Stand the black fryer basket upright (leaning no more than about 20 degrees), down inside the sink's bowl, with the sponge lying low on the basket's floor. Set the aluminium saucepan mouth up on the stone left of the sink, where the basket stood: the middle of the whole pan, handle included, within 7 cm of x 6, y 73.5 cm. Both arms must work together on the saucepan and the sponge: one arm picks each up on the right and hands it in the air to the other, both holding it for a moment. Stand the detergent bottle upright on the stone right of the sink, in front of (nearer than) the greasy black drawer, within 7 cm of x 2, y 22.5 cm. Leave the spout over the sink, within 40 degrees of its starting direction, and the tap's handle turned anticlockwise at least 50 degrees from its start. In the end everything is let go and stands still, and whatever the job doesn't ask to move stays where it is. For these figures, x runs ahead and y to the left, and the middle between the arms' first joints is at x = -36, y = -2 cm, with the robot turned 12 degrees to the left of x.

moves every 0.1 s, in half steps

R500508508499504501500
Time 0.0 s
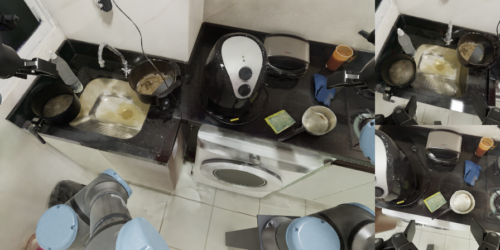C562 R608617343506589545600497494087 L400618352506589546600494499087

R495534531494512505500
R494572562487528512500
R492624596479544519500
R494678623472562525500
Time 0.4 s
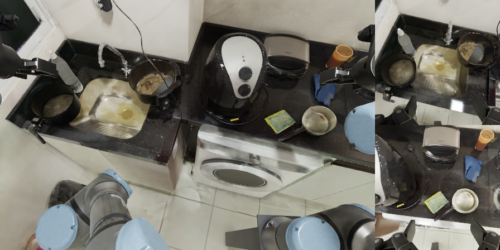C562 R607624350506591541599500484087 L400618352506589546600494499087

R502730638464578529500
R505694608472564522500
R514726600467572524500
R523754586466578522500
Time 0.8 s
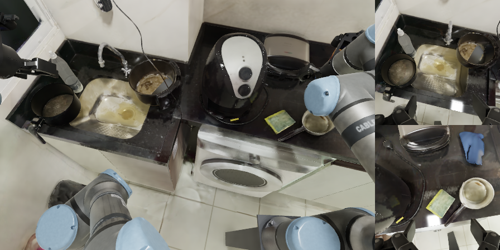C562 R607649365506596526590507456087 L400618352506589546600494499087

R519706563473562518500
R527734551471570518500
R531744534469572517500
R534752520468574515500
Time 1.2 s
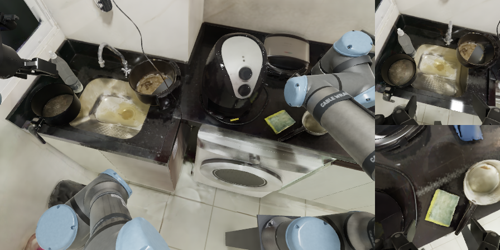C562 R610677372504599513572506431087 L400618352506589546600494499087

R534734508469570514500
R527686497477554510500
R519626494484536506500
R510574494490522504500
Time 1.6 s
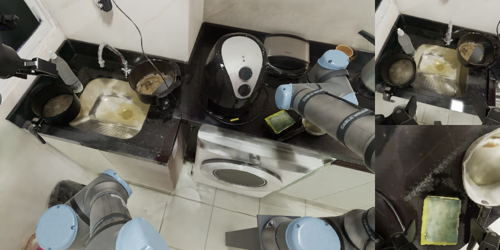C562 R614701373501600502554501416087 L400618352506589546600494499087

R506540495494512502500
R503520497497506500500
R501510499
R501506499
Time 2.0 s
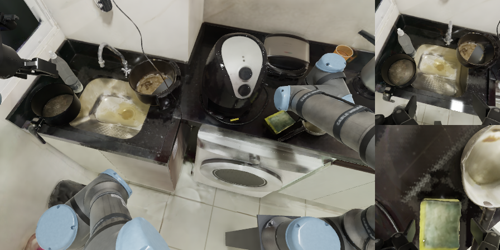C562 R614704373500600500550500414087 L400618352506589546600494499087

R500502500
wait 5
R499510499
R497522500
R497534500
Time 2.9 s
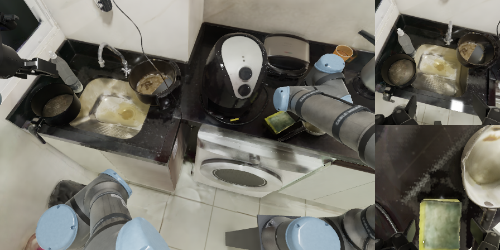C562 R614705372501600500550500414087 L400618352506589546600494499087

R497544500
R497548500
R496550501
R496550501
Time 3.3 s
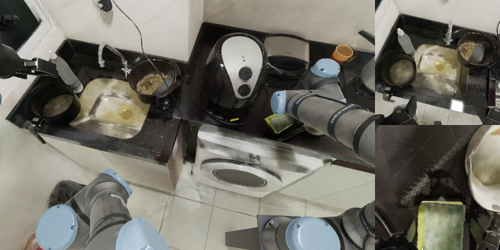C562 R614710373501600500550500414087 L400618352506589546600494499087

R496550501500502500500
R497538500
R497536500
R499536499
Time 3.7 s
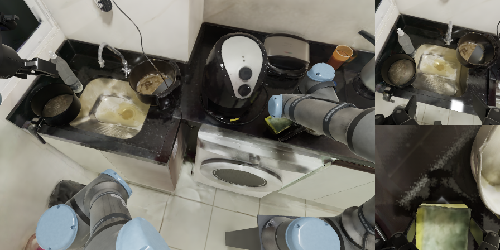C562 R613716373501600500550500413087 L400618352506589546600494499087

R500528500
R500520500
R500512500500500500460
R500508500500500500460
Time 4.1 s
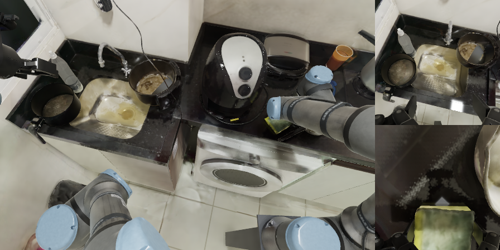C562 R613718373501600500550500413087 L400618352506589546600494499087

R501506499500500500460
hold
R501502499500500500460
R500498494499500501460
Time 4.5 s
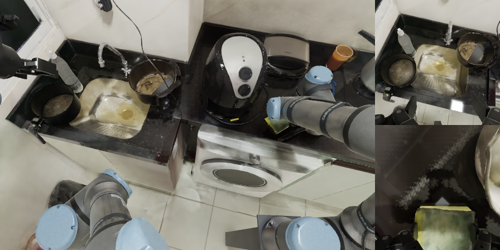C562 R613719373501600500550500413075 L400618352506589546600494499087

R492450491503500503460
R484404488505498506490
R453380477519494515490
R423372467531490523490
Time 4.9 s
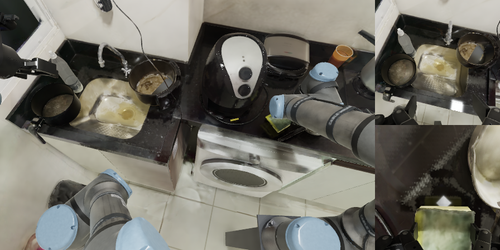C562 R611710371498600503550503414075 L400618352506589546600494499087

R399382456541486531490
R383392449546482534490
R373400444550480536490
R370404441552480537490
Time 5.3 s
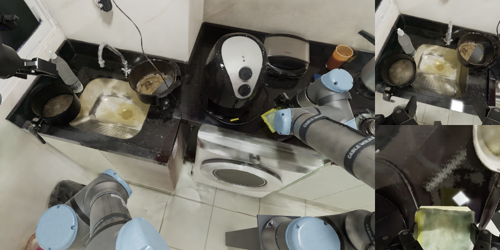C562 R598697366484597520554526420075 L400618352506589546600494499087

R367406441553480538490
R367406441553480538490
R367406444553480538490
R366406445553480538490
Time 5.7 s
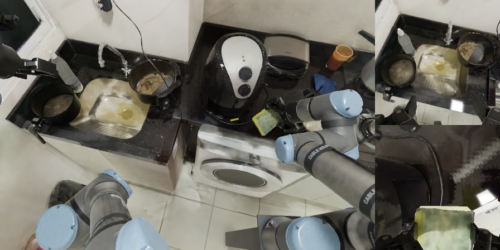C562 R582686359467586539554551433075 L400618352506589546600494499087

R364406447553480538490
R366404448552480540490
R364404450552480540490
R364404452552480540490
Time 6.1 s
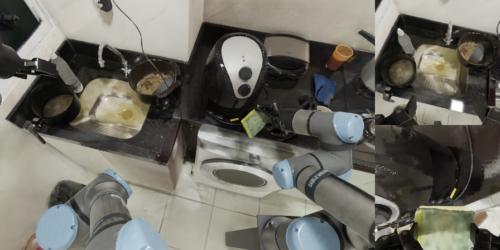C562 R565675353451569553549572451075 L400618352506589546600494499087

R362404457552480540490
R362404459552480540490
R362404462552480540490
R362404462552480540490
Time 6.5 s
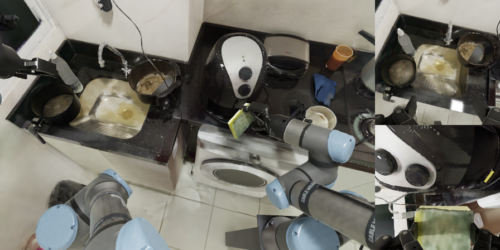C562 R548664349437548561539588472075 L400618352506589546600494499087

R362404465552480540490
R360404466552480540490
R362404468552482540490
R360406469552482540490
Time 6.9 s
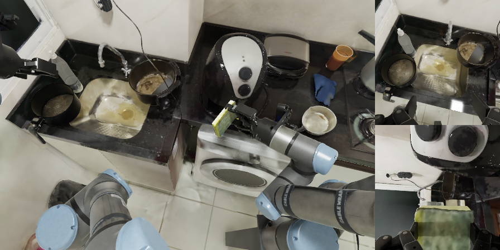C562 R531653345426523563526597495075 L400618352506589546600494499087

R360406469552482540490
R359406471552480540490
R360406472552480540490
R360408472552480540490
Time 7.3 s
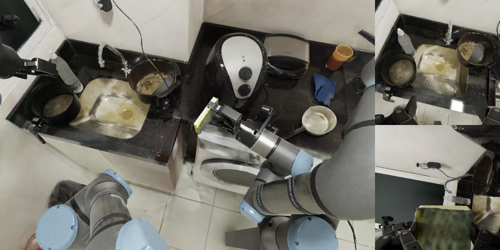C562 R514641342419497559509598518075 L400618352506589546600494499087

R395430478541486531490
R427452484527490521490
R459472491516496512490
R479486495508498506490
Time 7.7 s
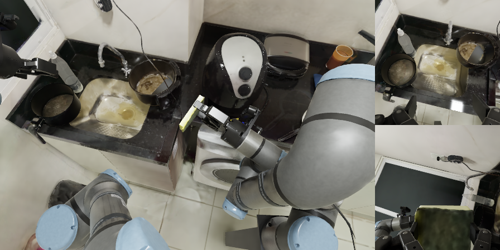C562 R504635340417481553498595531075 L400618352506589546600494499087

R490492498
R494496500
hold
hold
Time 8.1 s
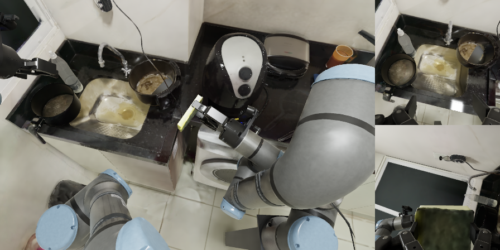C562 R503634340418479553497594533075 L400618352506589546600494499087

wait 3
L510506502497504497500
L539522508492518488500
L586546515485538474500
L642568518476560457500
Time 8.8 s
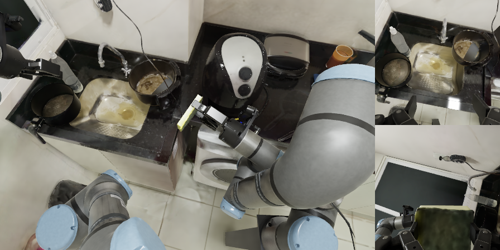C562 R503634340418479553497595533075 L404620353513590542599489493087

L697584514467582441500
L748590499460596425500
L703568493467578439500
L727560475463582428500
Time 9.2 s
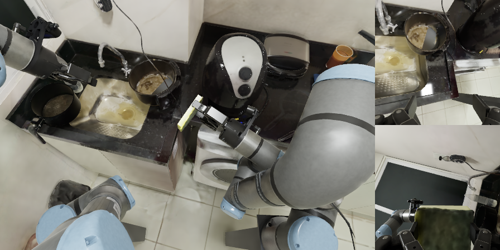C562 R503634340418479553497595532075 L429631354547586519585462463087

L743546457459582421500
L768536441453586411500
L714522449462566427500
L713510439459562427500
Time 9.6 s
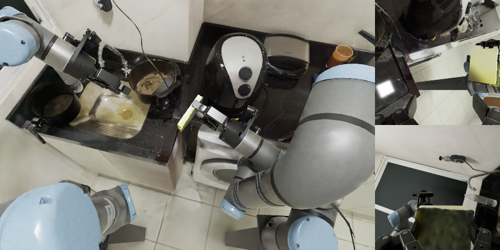C562 R503634340418479553497595532075 L458636348573566485552431449087

L705502435456554429500
L705498433452548431500
L692498436451540436500
L663498446456532448500
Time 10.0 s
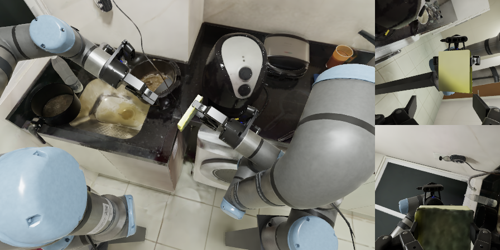C562 R503634340418479553497595532075 L482636340583538458518412457087

L623498460465522461500
L579498475476514476500
L546500486485506486500
L523500493493504493500
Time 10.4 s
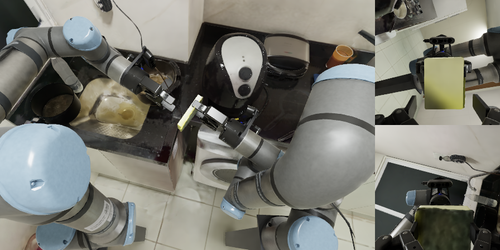C562 R503634340418479553497595532075 L493636337583522449504406467087

L511500498
L504500499
hold
hold
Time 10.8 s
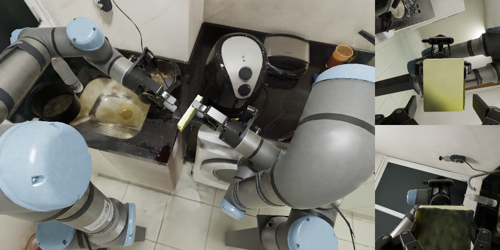C562 R503634340418479553497595533075 L494636336583520448503405468087

hold
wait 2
L523504487
L562510461
L581514447
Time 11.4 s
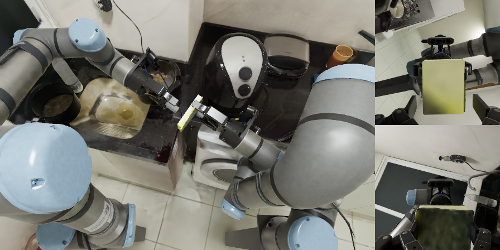C562 R503634340418479553497595532075 L497636335583520448503405467087

L571512453
L550508466
L528504480
L515502490
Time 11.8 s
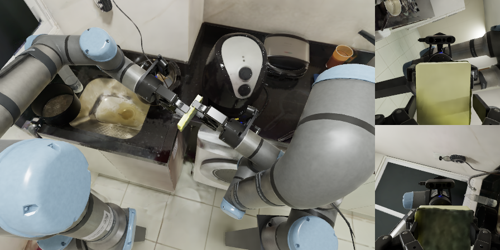C562 R503634340418479553497595532075 L504637331583520448503405467087

L506502495
L502500496
hold
hold
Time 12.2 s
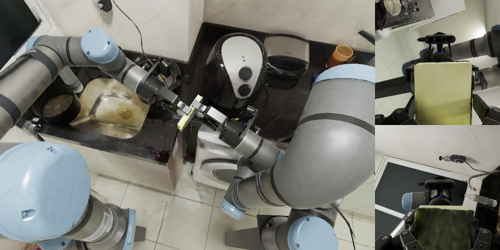C562 R503634340418479553497595532075 L505637330583520448503405467087

hold
hold
L499500501500500500460
L499500501500500500460
L501500501500500500460
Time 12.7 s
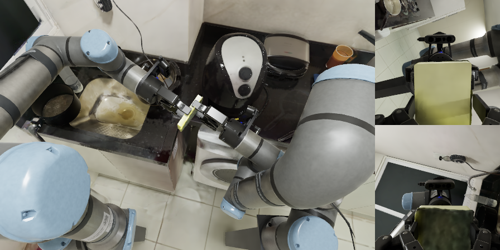C562 R503634340418479553497594533075 L504637330583520448503405467082

hold
L501500501500500500460
L501500501500500500460
L503500500500500500460
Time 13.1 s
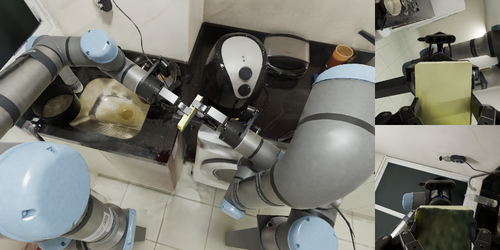C562 R503634340418479553497594533075 L504637330583520448503405467076

hold
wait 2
R500500500500500500514
R500500500500500500513
R501500501500500500513
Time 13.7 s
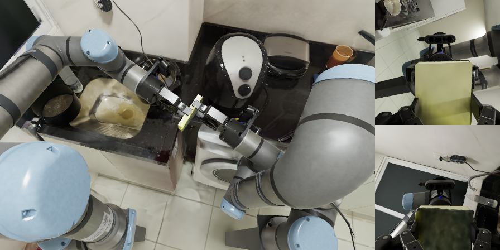C562 R503634340418479553497594533075 L504637330583520448503405467076

R503500500500500500513
R512500505500500500512
R525498510
R535496515
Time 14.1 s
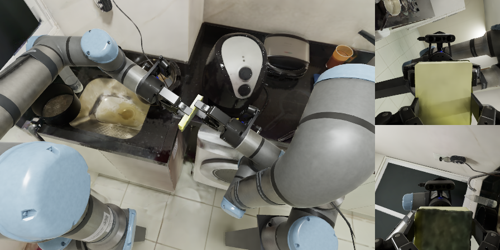C562 R504634340418479553497594533087 L505637330583520448503405467076

R540496518
R543494518
R539494516
R549456516499496487500
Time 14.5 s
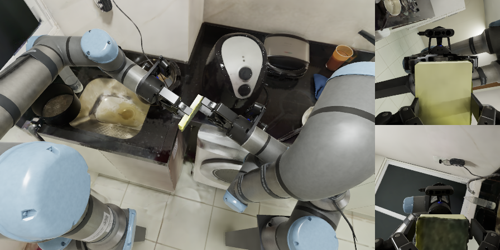C562 R509633343418479553497595533087 L505637330583520448503406467076

R556418515499494474500
R562398506499492460500
R568388498500490452500
R572394487499488445500
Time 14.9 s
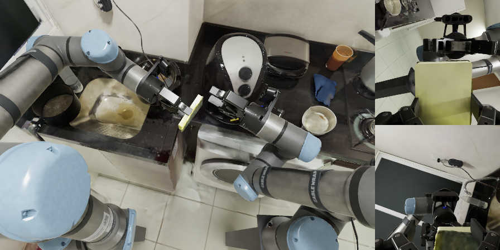C562 R515623344414492550510594532087 L505638330583520448503405467076

R571404480499488442500
R571410474501488441500
R571414472499486439500
R571414469501486438500
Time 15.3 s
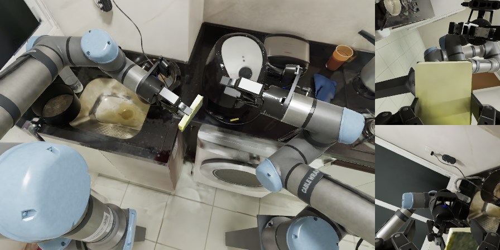C562 R523612343412513546531589533087 L505637330583520448503405467076

R571414469501486438500
R571414466501486438500
R571414466499486436500
R555434472498490453500
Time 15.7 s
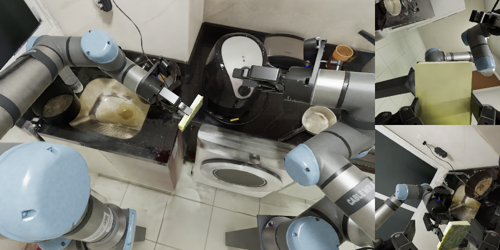C562 R531603340416536542551578536087 L505637330583520448503405467076

R540456478499494469500
R524474484500496482500
R513486491500498492500
R507492496
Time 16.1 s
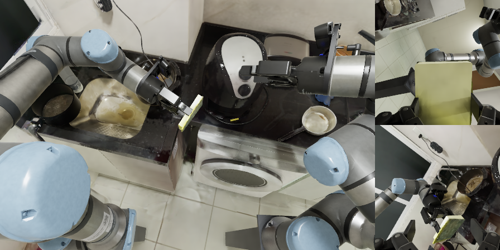C562 R534599338420544540558573537087 L505637330583520448503405467076

R504496499
hold
hold
hold
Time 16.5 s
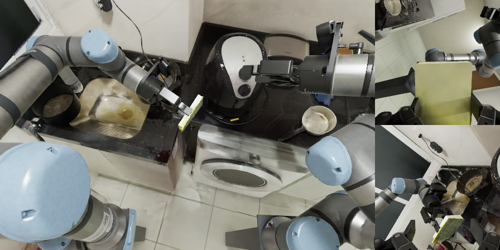C562 R535598338420545540559572537087 L505637330583520448503405467076

hold
L496502504503500500490
L485510510510502499490
L470524524523504496490
R500504500 L449540542537508494490
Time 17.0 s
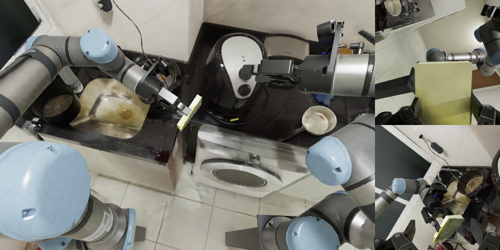C562 R535598338420544540558572537087 L503638331582522448502407464076

R499504499 L427560560554512492490
L402580576570518491490
L377596593583522491490
L351612609594528494490
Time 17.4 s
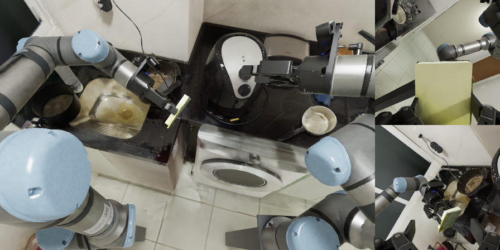C562 R535598338420544540558572537087 L495645337581531449497417444076

L324626622602534497490
L298636634609540502490
L337606605583532503490
L316610613586536509490
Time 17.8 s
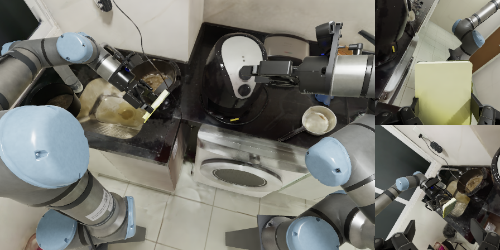C562 R535598338420545540558572537087 L472662353573552457484451414076

L292612618588540515490
L329590593570532513490
L296596604575538519490
L266598607576544526490
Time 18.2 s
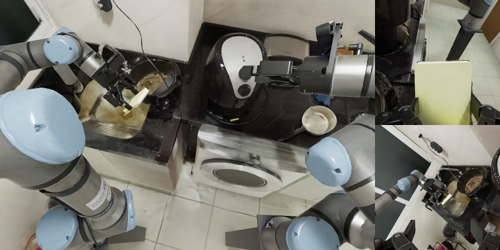C562 R535598338420545540558572537087 L452672364566567465474476406076

L308578585561536523490
L274582589565542531490
L247580589563544538490
L293562569549536531490
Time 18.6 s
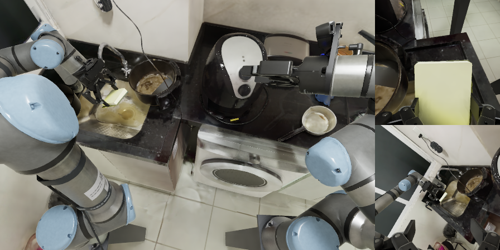C562 R535598338420545540558572537087 L423684376550584478457501410076

L265560567549540537490
L247554562546542542490
L296540548535532536490
L277536541533534540490
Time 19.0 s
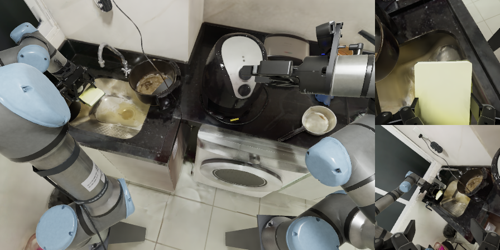C562 R535598338420544540558572537087 L395691384533594488442510419076

L271528532530534543490
L261524526527536545490
L264518517523534547490
L286512509517530544490
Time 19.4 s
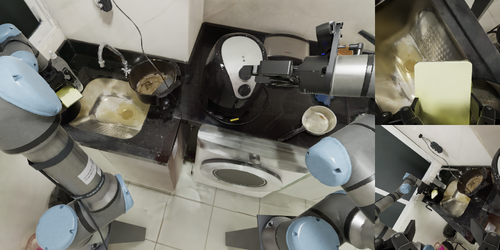C562 R535598338420544540558572537087 L368694387515599496430507429076

L323506502513524536490
L368502499508518527490
L415502498505512517490
L451502499502506509490
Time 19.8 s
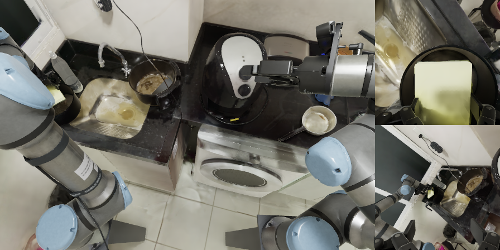C562 R535598338420544540558572537087 L352694387502600499424501436076

L473502500
L486500499
L492500500
L494500500
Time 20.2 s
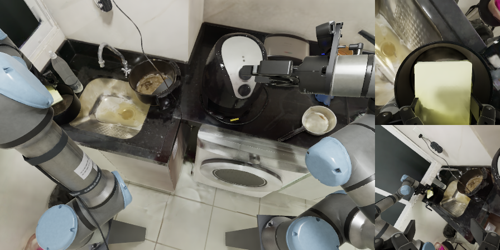C562 R535598338420544540558572537087 L349694387501600500423500437076

L496500501
hold
hold
hold
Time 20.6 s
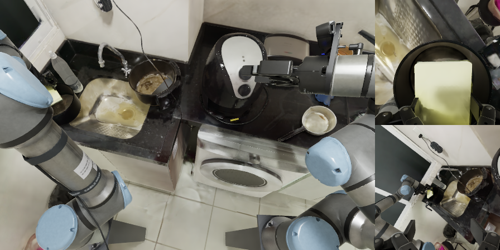C562 R535598338420544540558572537087 L348694387501600500423500436076

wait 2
L501512499
L501524499500502500490
L503536497
L504546496500504500490
L503550497
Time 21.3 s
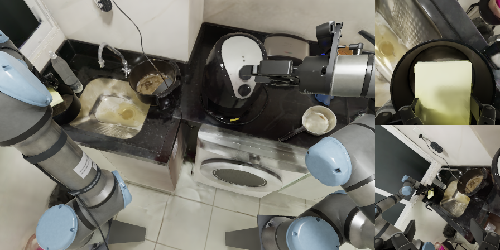C562 R535598338420544540558572537087 L348698387501600500422500437076

L503550497500506500490
L503542497
L503542497
L504542499
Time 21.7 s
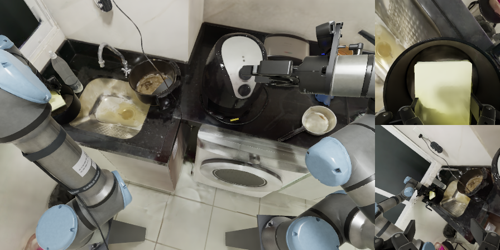C562 R535598338420544540558572537087 L348703387500600500421500438076

L504546499
L504548499
L503550497
L503550497
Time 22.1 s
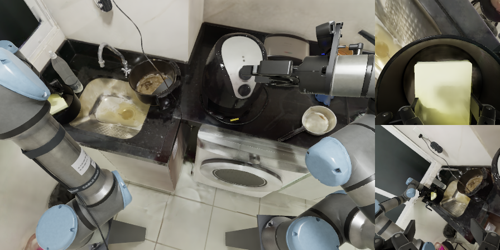C562 R535598338420544540558572537087 L348708387500600500421500439076

L503542497
L503542500
L503542500
L503546500
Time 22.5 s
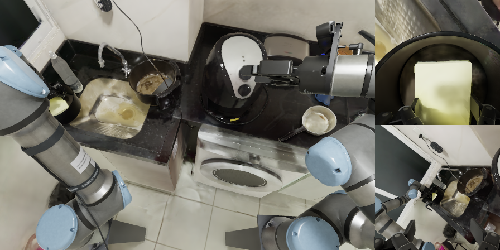C562 R535598338420544540558572537087 L348713387500600500421500439076

L503548497
L503550497
L503542497
L503534497
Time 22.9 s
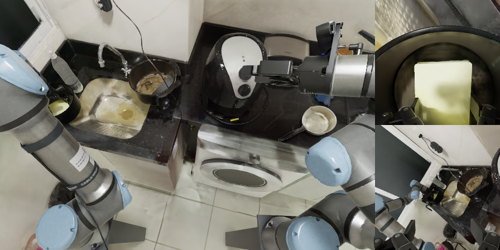C562 R535598338420544540558572537087 L348719387500600500421500439076

L503528500
L503518500
L503512500
L503506497500500500514
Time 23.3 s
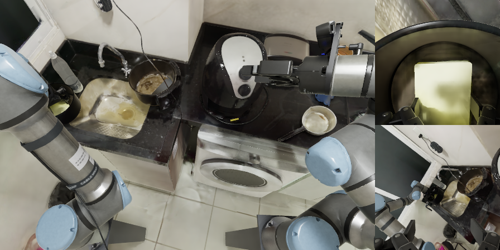C562 R535598338420544540558572537087 L348721387500600500421500439076

L503504497500500500511
L503502497500500500511
L503500497500500500511
L501496499500500500510
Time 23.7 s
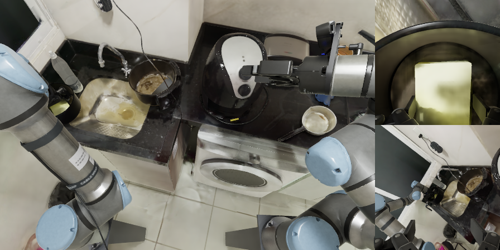C562 R535598338420544540558572537087 L348722387500600500421500439087

L501494499
L501454499500500500460
L499418499500500500460
L480386483500500500460
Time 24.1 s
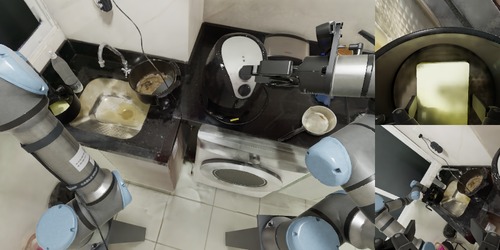C562 R535598338420544540558572537087 L349717387501600500421500439081

L458366471
L435364454500500500471
L418366441500500500485
L405374429
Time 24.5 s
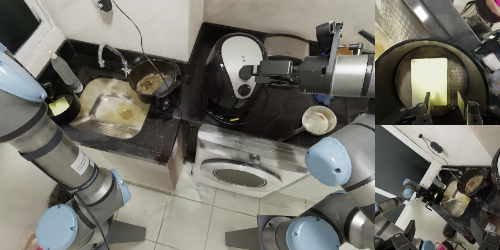C562 R535598338420544540558572537087 L342702382501600500421500439046

L395382422
L419412439
L443440457
L467466475
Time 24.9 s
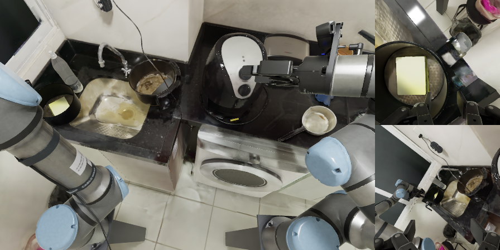C562 R535598338420544540558572537087 L332691374501600500421500439045

L484482488
L492490494
L496494498
hold
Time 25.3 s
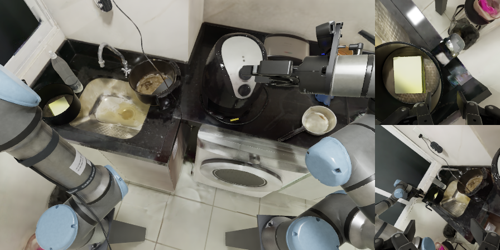C562 R535598338420544540558572537087 L330689373501600500421500439045

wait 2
L504504502
L504504502
L503504500
L503504500
hold
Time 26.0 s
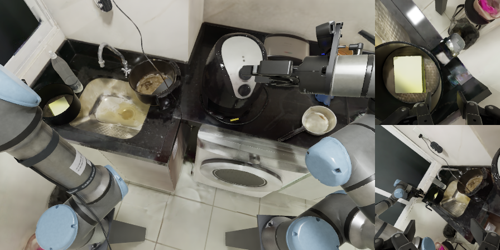C562 R535598338420544540558572537087 L330689373500600500421500439045

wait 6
L499510501
L499522501
L499534501
L500542503
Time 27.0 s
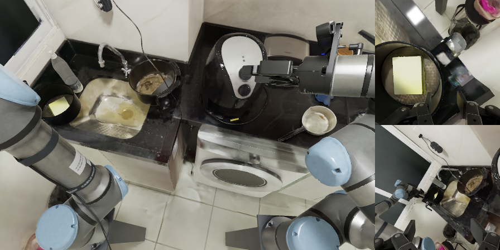C562 R535598338420544540558572537087 L330691373501600500421500439045

L500546503500502500500
L501548501
L501544501
L501544501
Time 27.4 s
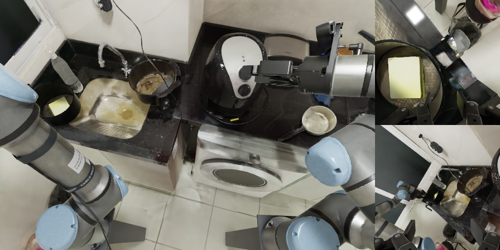C562 R535598338420544540558572537087 L330697373501600500421500439045

L501544501
L501546501
L501548501
L501550501
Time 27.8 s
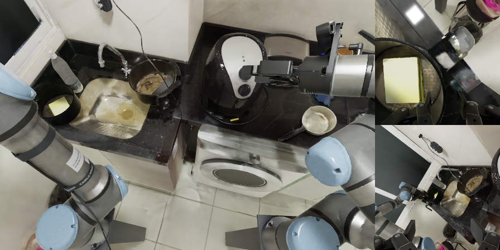C562 R535598338420544540558572537087 L330702374501600500421500439045

L501550501
L501542501
L500534500
L500522500
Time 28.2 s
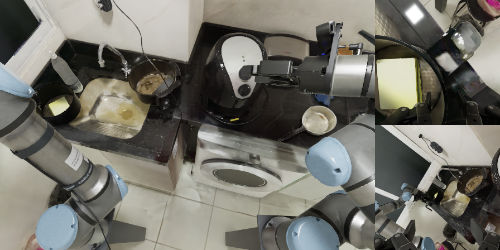C562 R535598338420544540558572537087 L330708374501600500421500439045

L500514500
L500508500500500500460
L500506500500500500460
L500502500500500500460
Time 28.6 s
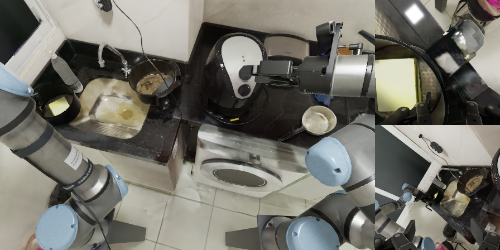C562 R535598338420544540558572537087 L330709374501600500421500439045

hold
L500500500500500500468
L500498500500500500483
L500498500499500501490
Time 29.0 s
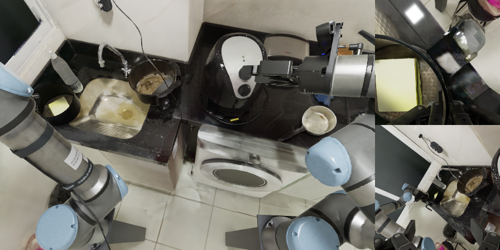C562 R535598338420544540558572537087 L330709374501600500420500439010

L500498500499500501490
L506454498499500501490
L509408495
L540380478500496500490
L566364463500494500491
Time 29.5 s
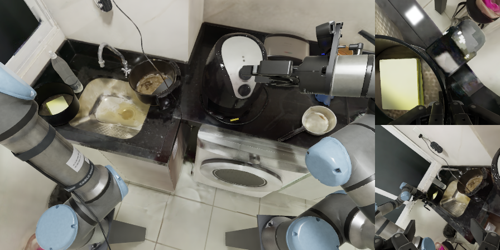C562 R535598338420544540558572537087 L332701373500600499421500439009

L595370447500490500491
L617380433500488500491
L597412446500490500491
L603416441500490500491
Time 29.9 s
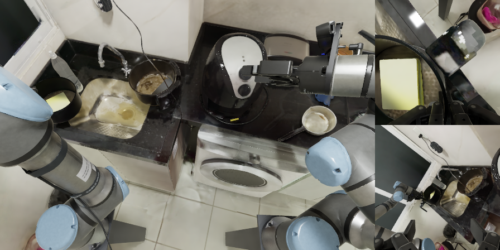C562 R535598338420544540558572537087 L344687366501600499423500436009

L608418438500488500491
L620412430500488500491
L629406425501486501491
L636402422501486501491
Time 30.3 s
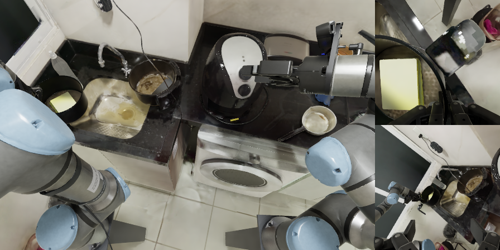C562 R535598338420544540558572537087 L355678359501600499426500433009

L606424438501488501491
L606424438500488500491
L610422437500488500491
L620414430500488500491
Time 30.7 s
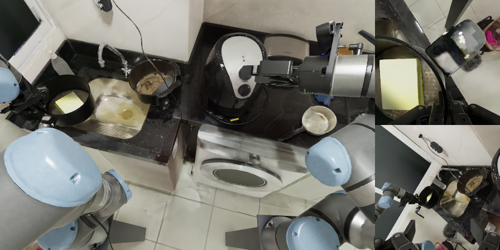C562 R535598338420544540558572537087 L371667350500600499430500428009

L597430443500490500491
L569450460500494500491
L540470475
L521484487
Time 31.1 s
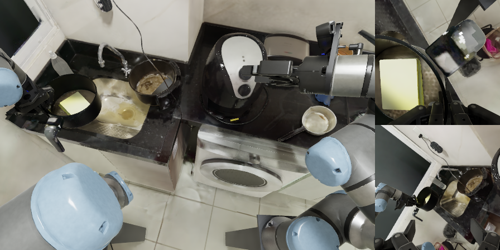C562 R535598338420544540558572537087 L380661345500600499432500426009

L510492494
L506496498
L503498497
L500498500
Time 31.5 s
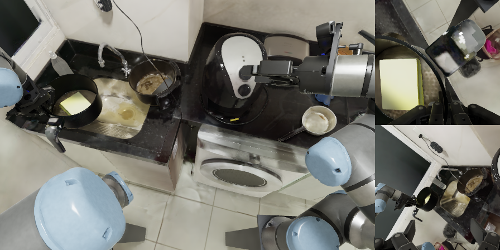C562 R535598338420544540558572537087 L381660344500600499433500426009

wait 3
L498504504500498500491
L496512514500494500491
L494526529500488500491
L493544546500480500491
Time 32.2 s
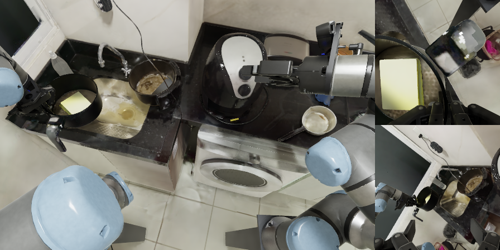C562 R535598338420544540558572537087 L381661346500600499434500425009

L493564565500470500491
L495584582500462500491
L502604595500456500491
L508624605500450500491
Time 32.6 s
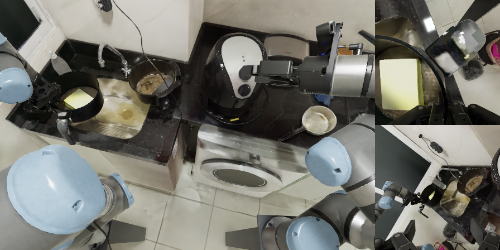C562 R535598338420544540558572537087 L380670355501600499446500416009

L516642611500444500491
L527658612500440500491
L539672610500436500491
L551684605500434500491
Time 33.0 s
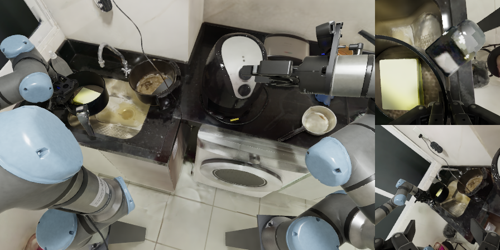C562 R535598338420544540558572537087 L383688368501600499468500405009

L562690597500434500491
L571694586500434500491
L578694573500436500491
L582688559500438500491
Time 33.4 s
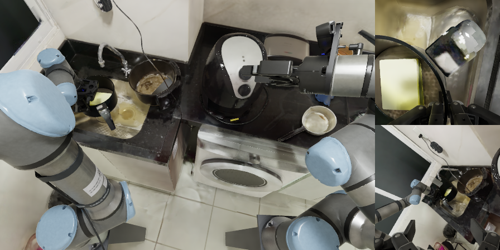C562 R535598338420544540558572537087 L391711379501600500495500400009

L585680545500442500491
L582666532500446500491
L577650520500452500491
L567628512500458500491
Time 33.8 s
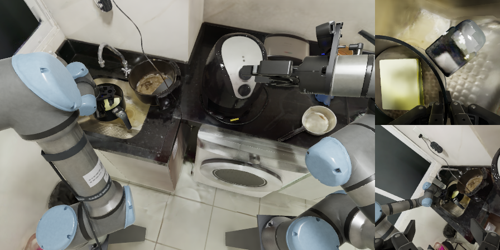C562 R535598338420544540558572537087 L400731384501600500518500402009

L556604506500466500491
L542576502500476500491
L527548500500484500491
L516528499500492500491
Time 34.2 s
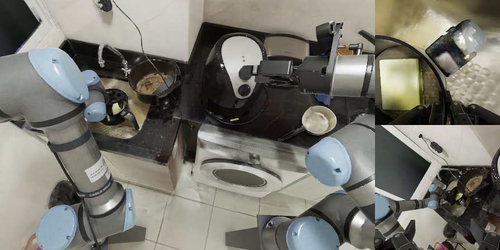C562 R535598338420544540558572537087 L406741385501600500529499404009

L507514499
L504508499
L503504500
hold
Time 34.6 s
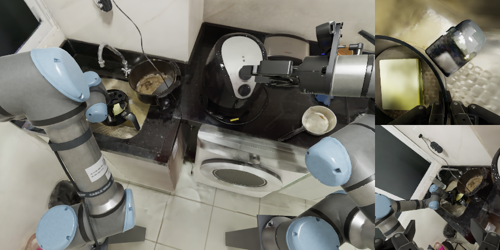C562 R535598338420544540558572537087 L407743385501600500530499405009

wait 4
L496510504
L491520508
L488530513
L483536517
L482540519
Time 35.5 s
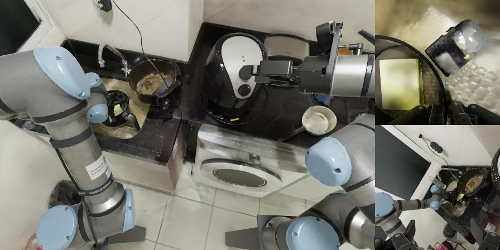C562 R535598338420544540558572537087 L406745386501600499530499405009

L482540519
L482542519
L485532516
L488526513
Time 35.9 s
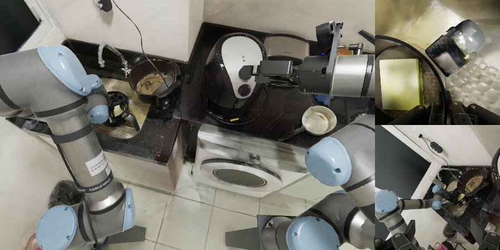C562 R535598338420544540558572537087 L404751388501600500530499405009

L488520511
L491514508
L494508505
L496504504501500501531
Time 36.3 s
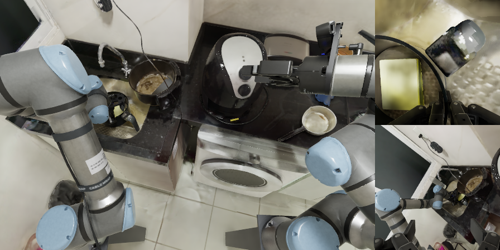C562 R535598338420544540558572537087 L403753389501600500530499405009

L497500503501500501531
L497498503501500501531
L496496501500500500531
L497496500500500500522
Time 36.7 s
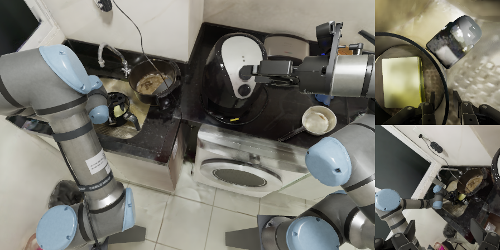C562 R535598338420544540558572537087 L403753389500600500530500405036

L499494499500500500507
L497450500501498499500
L496408498
L483380496509486492540
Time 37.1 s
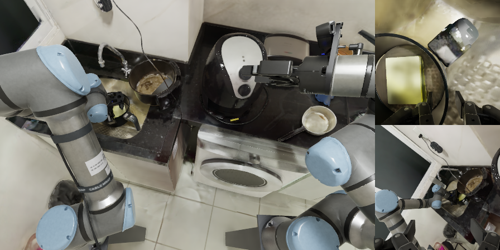C562 R535598338420544540558572537087 L403750389500600500530500405040

L471366494518474487540
L458376492525464480540
L451392490531456478540
L445404490533452476535
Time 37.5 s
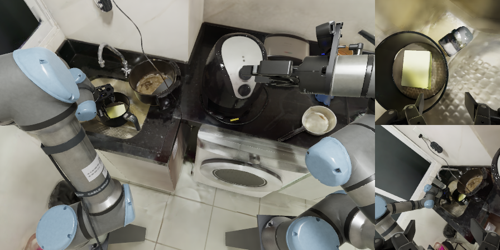C562 R535598338420544540558572537087 L398733388507599510543506410074

L444412491534450475520
L441416494536450474507
L441418497536450474507
L439418501536450474500
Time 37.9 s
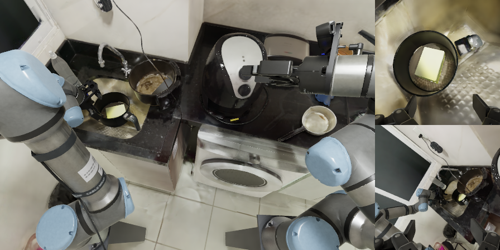C562 R535598338420544540558572537087 L392723388513596527562513423087

L437416505536450474500
L436414512536450474500
L435412517536450474500
L433410524536450474500
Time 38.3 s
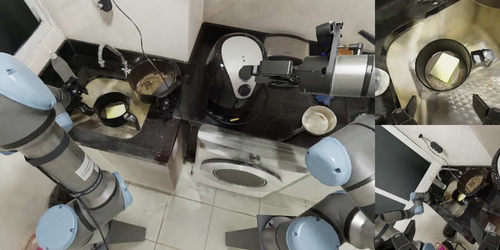C562 R535598338420544540558572537087 L384713389516589543578516440087

L432408529536450474500
L431406534536450474500
L431404540536450474500
L429402547537450475500
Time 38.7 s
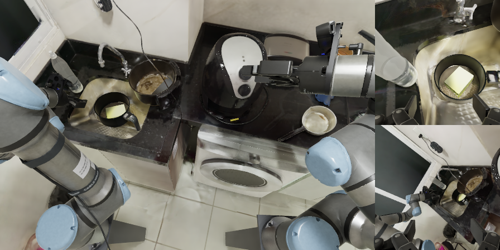C562 R535598338420544540558572537087 L376702394514579559590514460087

L429400550537450475500
L427398554537450475500
L426398555536450474500
L426398558536450474500
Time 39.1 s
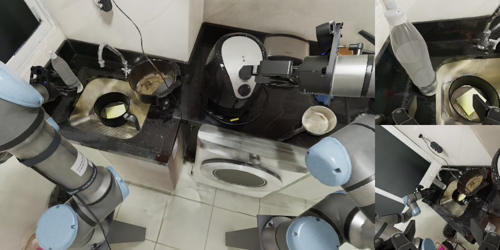C562 R535598338420544540558572537087 L367690400507568573598509482087

L426398558536450474500
L442422543527462479500
L461448529519474486500
L476470516512486492500
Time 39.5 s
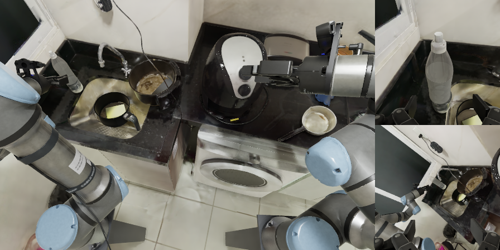C562 R535598338420544540558572537087 L360680406500559581600501499087

L488486508504492496500
L494492502
L496496501
hold
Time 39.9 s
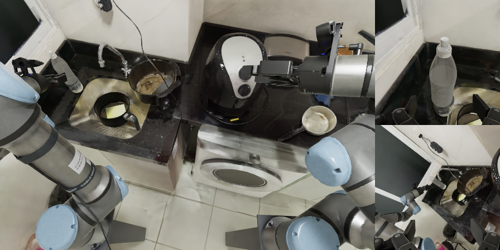C562 R535598338420544540558572537087 L359679406499557582600500502087

hold
hold
hold
hold
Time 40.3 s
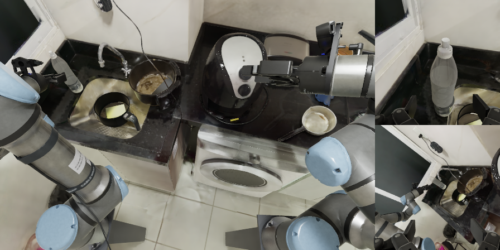C562 R535598338420544540558572537087 L359679406498558582600500502087

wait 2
L502508511
L502514520
L501520531
L501524537
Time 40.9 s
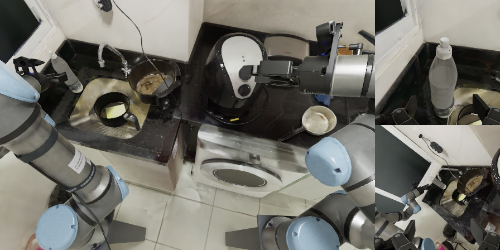C562 R535598338420544540558572537087 L359680408499558582600500502087

L499524541
L500526543
L499522535
L499522535
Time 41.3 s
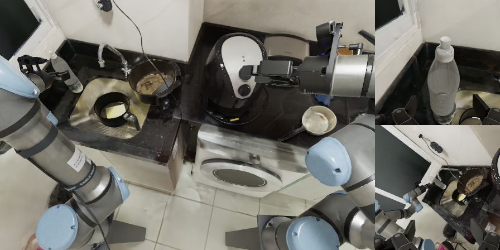C562 R535598338420544540558572537087 L359683413499558582600500502087

L498524534
L498526537
L499528538
L498530540
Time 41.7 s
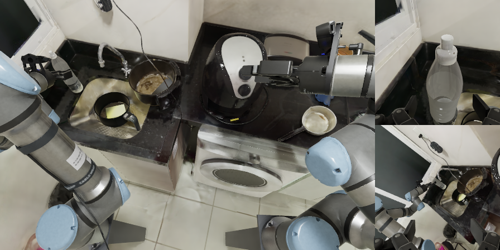C562 R535598338420544540558572537087 L359686417499558582600500502087

L500524533
L500520527
L500516521
L499512514
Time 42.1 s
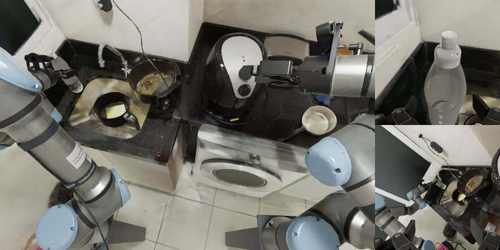C562 R535598338420544540558572537087 L359688420499558582600500502087

L498508510
L498506507501500499460
L498504504501500499460
L500504503501500499460
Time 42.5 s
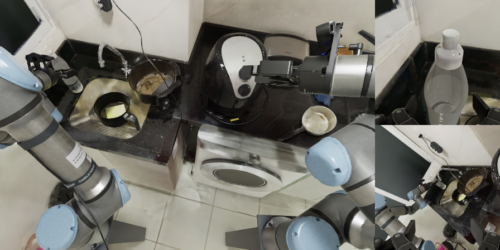C562 R535598338420544540558572537087 L359689422499557582600500502081

hold
L499502501500500500460
L500502500500500500460
L500502500500500500460
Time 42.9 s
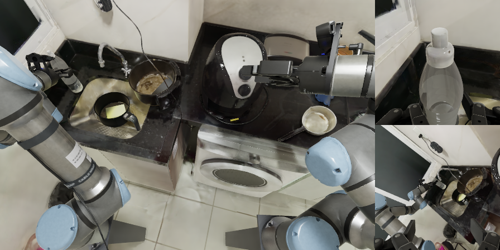C562 R535598338420544540558572537087 L359689422499557582600500501059

L499502499500500500460
L501458489500504500490
L504414478500506500490
L513388443500518500490
L522374411500528500490
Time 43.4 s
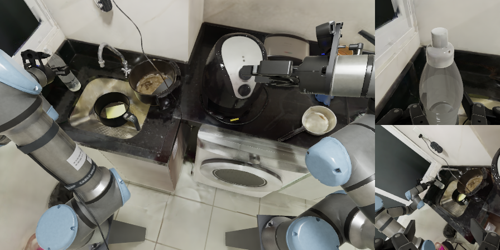C562 R535598338420544540558572537087 L359684420501557582600499500059

L531378381500538500490
L538384362500544500490
L530414390501536501490
L534416384501538501490
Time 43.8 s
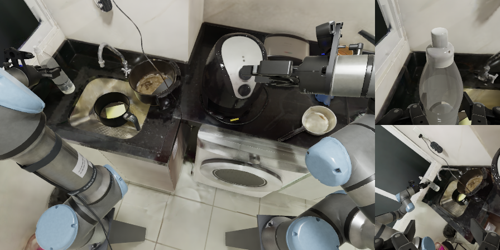C562 R535598338420544540558572537087 L363668405515558580598499482059

L535416380501540501490
L527434404500532500490
L521450430501522499490
L514470458501512499490
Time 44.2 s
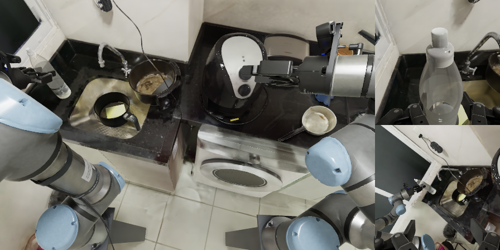C562 R535598338420544540558572537087 L366661394525558578595500470059

L510484478501506499490
L506492489
L503496495
L503498497
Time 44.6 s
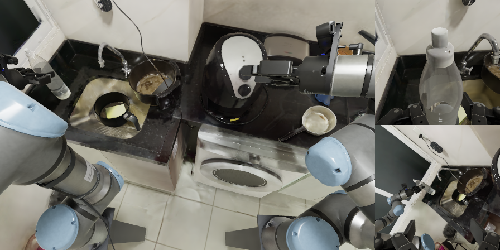C562 R535598338420544540558572537087 L367659391527557578594499467059

hold
hold
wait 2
L528510504499506501490
L607530506499526501490
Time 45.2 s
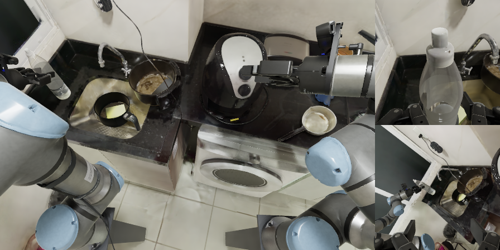C562 R535598338420544540558572537087 L368659391528557577594499466059

L720562497497552503490
L704556495499548501490
L796578469499570501490
L731560468499556501490
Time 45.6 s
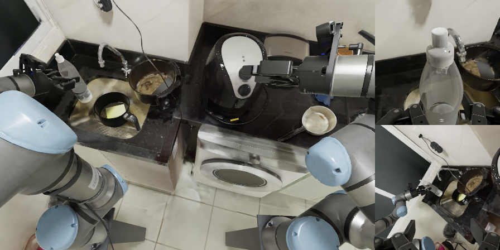C562 R535598338420544540558572537087 L393666391543558569585500448059

L809580429499576501490
L739560437500560500490
L798576393500576500490
L726558408501558499490
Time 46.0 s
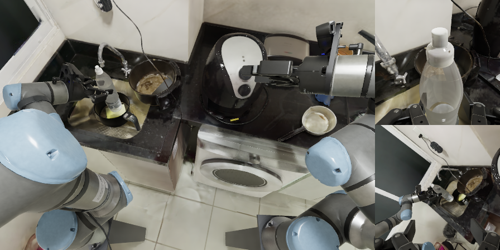C562 R535598338420544540558572537087 L426674383560558555567500426059

L758566369501570499490
L690548395500552497490
L697550375500556497490
L662542388500548497490
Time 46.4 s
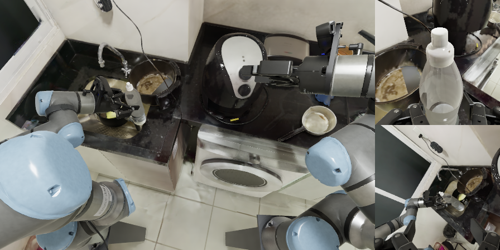C562 R535598338420544540558572537087 L452681370572558538547500412059

L618530413500536497490
L576520441501524499490
L540510467501512499490
L519504483500506500490
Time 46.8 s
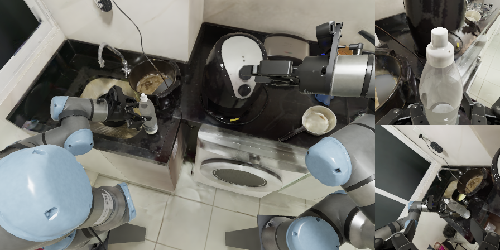C562 R535598338420544540558572537087 L463684361576557530536500407059

L509502492
L504500496
hold
hold
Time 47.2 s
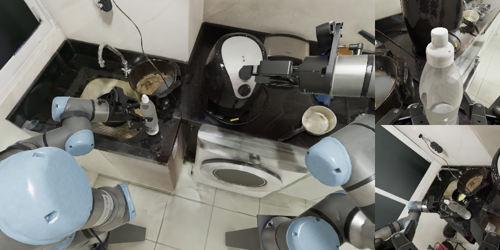C562 R535598338420544540558572537087 L464684360577557529536500407059

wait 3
L500512503
L500524503
L500528503
L500528500
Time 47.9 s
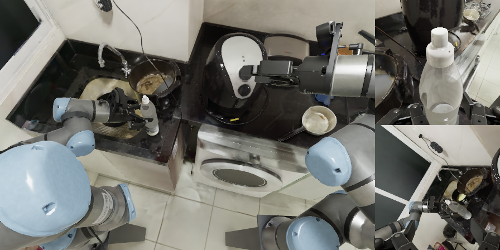C562 R535598338420544540558572537087 L464686361577557529536500407059

L500524500
L500516500
L500512500
L500506500500500500529
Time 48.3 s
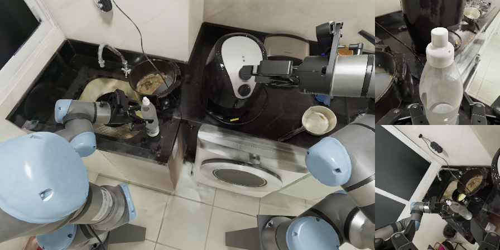C562 R535598338420544540558572537087 L464688361577557529536500407059

L499502499500500500529
L499500499500500500529
L499500499500500500529
L496498498500500500525
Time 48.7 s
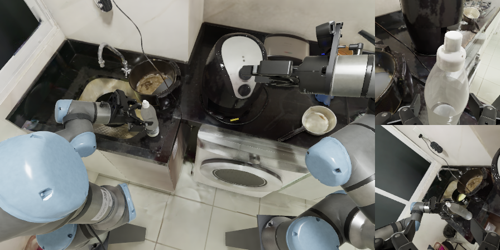C562 R535598338420544540558572537087 L464689360577557529535500406083

L495498497500500500510
L463474485
L431450473
L408418456500502503500
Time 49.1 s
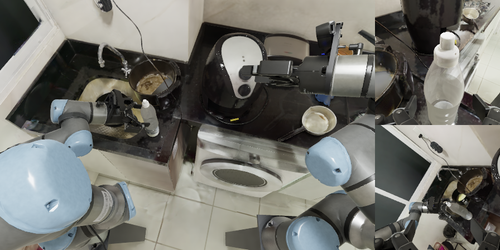C562 R535598338420544540558572537087 L460686359577557529535500406087

L396392440500504506500
L412372423498510513500
L433356407496514520500
L459386424496512517500
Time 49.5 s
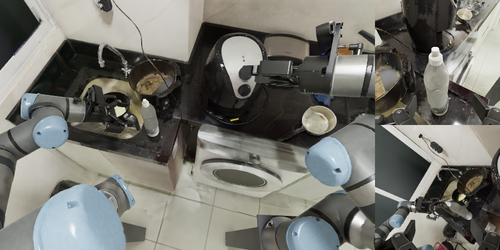C562 R535598338420544540558572537087 L450674352575560527533500406087

L478380418496514520500
L491376414496516522500
L511362410494518527468
L530352407496518528468
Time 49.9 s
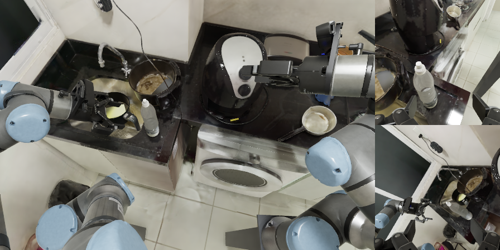C562 R535598338420544540558572537087 L447657341570568520526501403087

L530384428496514522468
L551384434496514520490
L567384437496514520481
L591378440496514520500
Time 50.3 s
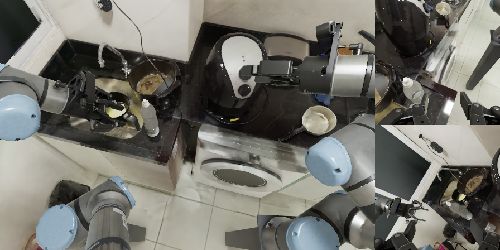C562 R535598338420544540558572537087 L453643333565575514520502402055

L610372443496514520500
L589402456496510514500
L596400457496510514500
L603398459498510515500
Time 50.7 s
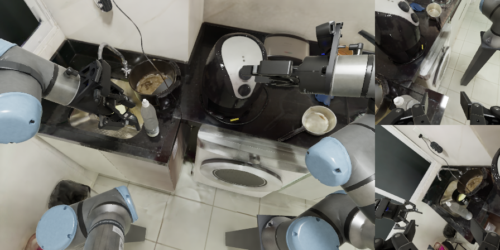C562 R535598338420544540558572537087 L465629326560580509515501401055

L614388457498510515500
L625380453498510518500
L598406463498508513500
L601402463498508513500
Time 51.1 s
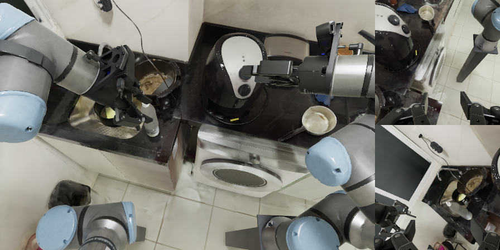C562 R535598338420544540558572537087 L478616321555584506510500401055

L606400462498510513500
L584420471498508510500
L561442478500506508500
L538466488
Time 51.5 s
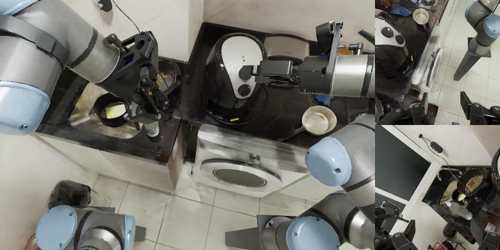C562 R535598338420544540558572537087 L488607318551586503507500400055

L519482494
L510492499
L504496502
hold
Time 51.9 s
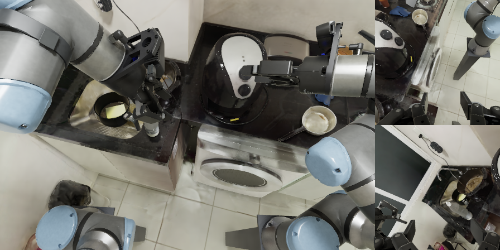C562 R535598338420544540558572537087 L490605317550587503506500400055

hold
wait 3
R505506509500502497500
R518520529503506492500
R539544562507510481500
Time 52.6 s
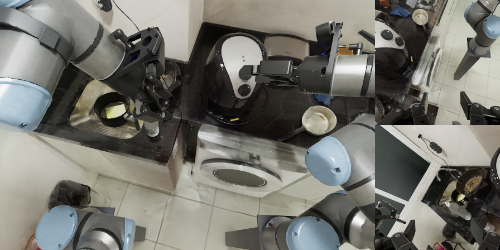C562 R535598338420545540559572537087 L490605317550587503506500400055

R567572599509516468500
R600602633511520452500
R638632658511524440500
R619610627509518450500
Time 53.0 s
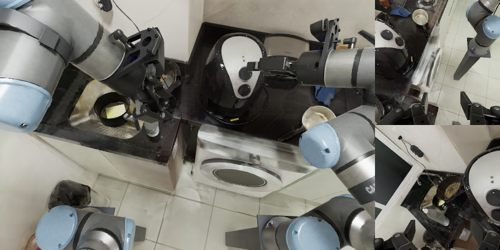C562 R546610353433556549574558534087 L490605317550587503506500400055

R652632632506518441500
R688652630503516431500
R657626601500512443500
R697650601494510433500
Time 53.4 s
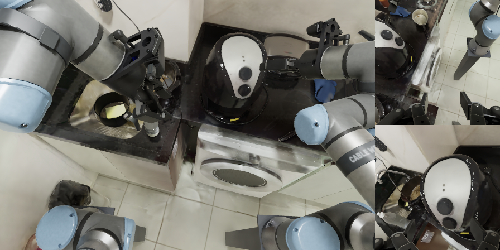C562 R565626368453570554588537530087 L490605317550587503506500400055

R731668589487508426500
R693636566488506438500
R729654553480502432500
R670614531483500451500
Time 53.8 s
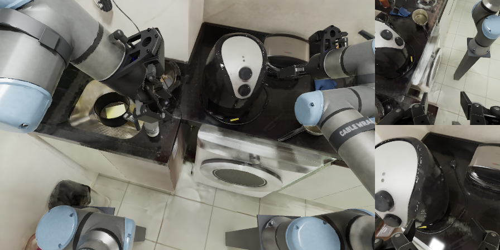C562 R590644378476582551596513526087 L490605317550587503506500400055

R706632518475496445500
R734648498468492440500
R693620494473494452500
R714632476466490450500
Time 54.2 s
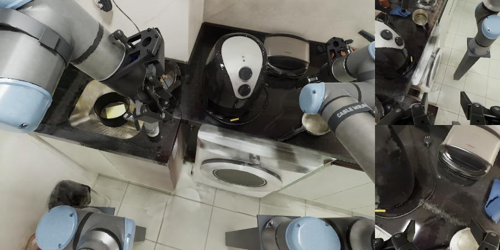C562 R614660379495591541596493527087 L490605317550587503506500400055

R716632457460488452500
R720632443456486454500
R670602450464488465500
R653590447465488470500
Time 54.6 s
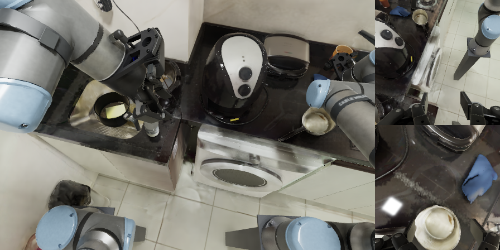C562 R639675374510596526592481534087 L490605317550587503506500400055

R626574449469490477500
R600558456474492483500
R568540469482494489500
R541524480489496494500
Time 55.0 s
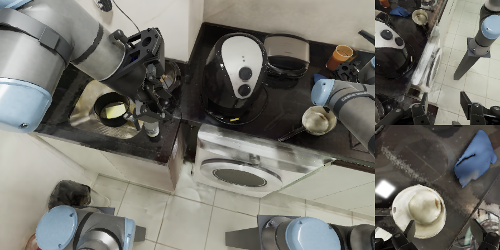C562 R651683368517597516589477540087 L490605317550587503506500400055

R520512490495498497500
R510506496
R506502498
hold
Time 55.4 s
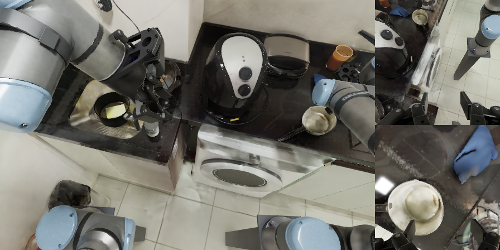C562 R653684367518597515588477541087 L490605317550587503506500400055

hold
hold
hold
hold
R501510504503498500460
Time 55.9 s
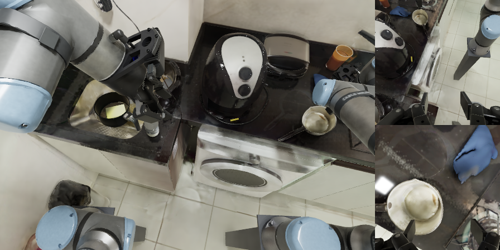C562 R654684367518597515588477541087 L490605317550587503506500400055

R505522506504498502460
R508534509504498502460
R511544506504498502490
R511548506504498502470
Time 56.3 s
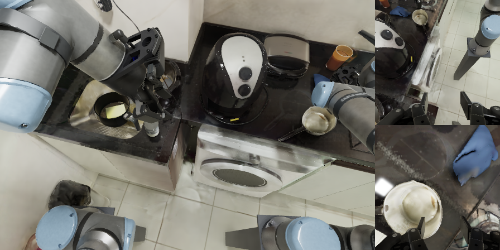C562 R655687369518597517588477541053 L490605317550587503506500400055

R512548508505498503486
R510540505
R510540505
R507540505
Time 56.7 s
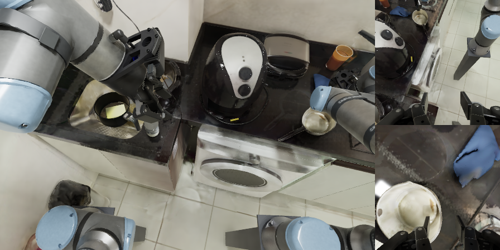C562 R656692370517597519588477541045 L490605317550587503506500400055

R508544506
R508548506
R508550506
R507540505
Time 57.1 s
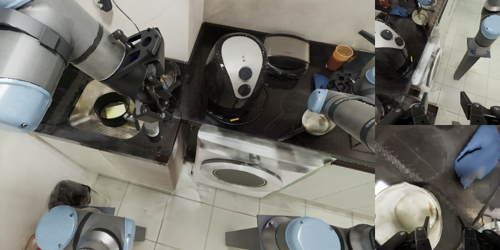C562 R657697371516597519588477541045 L490605317550587503506500400055

R504532504
R503526503
R501518501
R501512499
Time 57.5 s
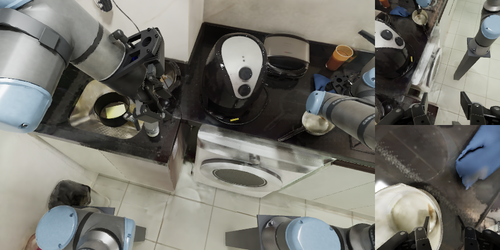C562 R657700371516597519588477541045 L490605317550587503506500400055

R500510497500500500460
R500508497500500500460
R500506497500500500460
R500504497
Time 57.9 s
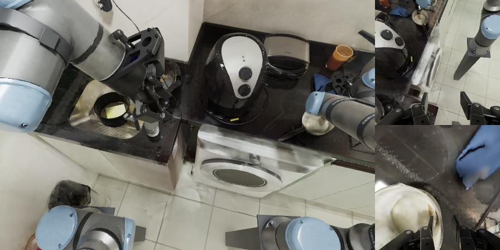C562 R657701371516597519588477541025 L490605317550587503506500400055

R499504499500500500467
R499502499500500500483
R499502499500500500494
R500500500500500500494
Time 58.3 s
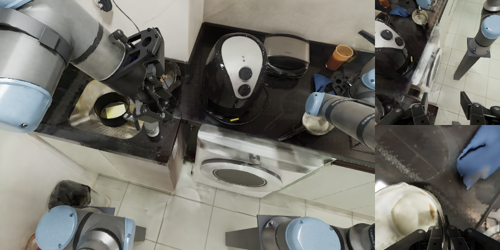C562 R657701371516597519588477541006 L490605317550587503506500400055

R492454497500500500494
R483406493
R452378479500504500494
R421364466500506500494
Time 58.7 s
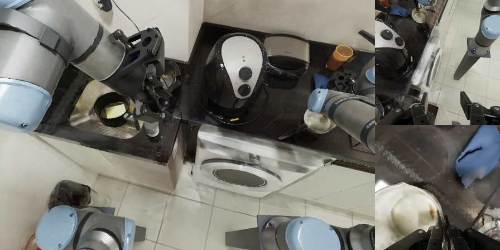C562 R655693370516597519588477541006 L490605317550587503506500400055

R392370451499510499494
R373378439499512499494
R398412449499510499494
R393416446500510500494
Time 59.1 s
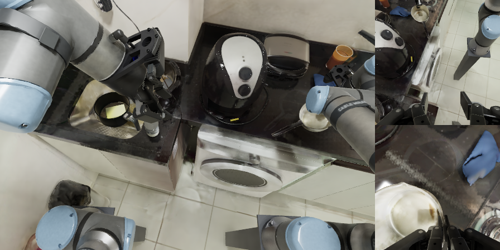C562 R642679364518597517590477537006 L490605317550587503506500400055

R389416444500510500494
R375408437500512500494
R365402433500512500494
R394422447500510500494
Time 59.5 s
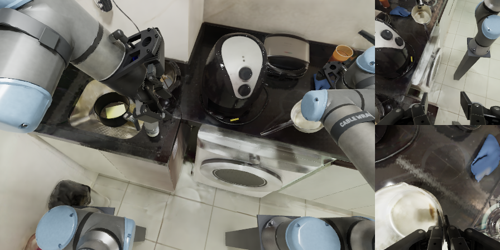C562 R627669357518597516592477533006 L490605317550587503506500400055

R393420446499510499494
R387418445499510499494
R373408442499512499494
R362398438500514500494
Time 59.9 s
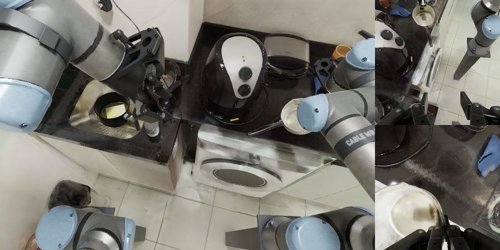C562 R613659350519597514593477529006 L490605317550587503506500400055

R392420451500510500494
R390416451500510500494
R385414449500510500494
R371406446500512500494
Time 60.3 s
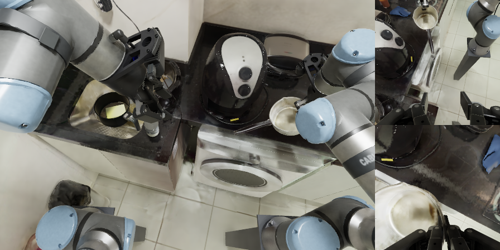C562 R599650344520597513594477525006 L490605317550587503506500400055

R360398442500514500494
R392420454500510500494
R388418452500510500494
R385414452500510500494
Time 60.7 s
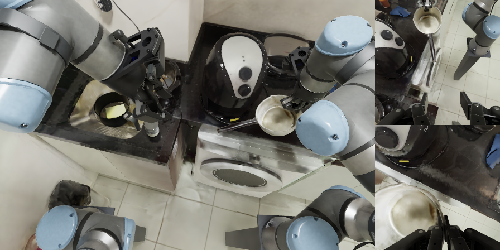C562 R584639338521597512595477521006 L490605317550587503506500400055

R370406450500512500494
R357398445500514500494
R389420457500510500494
R385418455500510500494
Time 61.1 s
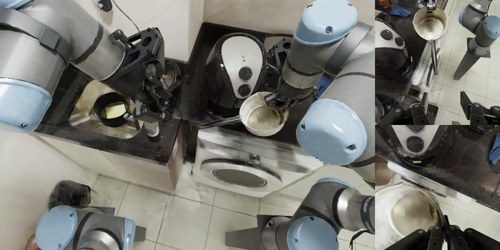C562 R569629332521597510596477516006 L490605317550587503506500400055

R382416455500510500494
R368408451500512500494
R357400448500514500494
R388422458500510500494
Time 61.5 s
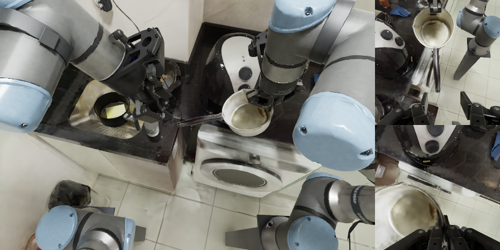C562 R554618327522597509597477511006 L490605317550587503506500400055

R385418455499510501494
R381416453499510501494
R406432463499508501494
R432450475500506500494
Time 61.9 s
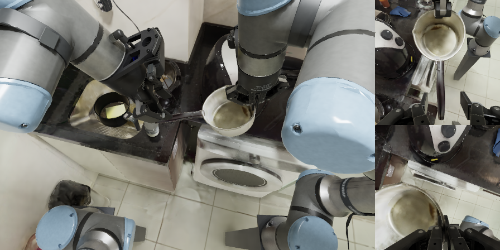C562 R540609322522597508597477508006 L490605317550587503506500400055

R460470485
R481484493
R490492495
R496494498
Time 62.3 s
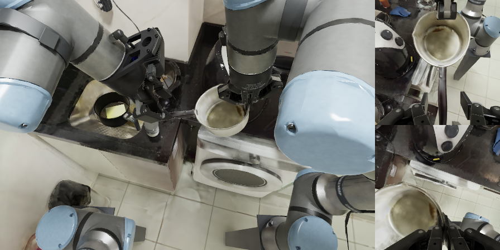C562 R537607321523597508597477507006 L490605317550587503506500400055

R499496499
hold
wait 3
L513526502
L535572503
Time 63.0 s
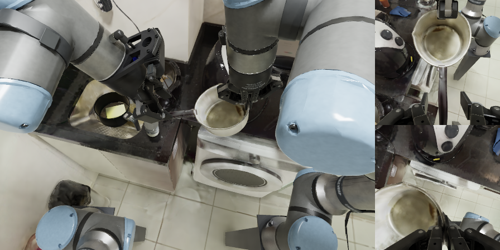C562 R536606321523597508597477506006 L490606317550587503506500400055

L548598503
L542586502
L530562500
L517536498
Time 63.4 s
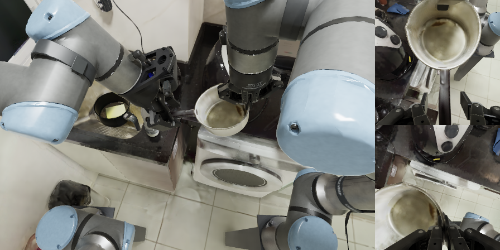C562 R537607321522597508597477506006 L495616318550587503506500400055

L510518499
L504510499
L503504500
hold
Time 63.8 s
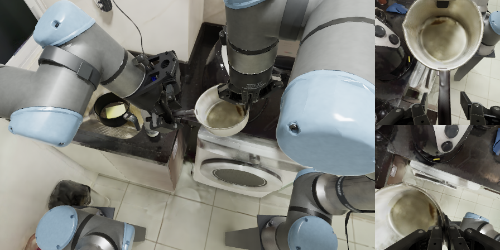C562 R537607321522597508597477506006 L496617317550587503506500400055

hold
hold
hold
L500500500500502500460
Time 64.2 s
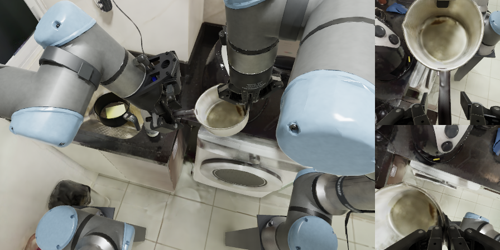C562 R537607321522597508597477506006 L496618317550587503506500400055

L500500500500502500460
L500500500500502500460
hold
L500498500500500500460
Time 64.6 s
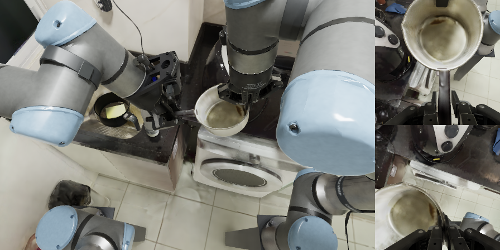C562 R537607321522597508597477506006 L496618317550587503506500400027

L500500500500500500473
L500500500500500500480
L500500500500500500480
L500500500500500500480
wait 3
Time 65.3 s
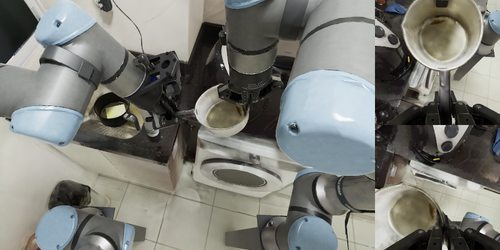C562 R537607321523597508597477506006 L496618317550587503505500400020

R500498500500500500534
R500498500500500500534
R500498500500500500534
R500498500500500500534
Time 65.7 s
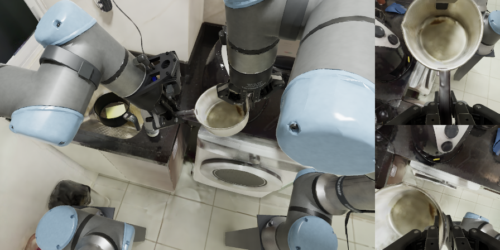C562 R536606321522597508597477506024 L496618317550587503505500400020

R500496500500500500524
R499494499500500500508
R495460497
R489426494
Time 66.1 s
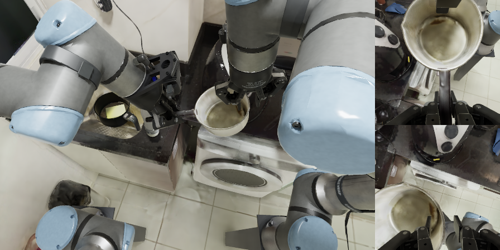C562 R536605321522597508597477506040 L496618317550587503505500400020

R513402491
R537390491
R569390490
R590394490
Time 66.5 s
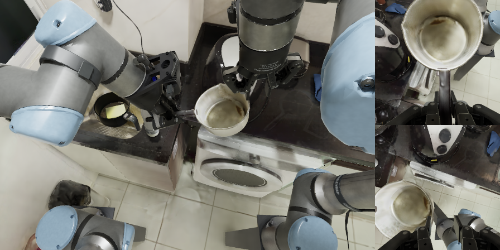C562 R539592319522597508597477506040 L496618317550587503505500400020

R577422493
R557448495
R534470496
R517486498
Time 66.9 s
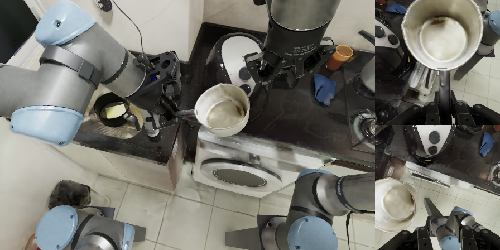C562 R547585319522597508597477506040 L496618317550587503505500400020

R510492499
R504496499
hold
hold
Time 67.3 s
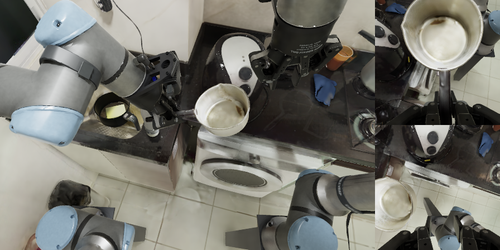C562 R548584319522597508597477506040 L496618317550587503505500400020

R497502500
R497504500
R497504500
R497504500
R499502501
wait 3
L495504510500496500490
L478514533500486500490
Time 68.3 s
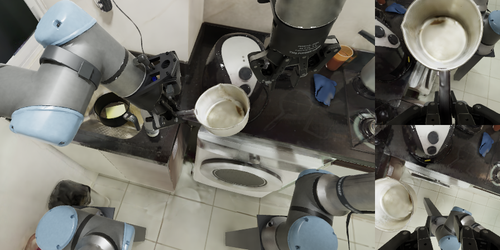C562 R548584319522597508597477506040 L496618318550587503506500400020

L453528571500472500490
L417546611500456500490
L378566649500438500490
L331584677499422501490
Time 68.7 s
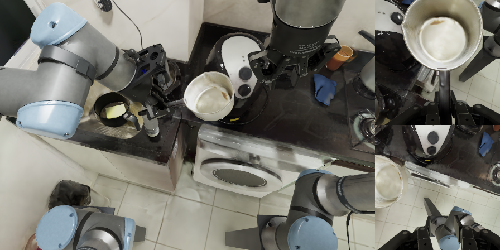C562 R548584319523597508597477506040 L488623330549587511522500402020

L357570643499436501490
L320580650499426501490
L282592649499414501490
L316576615500430500490
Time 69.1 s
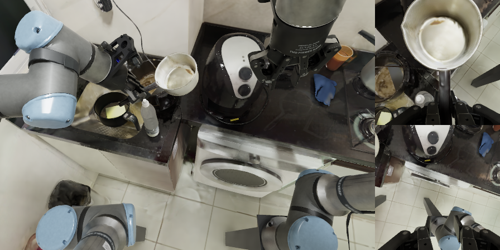C562 R548584319522597508597477506040 L467633349542587525551500414020

L274588613501416501490
L236600598501406501490
L282580574501424501490
L246590557500414500490
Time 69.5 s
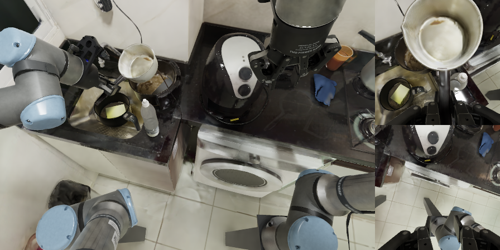C562 R548584319522597508597477506040 L439644361531587538578500437020

L223596535500406500490
L276578520500424500490
L255586499500416500490
L252588474501414499490
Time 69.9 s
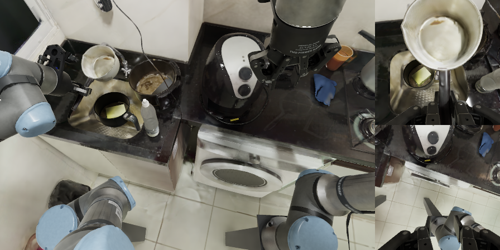C562 R548584319522597508597477506040 L410654365516587546595500467020

L303568472501432499490
L299570454503428500490
L309568442503430500490
L317566433501430501490
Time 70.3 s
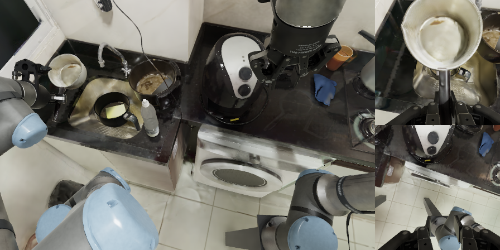C562 R548584319522597508597477506040 L385663360501587550600500498020

L340558434501438501490
L379544445500452500490
L422530460500468500490
L455518476500482500490
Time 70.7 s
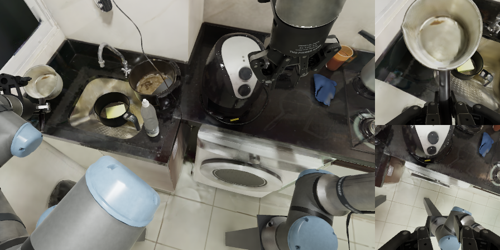C562 R548584319522597508597477506040 L369668354491587549598500518020

L477508486500490500490
L489504494
L495502497
L496500498
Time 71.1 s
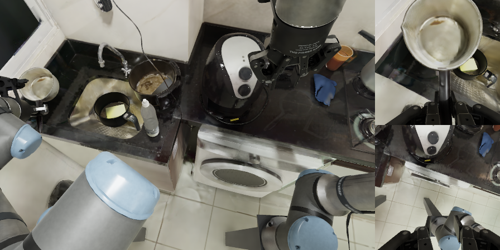C562 R548584319522597508597477506040 L367669352489587549597500522020

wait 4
L497502505
L483508520500504500490
L468520542500510500490
L446536569500514500490
L431560594500520500490
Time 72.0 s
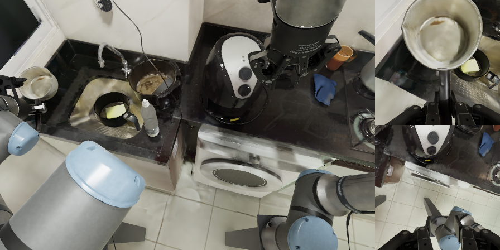C562 R548584319522597508597477506040 L364671355490587549598500521020

L418588616500524500490
L414616632500526500490
L418644640500528500490
L428666639503528500490
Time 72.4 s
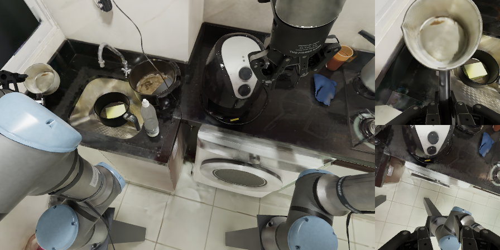C562 R548584319522597508597477506040 L352684371495587549600500510020

L443678631503526500490
L459678614503524500490
L475660595500520500490
L486626569500516500490
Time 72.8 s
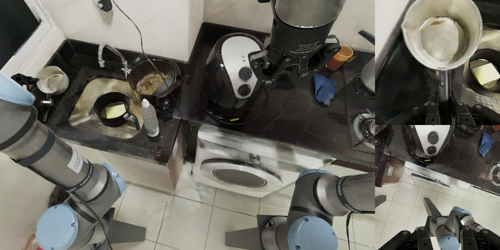C562 R548584319522597508597477506040 L346705385500586550600500500020

L495584545500510500490
L499550525500506500490
L502526514
L502512509
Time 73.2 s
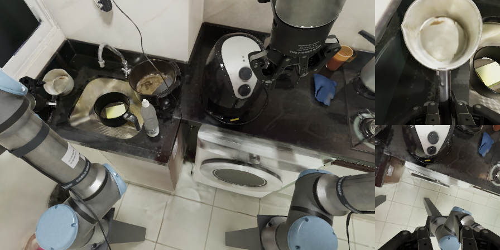C562 R548584319522597508597477506040 L346712389502587550600500497020

L502506506
L501502504
hold
hold
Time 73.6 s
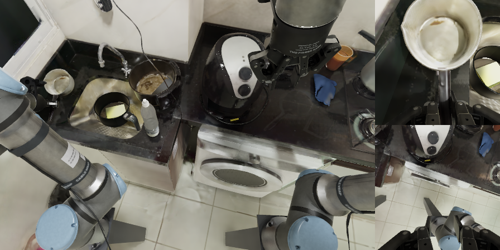C562 R548584319522597508597477506040 L346713389502586550600500497020

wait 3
L501512499
L501524499
L501532499
L501532499
L500528497
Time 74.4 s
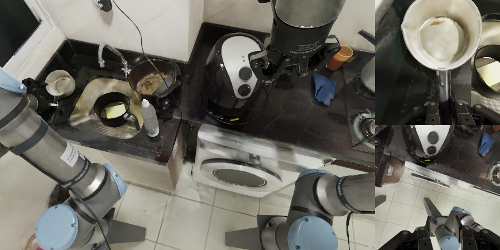C562 R548584319522597508597477506040 L346716390502586550600500496020

L500520497
L500512497
L500508497500500500530
L500504497500500500530
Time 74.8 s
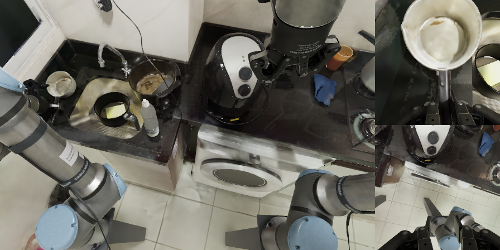C562 R548584319522597508597477506040 L346718390502586550600500496020

L500502497500500500530
L502502496500500500530
L500498494500500500524
L500496494500500500509
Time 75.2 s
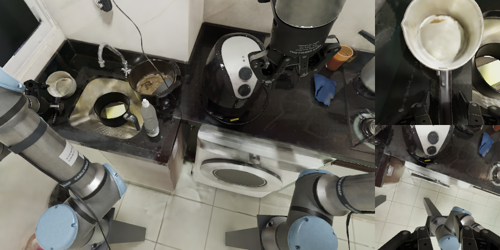C562 R548584319522597508597477506040 L346718389502586550600500496050

L500458476
L500422457
L520388450499496490460
L538364450500490482460
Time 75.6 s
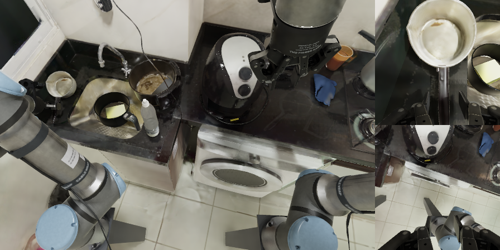C562 R548584319522597508597477506040 L346710385503586550600499496050

L565352458500486470460
L583346467499482463490
L569382476499484469463
L550418485498488477478
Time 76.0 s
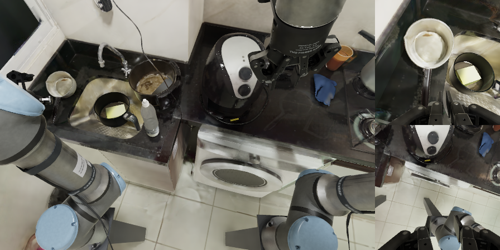C562 R548584319522597508597477506040 L355694381511586550599486503010

L529450493499494487490
L514474495500496494490
L507486499
L503492500
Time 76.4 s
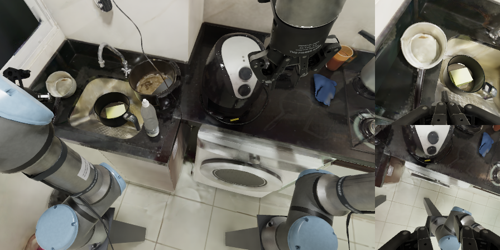C562 R548584319522597508597477506040 L357689380513585551598482505000

L500496500
hold
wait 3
L501502504500500497500
L503502516502496496500
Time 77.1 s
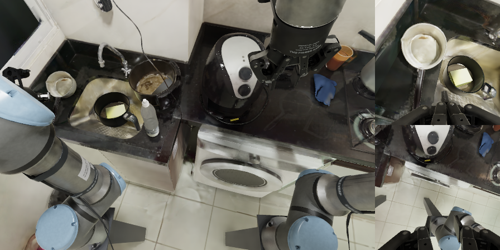C562 R548584319522597508597477506040 L357689380513585551598482505000

L509502532503492492500
L515500553506488486500
L525500577508482479500
L537500596511478474500
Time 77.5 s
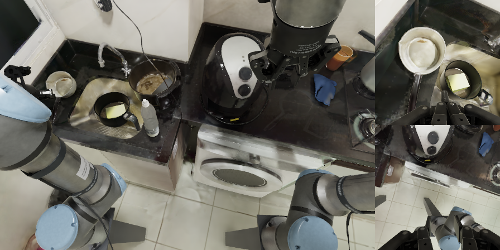C562 R548584319522597508597477506040 L359689386515583553597476510000

L549502615512474465500
L562504627512472460500
L577506638513470454500
L591510641513470448500
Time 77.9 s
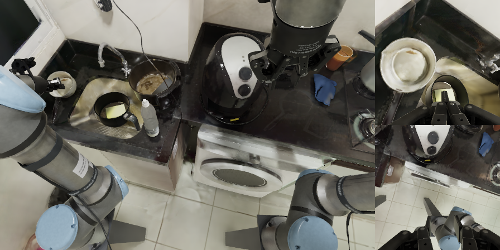C562 R548584319522597508597477506040 L366690400521577560590461519000

L605512645510470443500
L618516641508472440500
L628518635505474437500
L639522626502476434500
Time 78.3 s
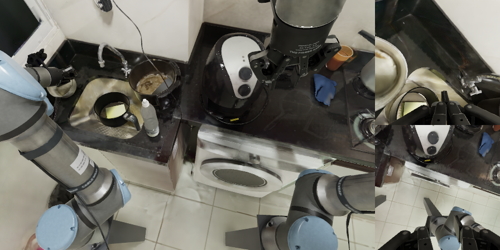C562 R548584319522597508597477506040 L377691415530570565577442527000

L645524615500480433500
L647526602497482436500
L645528588494486439500
L640528573492490443500
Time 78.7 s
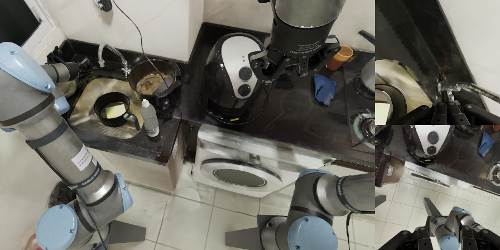C562 R548584319522597508597477506040 L396695430543559568553422533000

L628526560492492449500
L613524546491494457500
L593520535492496464500
L569514524493498474500
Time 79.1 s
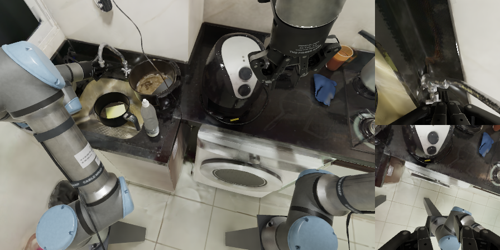C562 R548584319522597508597477506040 L409698436552552568536415538000

L545510514497500484500
L526504509498500491500
L514502504
L508500503
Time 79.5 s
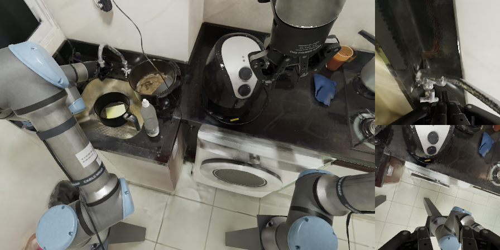C562 R548584319522597508597477506040 L413698437554550567532414539000

L504500502
L504500502
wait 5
L505506506
L511512512
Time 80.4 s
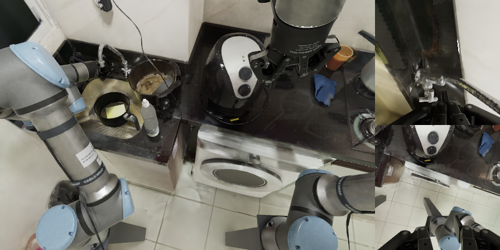C562 R548584319522597508597477506040 L414699438555550567532414539000

L516516518
L520520522
L523522523
L524522524
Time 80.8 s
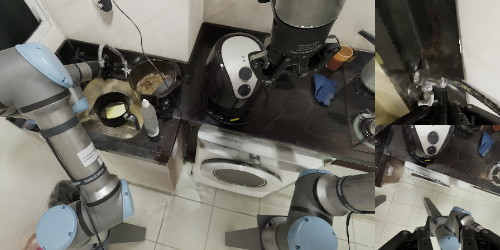C562 R548584319522597508597477506040 L417701440555550567532414539000

L523524523
L521524524
L512526516
L502526509
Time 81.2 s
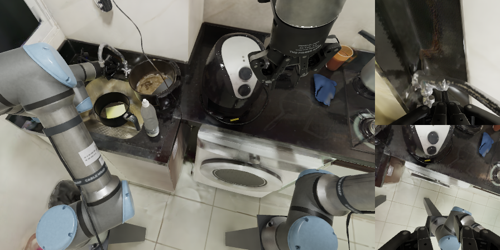C562 R548584319522597508597477506040 L419703442555550567532414539000

L494526500
L489526494
L486526491
L487528488
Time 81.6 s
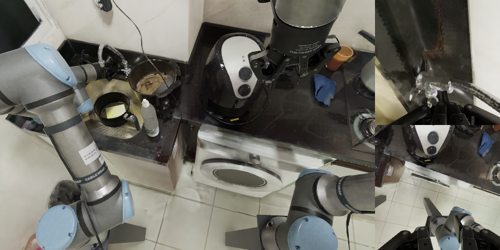C562 R548584319522597508597477506040 L418706443555550567532413539000

L490528485
L492528485
L495528483
L497528484
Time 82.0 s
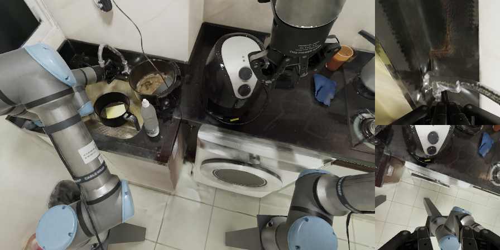C562 R548584319522597508597477506040 L418709441554550567532413539000

L497522487
L499516490
L499510493
L499506496
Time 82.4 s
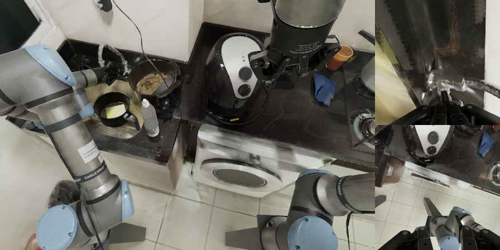C562 R548584319522597508597477506040 L418711440554550567532414539000

L492494488
L483482481
L457456461
L433432442
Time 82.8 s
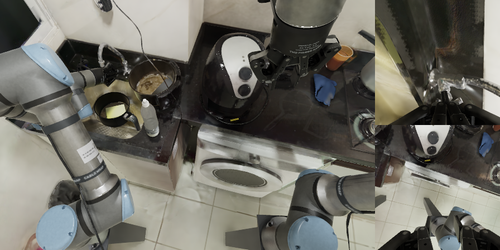C562 R548584319522597508597477506040 L416709438555550567532414539000

L414414424504506507540
L405402411506512513540
L404398401513522523540
L404394395517528531540
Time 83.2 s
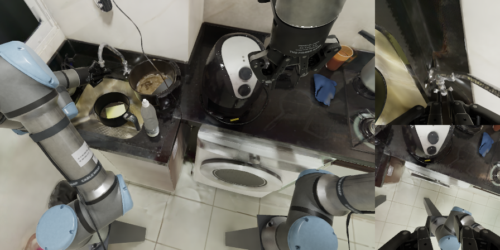C562 R548584319522597508597477506040 L405699428555552566538415535020

L407394390519534537540
L409392388522536540532
L410392387520538541519
L412392386522540542519
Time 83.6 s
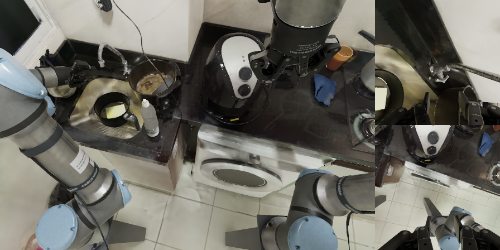C562 R548584319522597508597477506040 L393686415556555562556420521054

L434420411515530532510
L455444438511520522500
L477466465506512513500
L487482482502506506500
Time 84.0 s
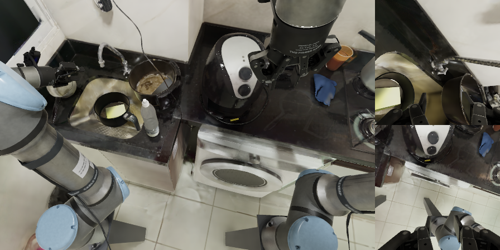C562 R548584319522597508597477506040 L387678406556558559566425511059

L493490493
L496494496
L497496497
hold
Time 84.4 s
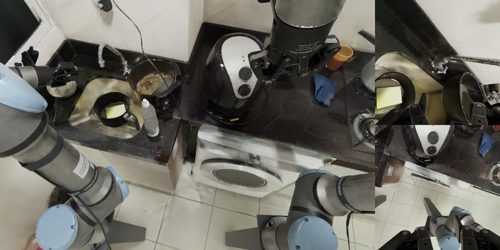C562 R548584319522597508597477506040 L386677406556558559566426510059

hold
hold
hold
hold
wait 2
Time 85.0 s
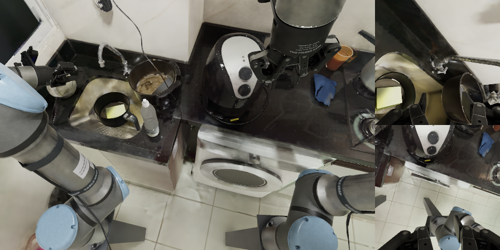C562 R548584319522597508597477506040 L386677405556558559566426510059

hold
hold
hold
hold
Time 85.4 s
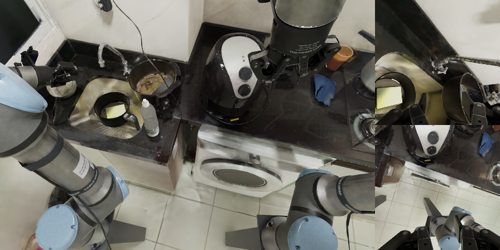C562 R548584319522597508597477506040 L386677406556558559566426510059

hold
hold
hold
hold
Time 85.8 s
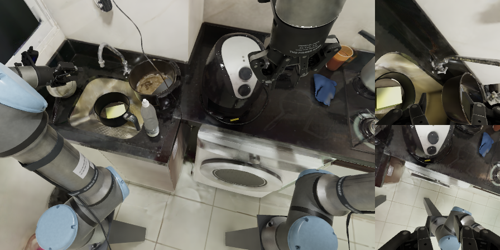C562 R548584319522597508597477506040 L386677406556558559566426510059

done
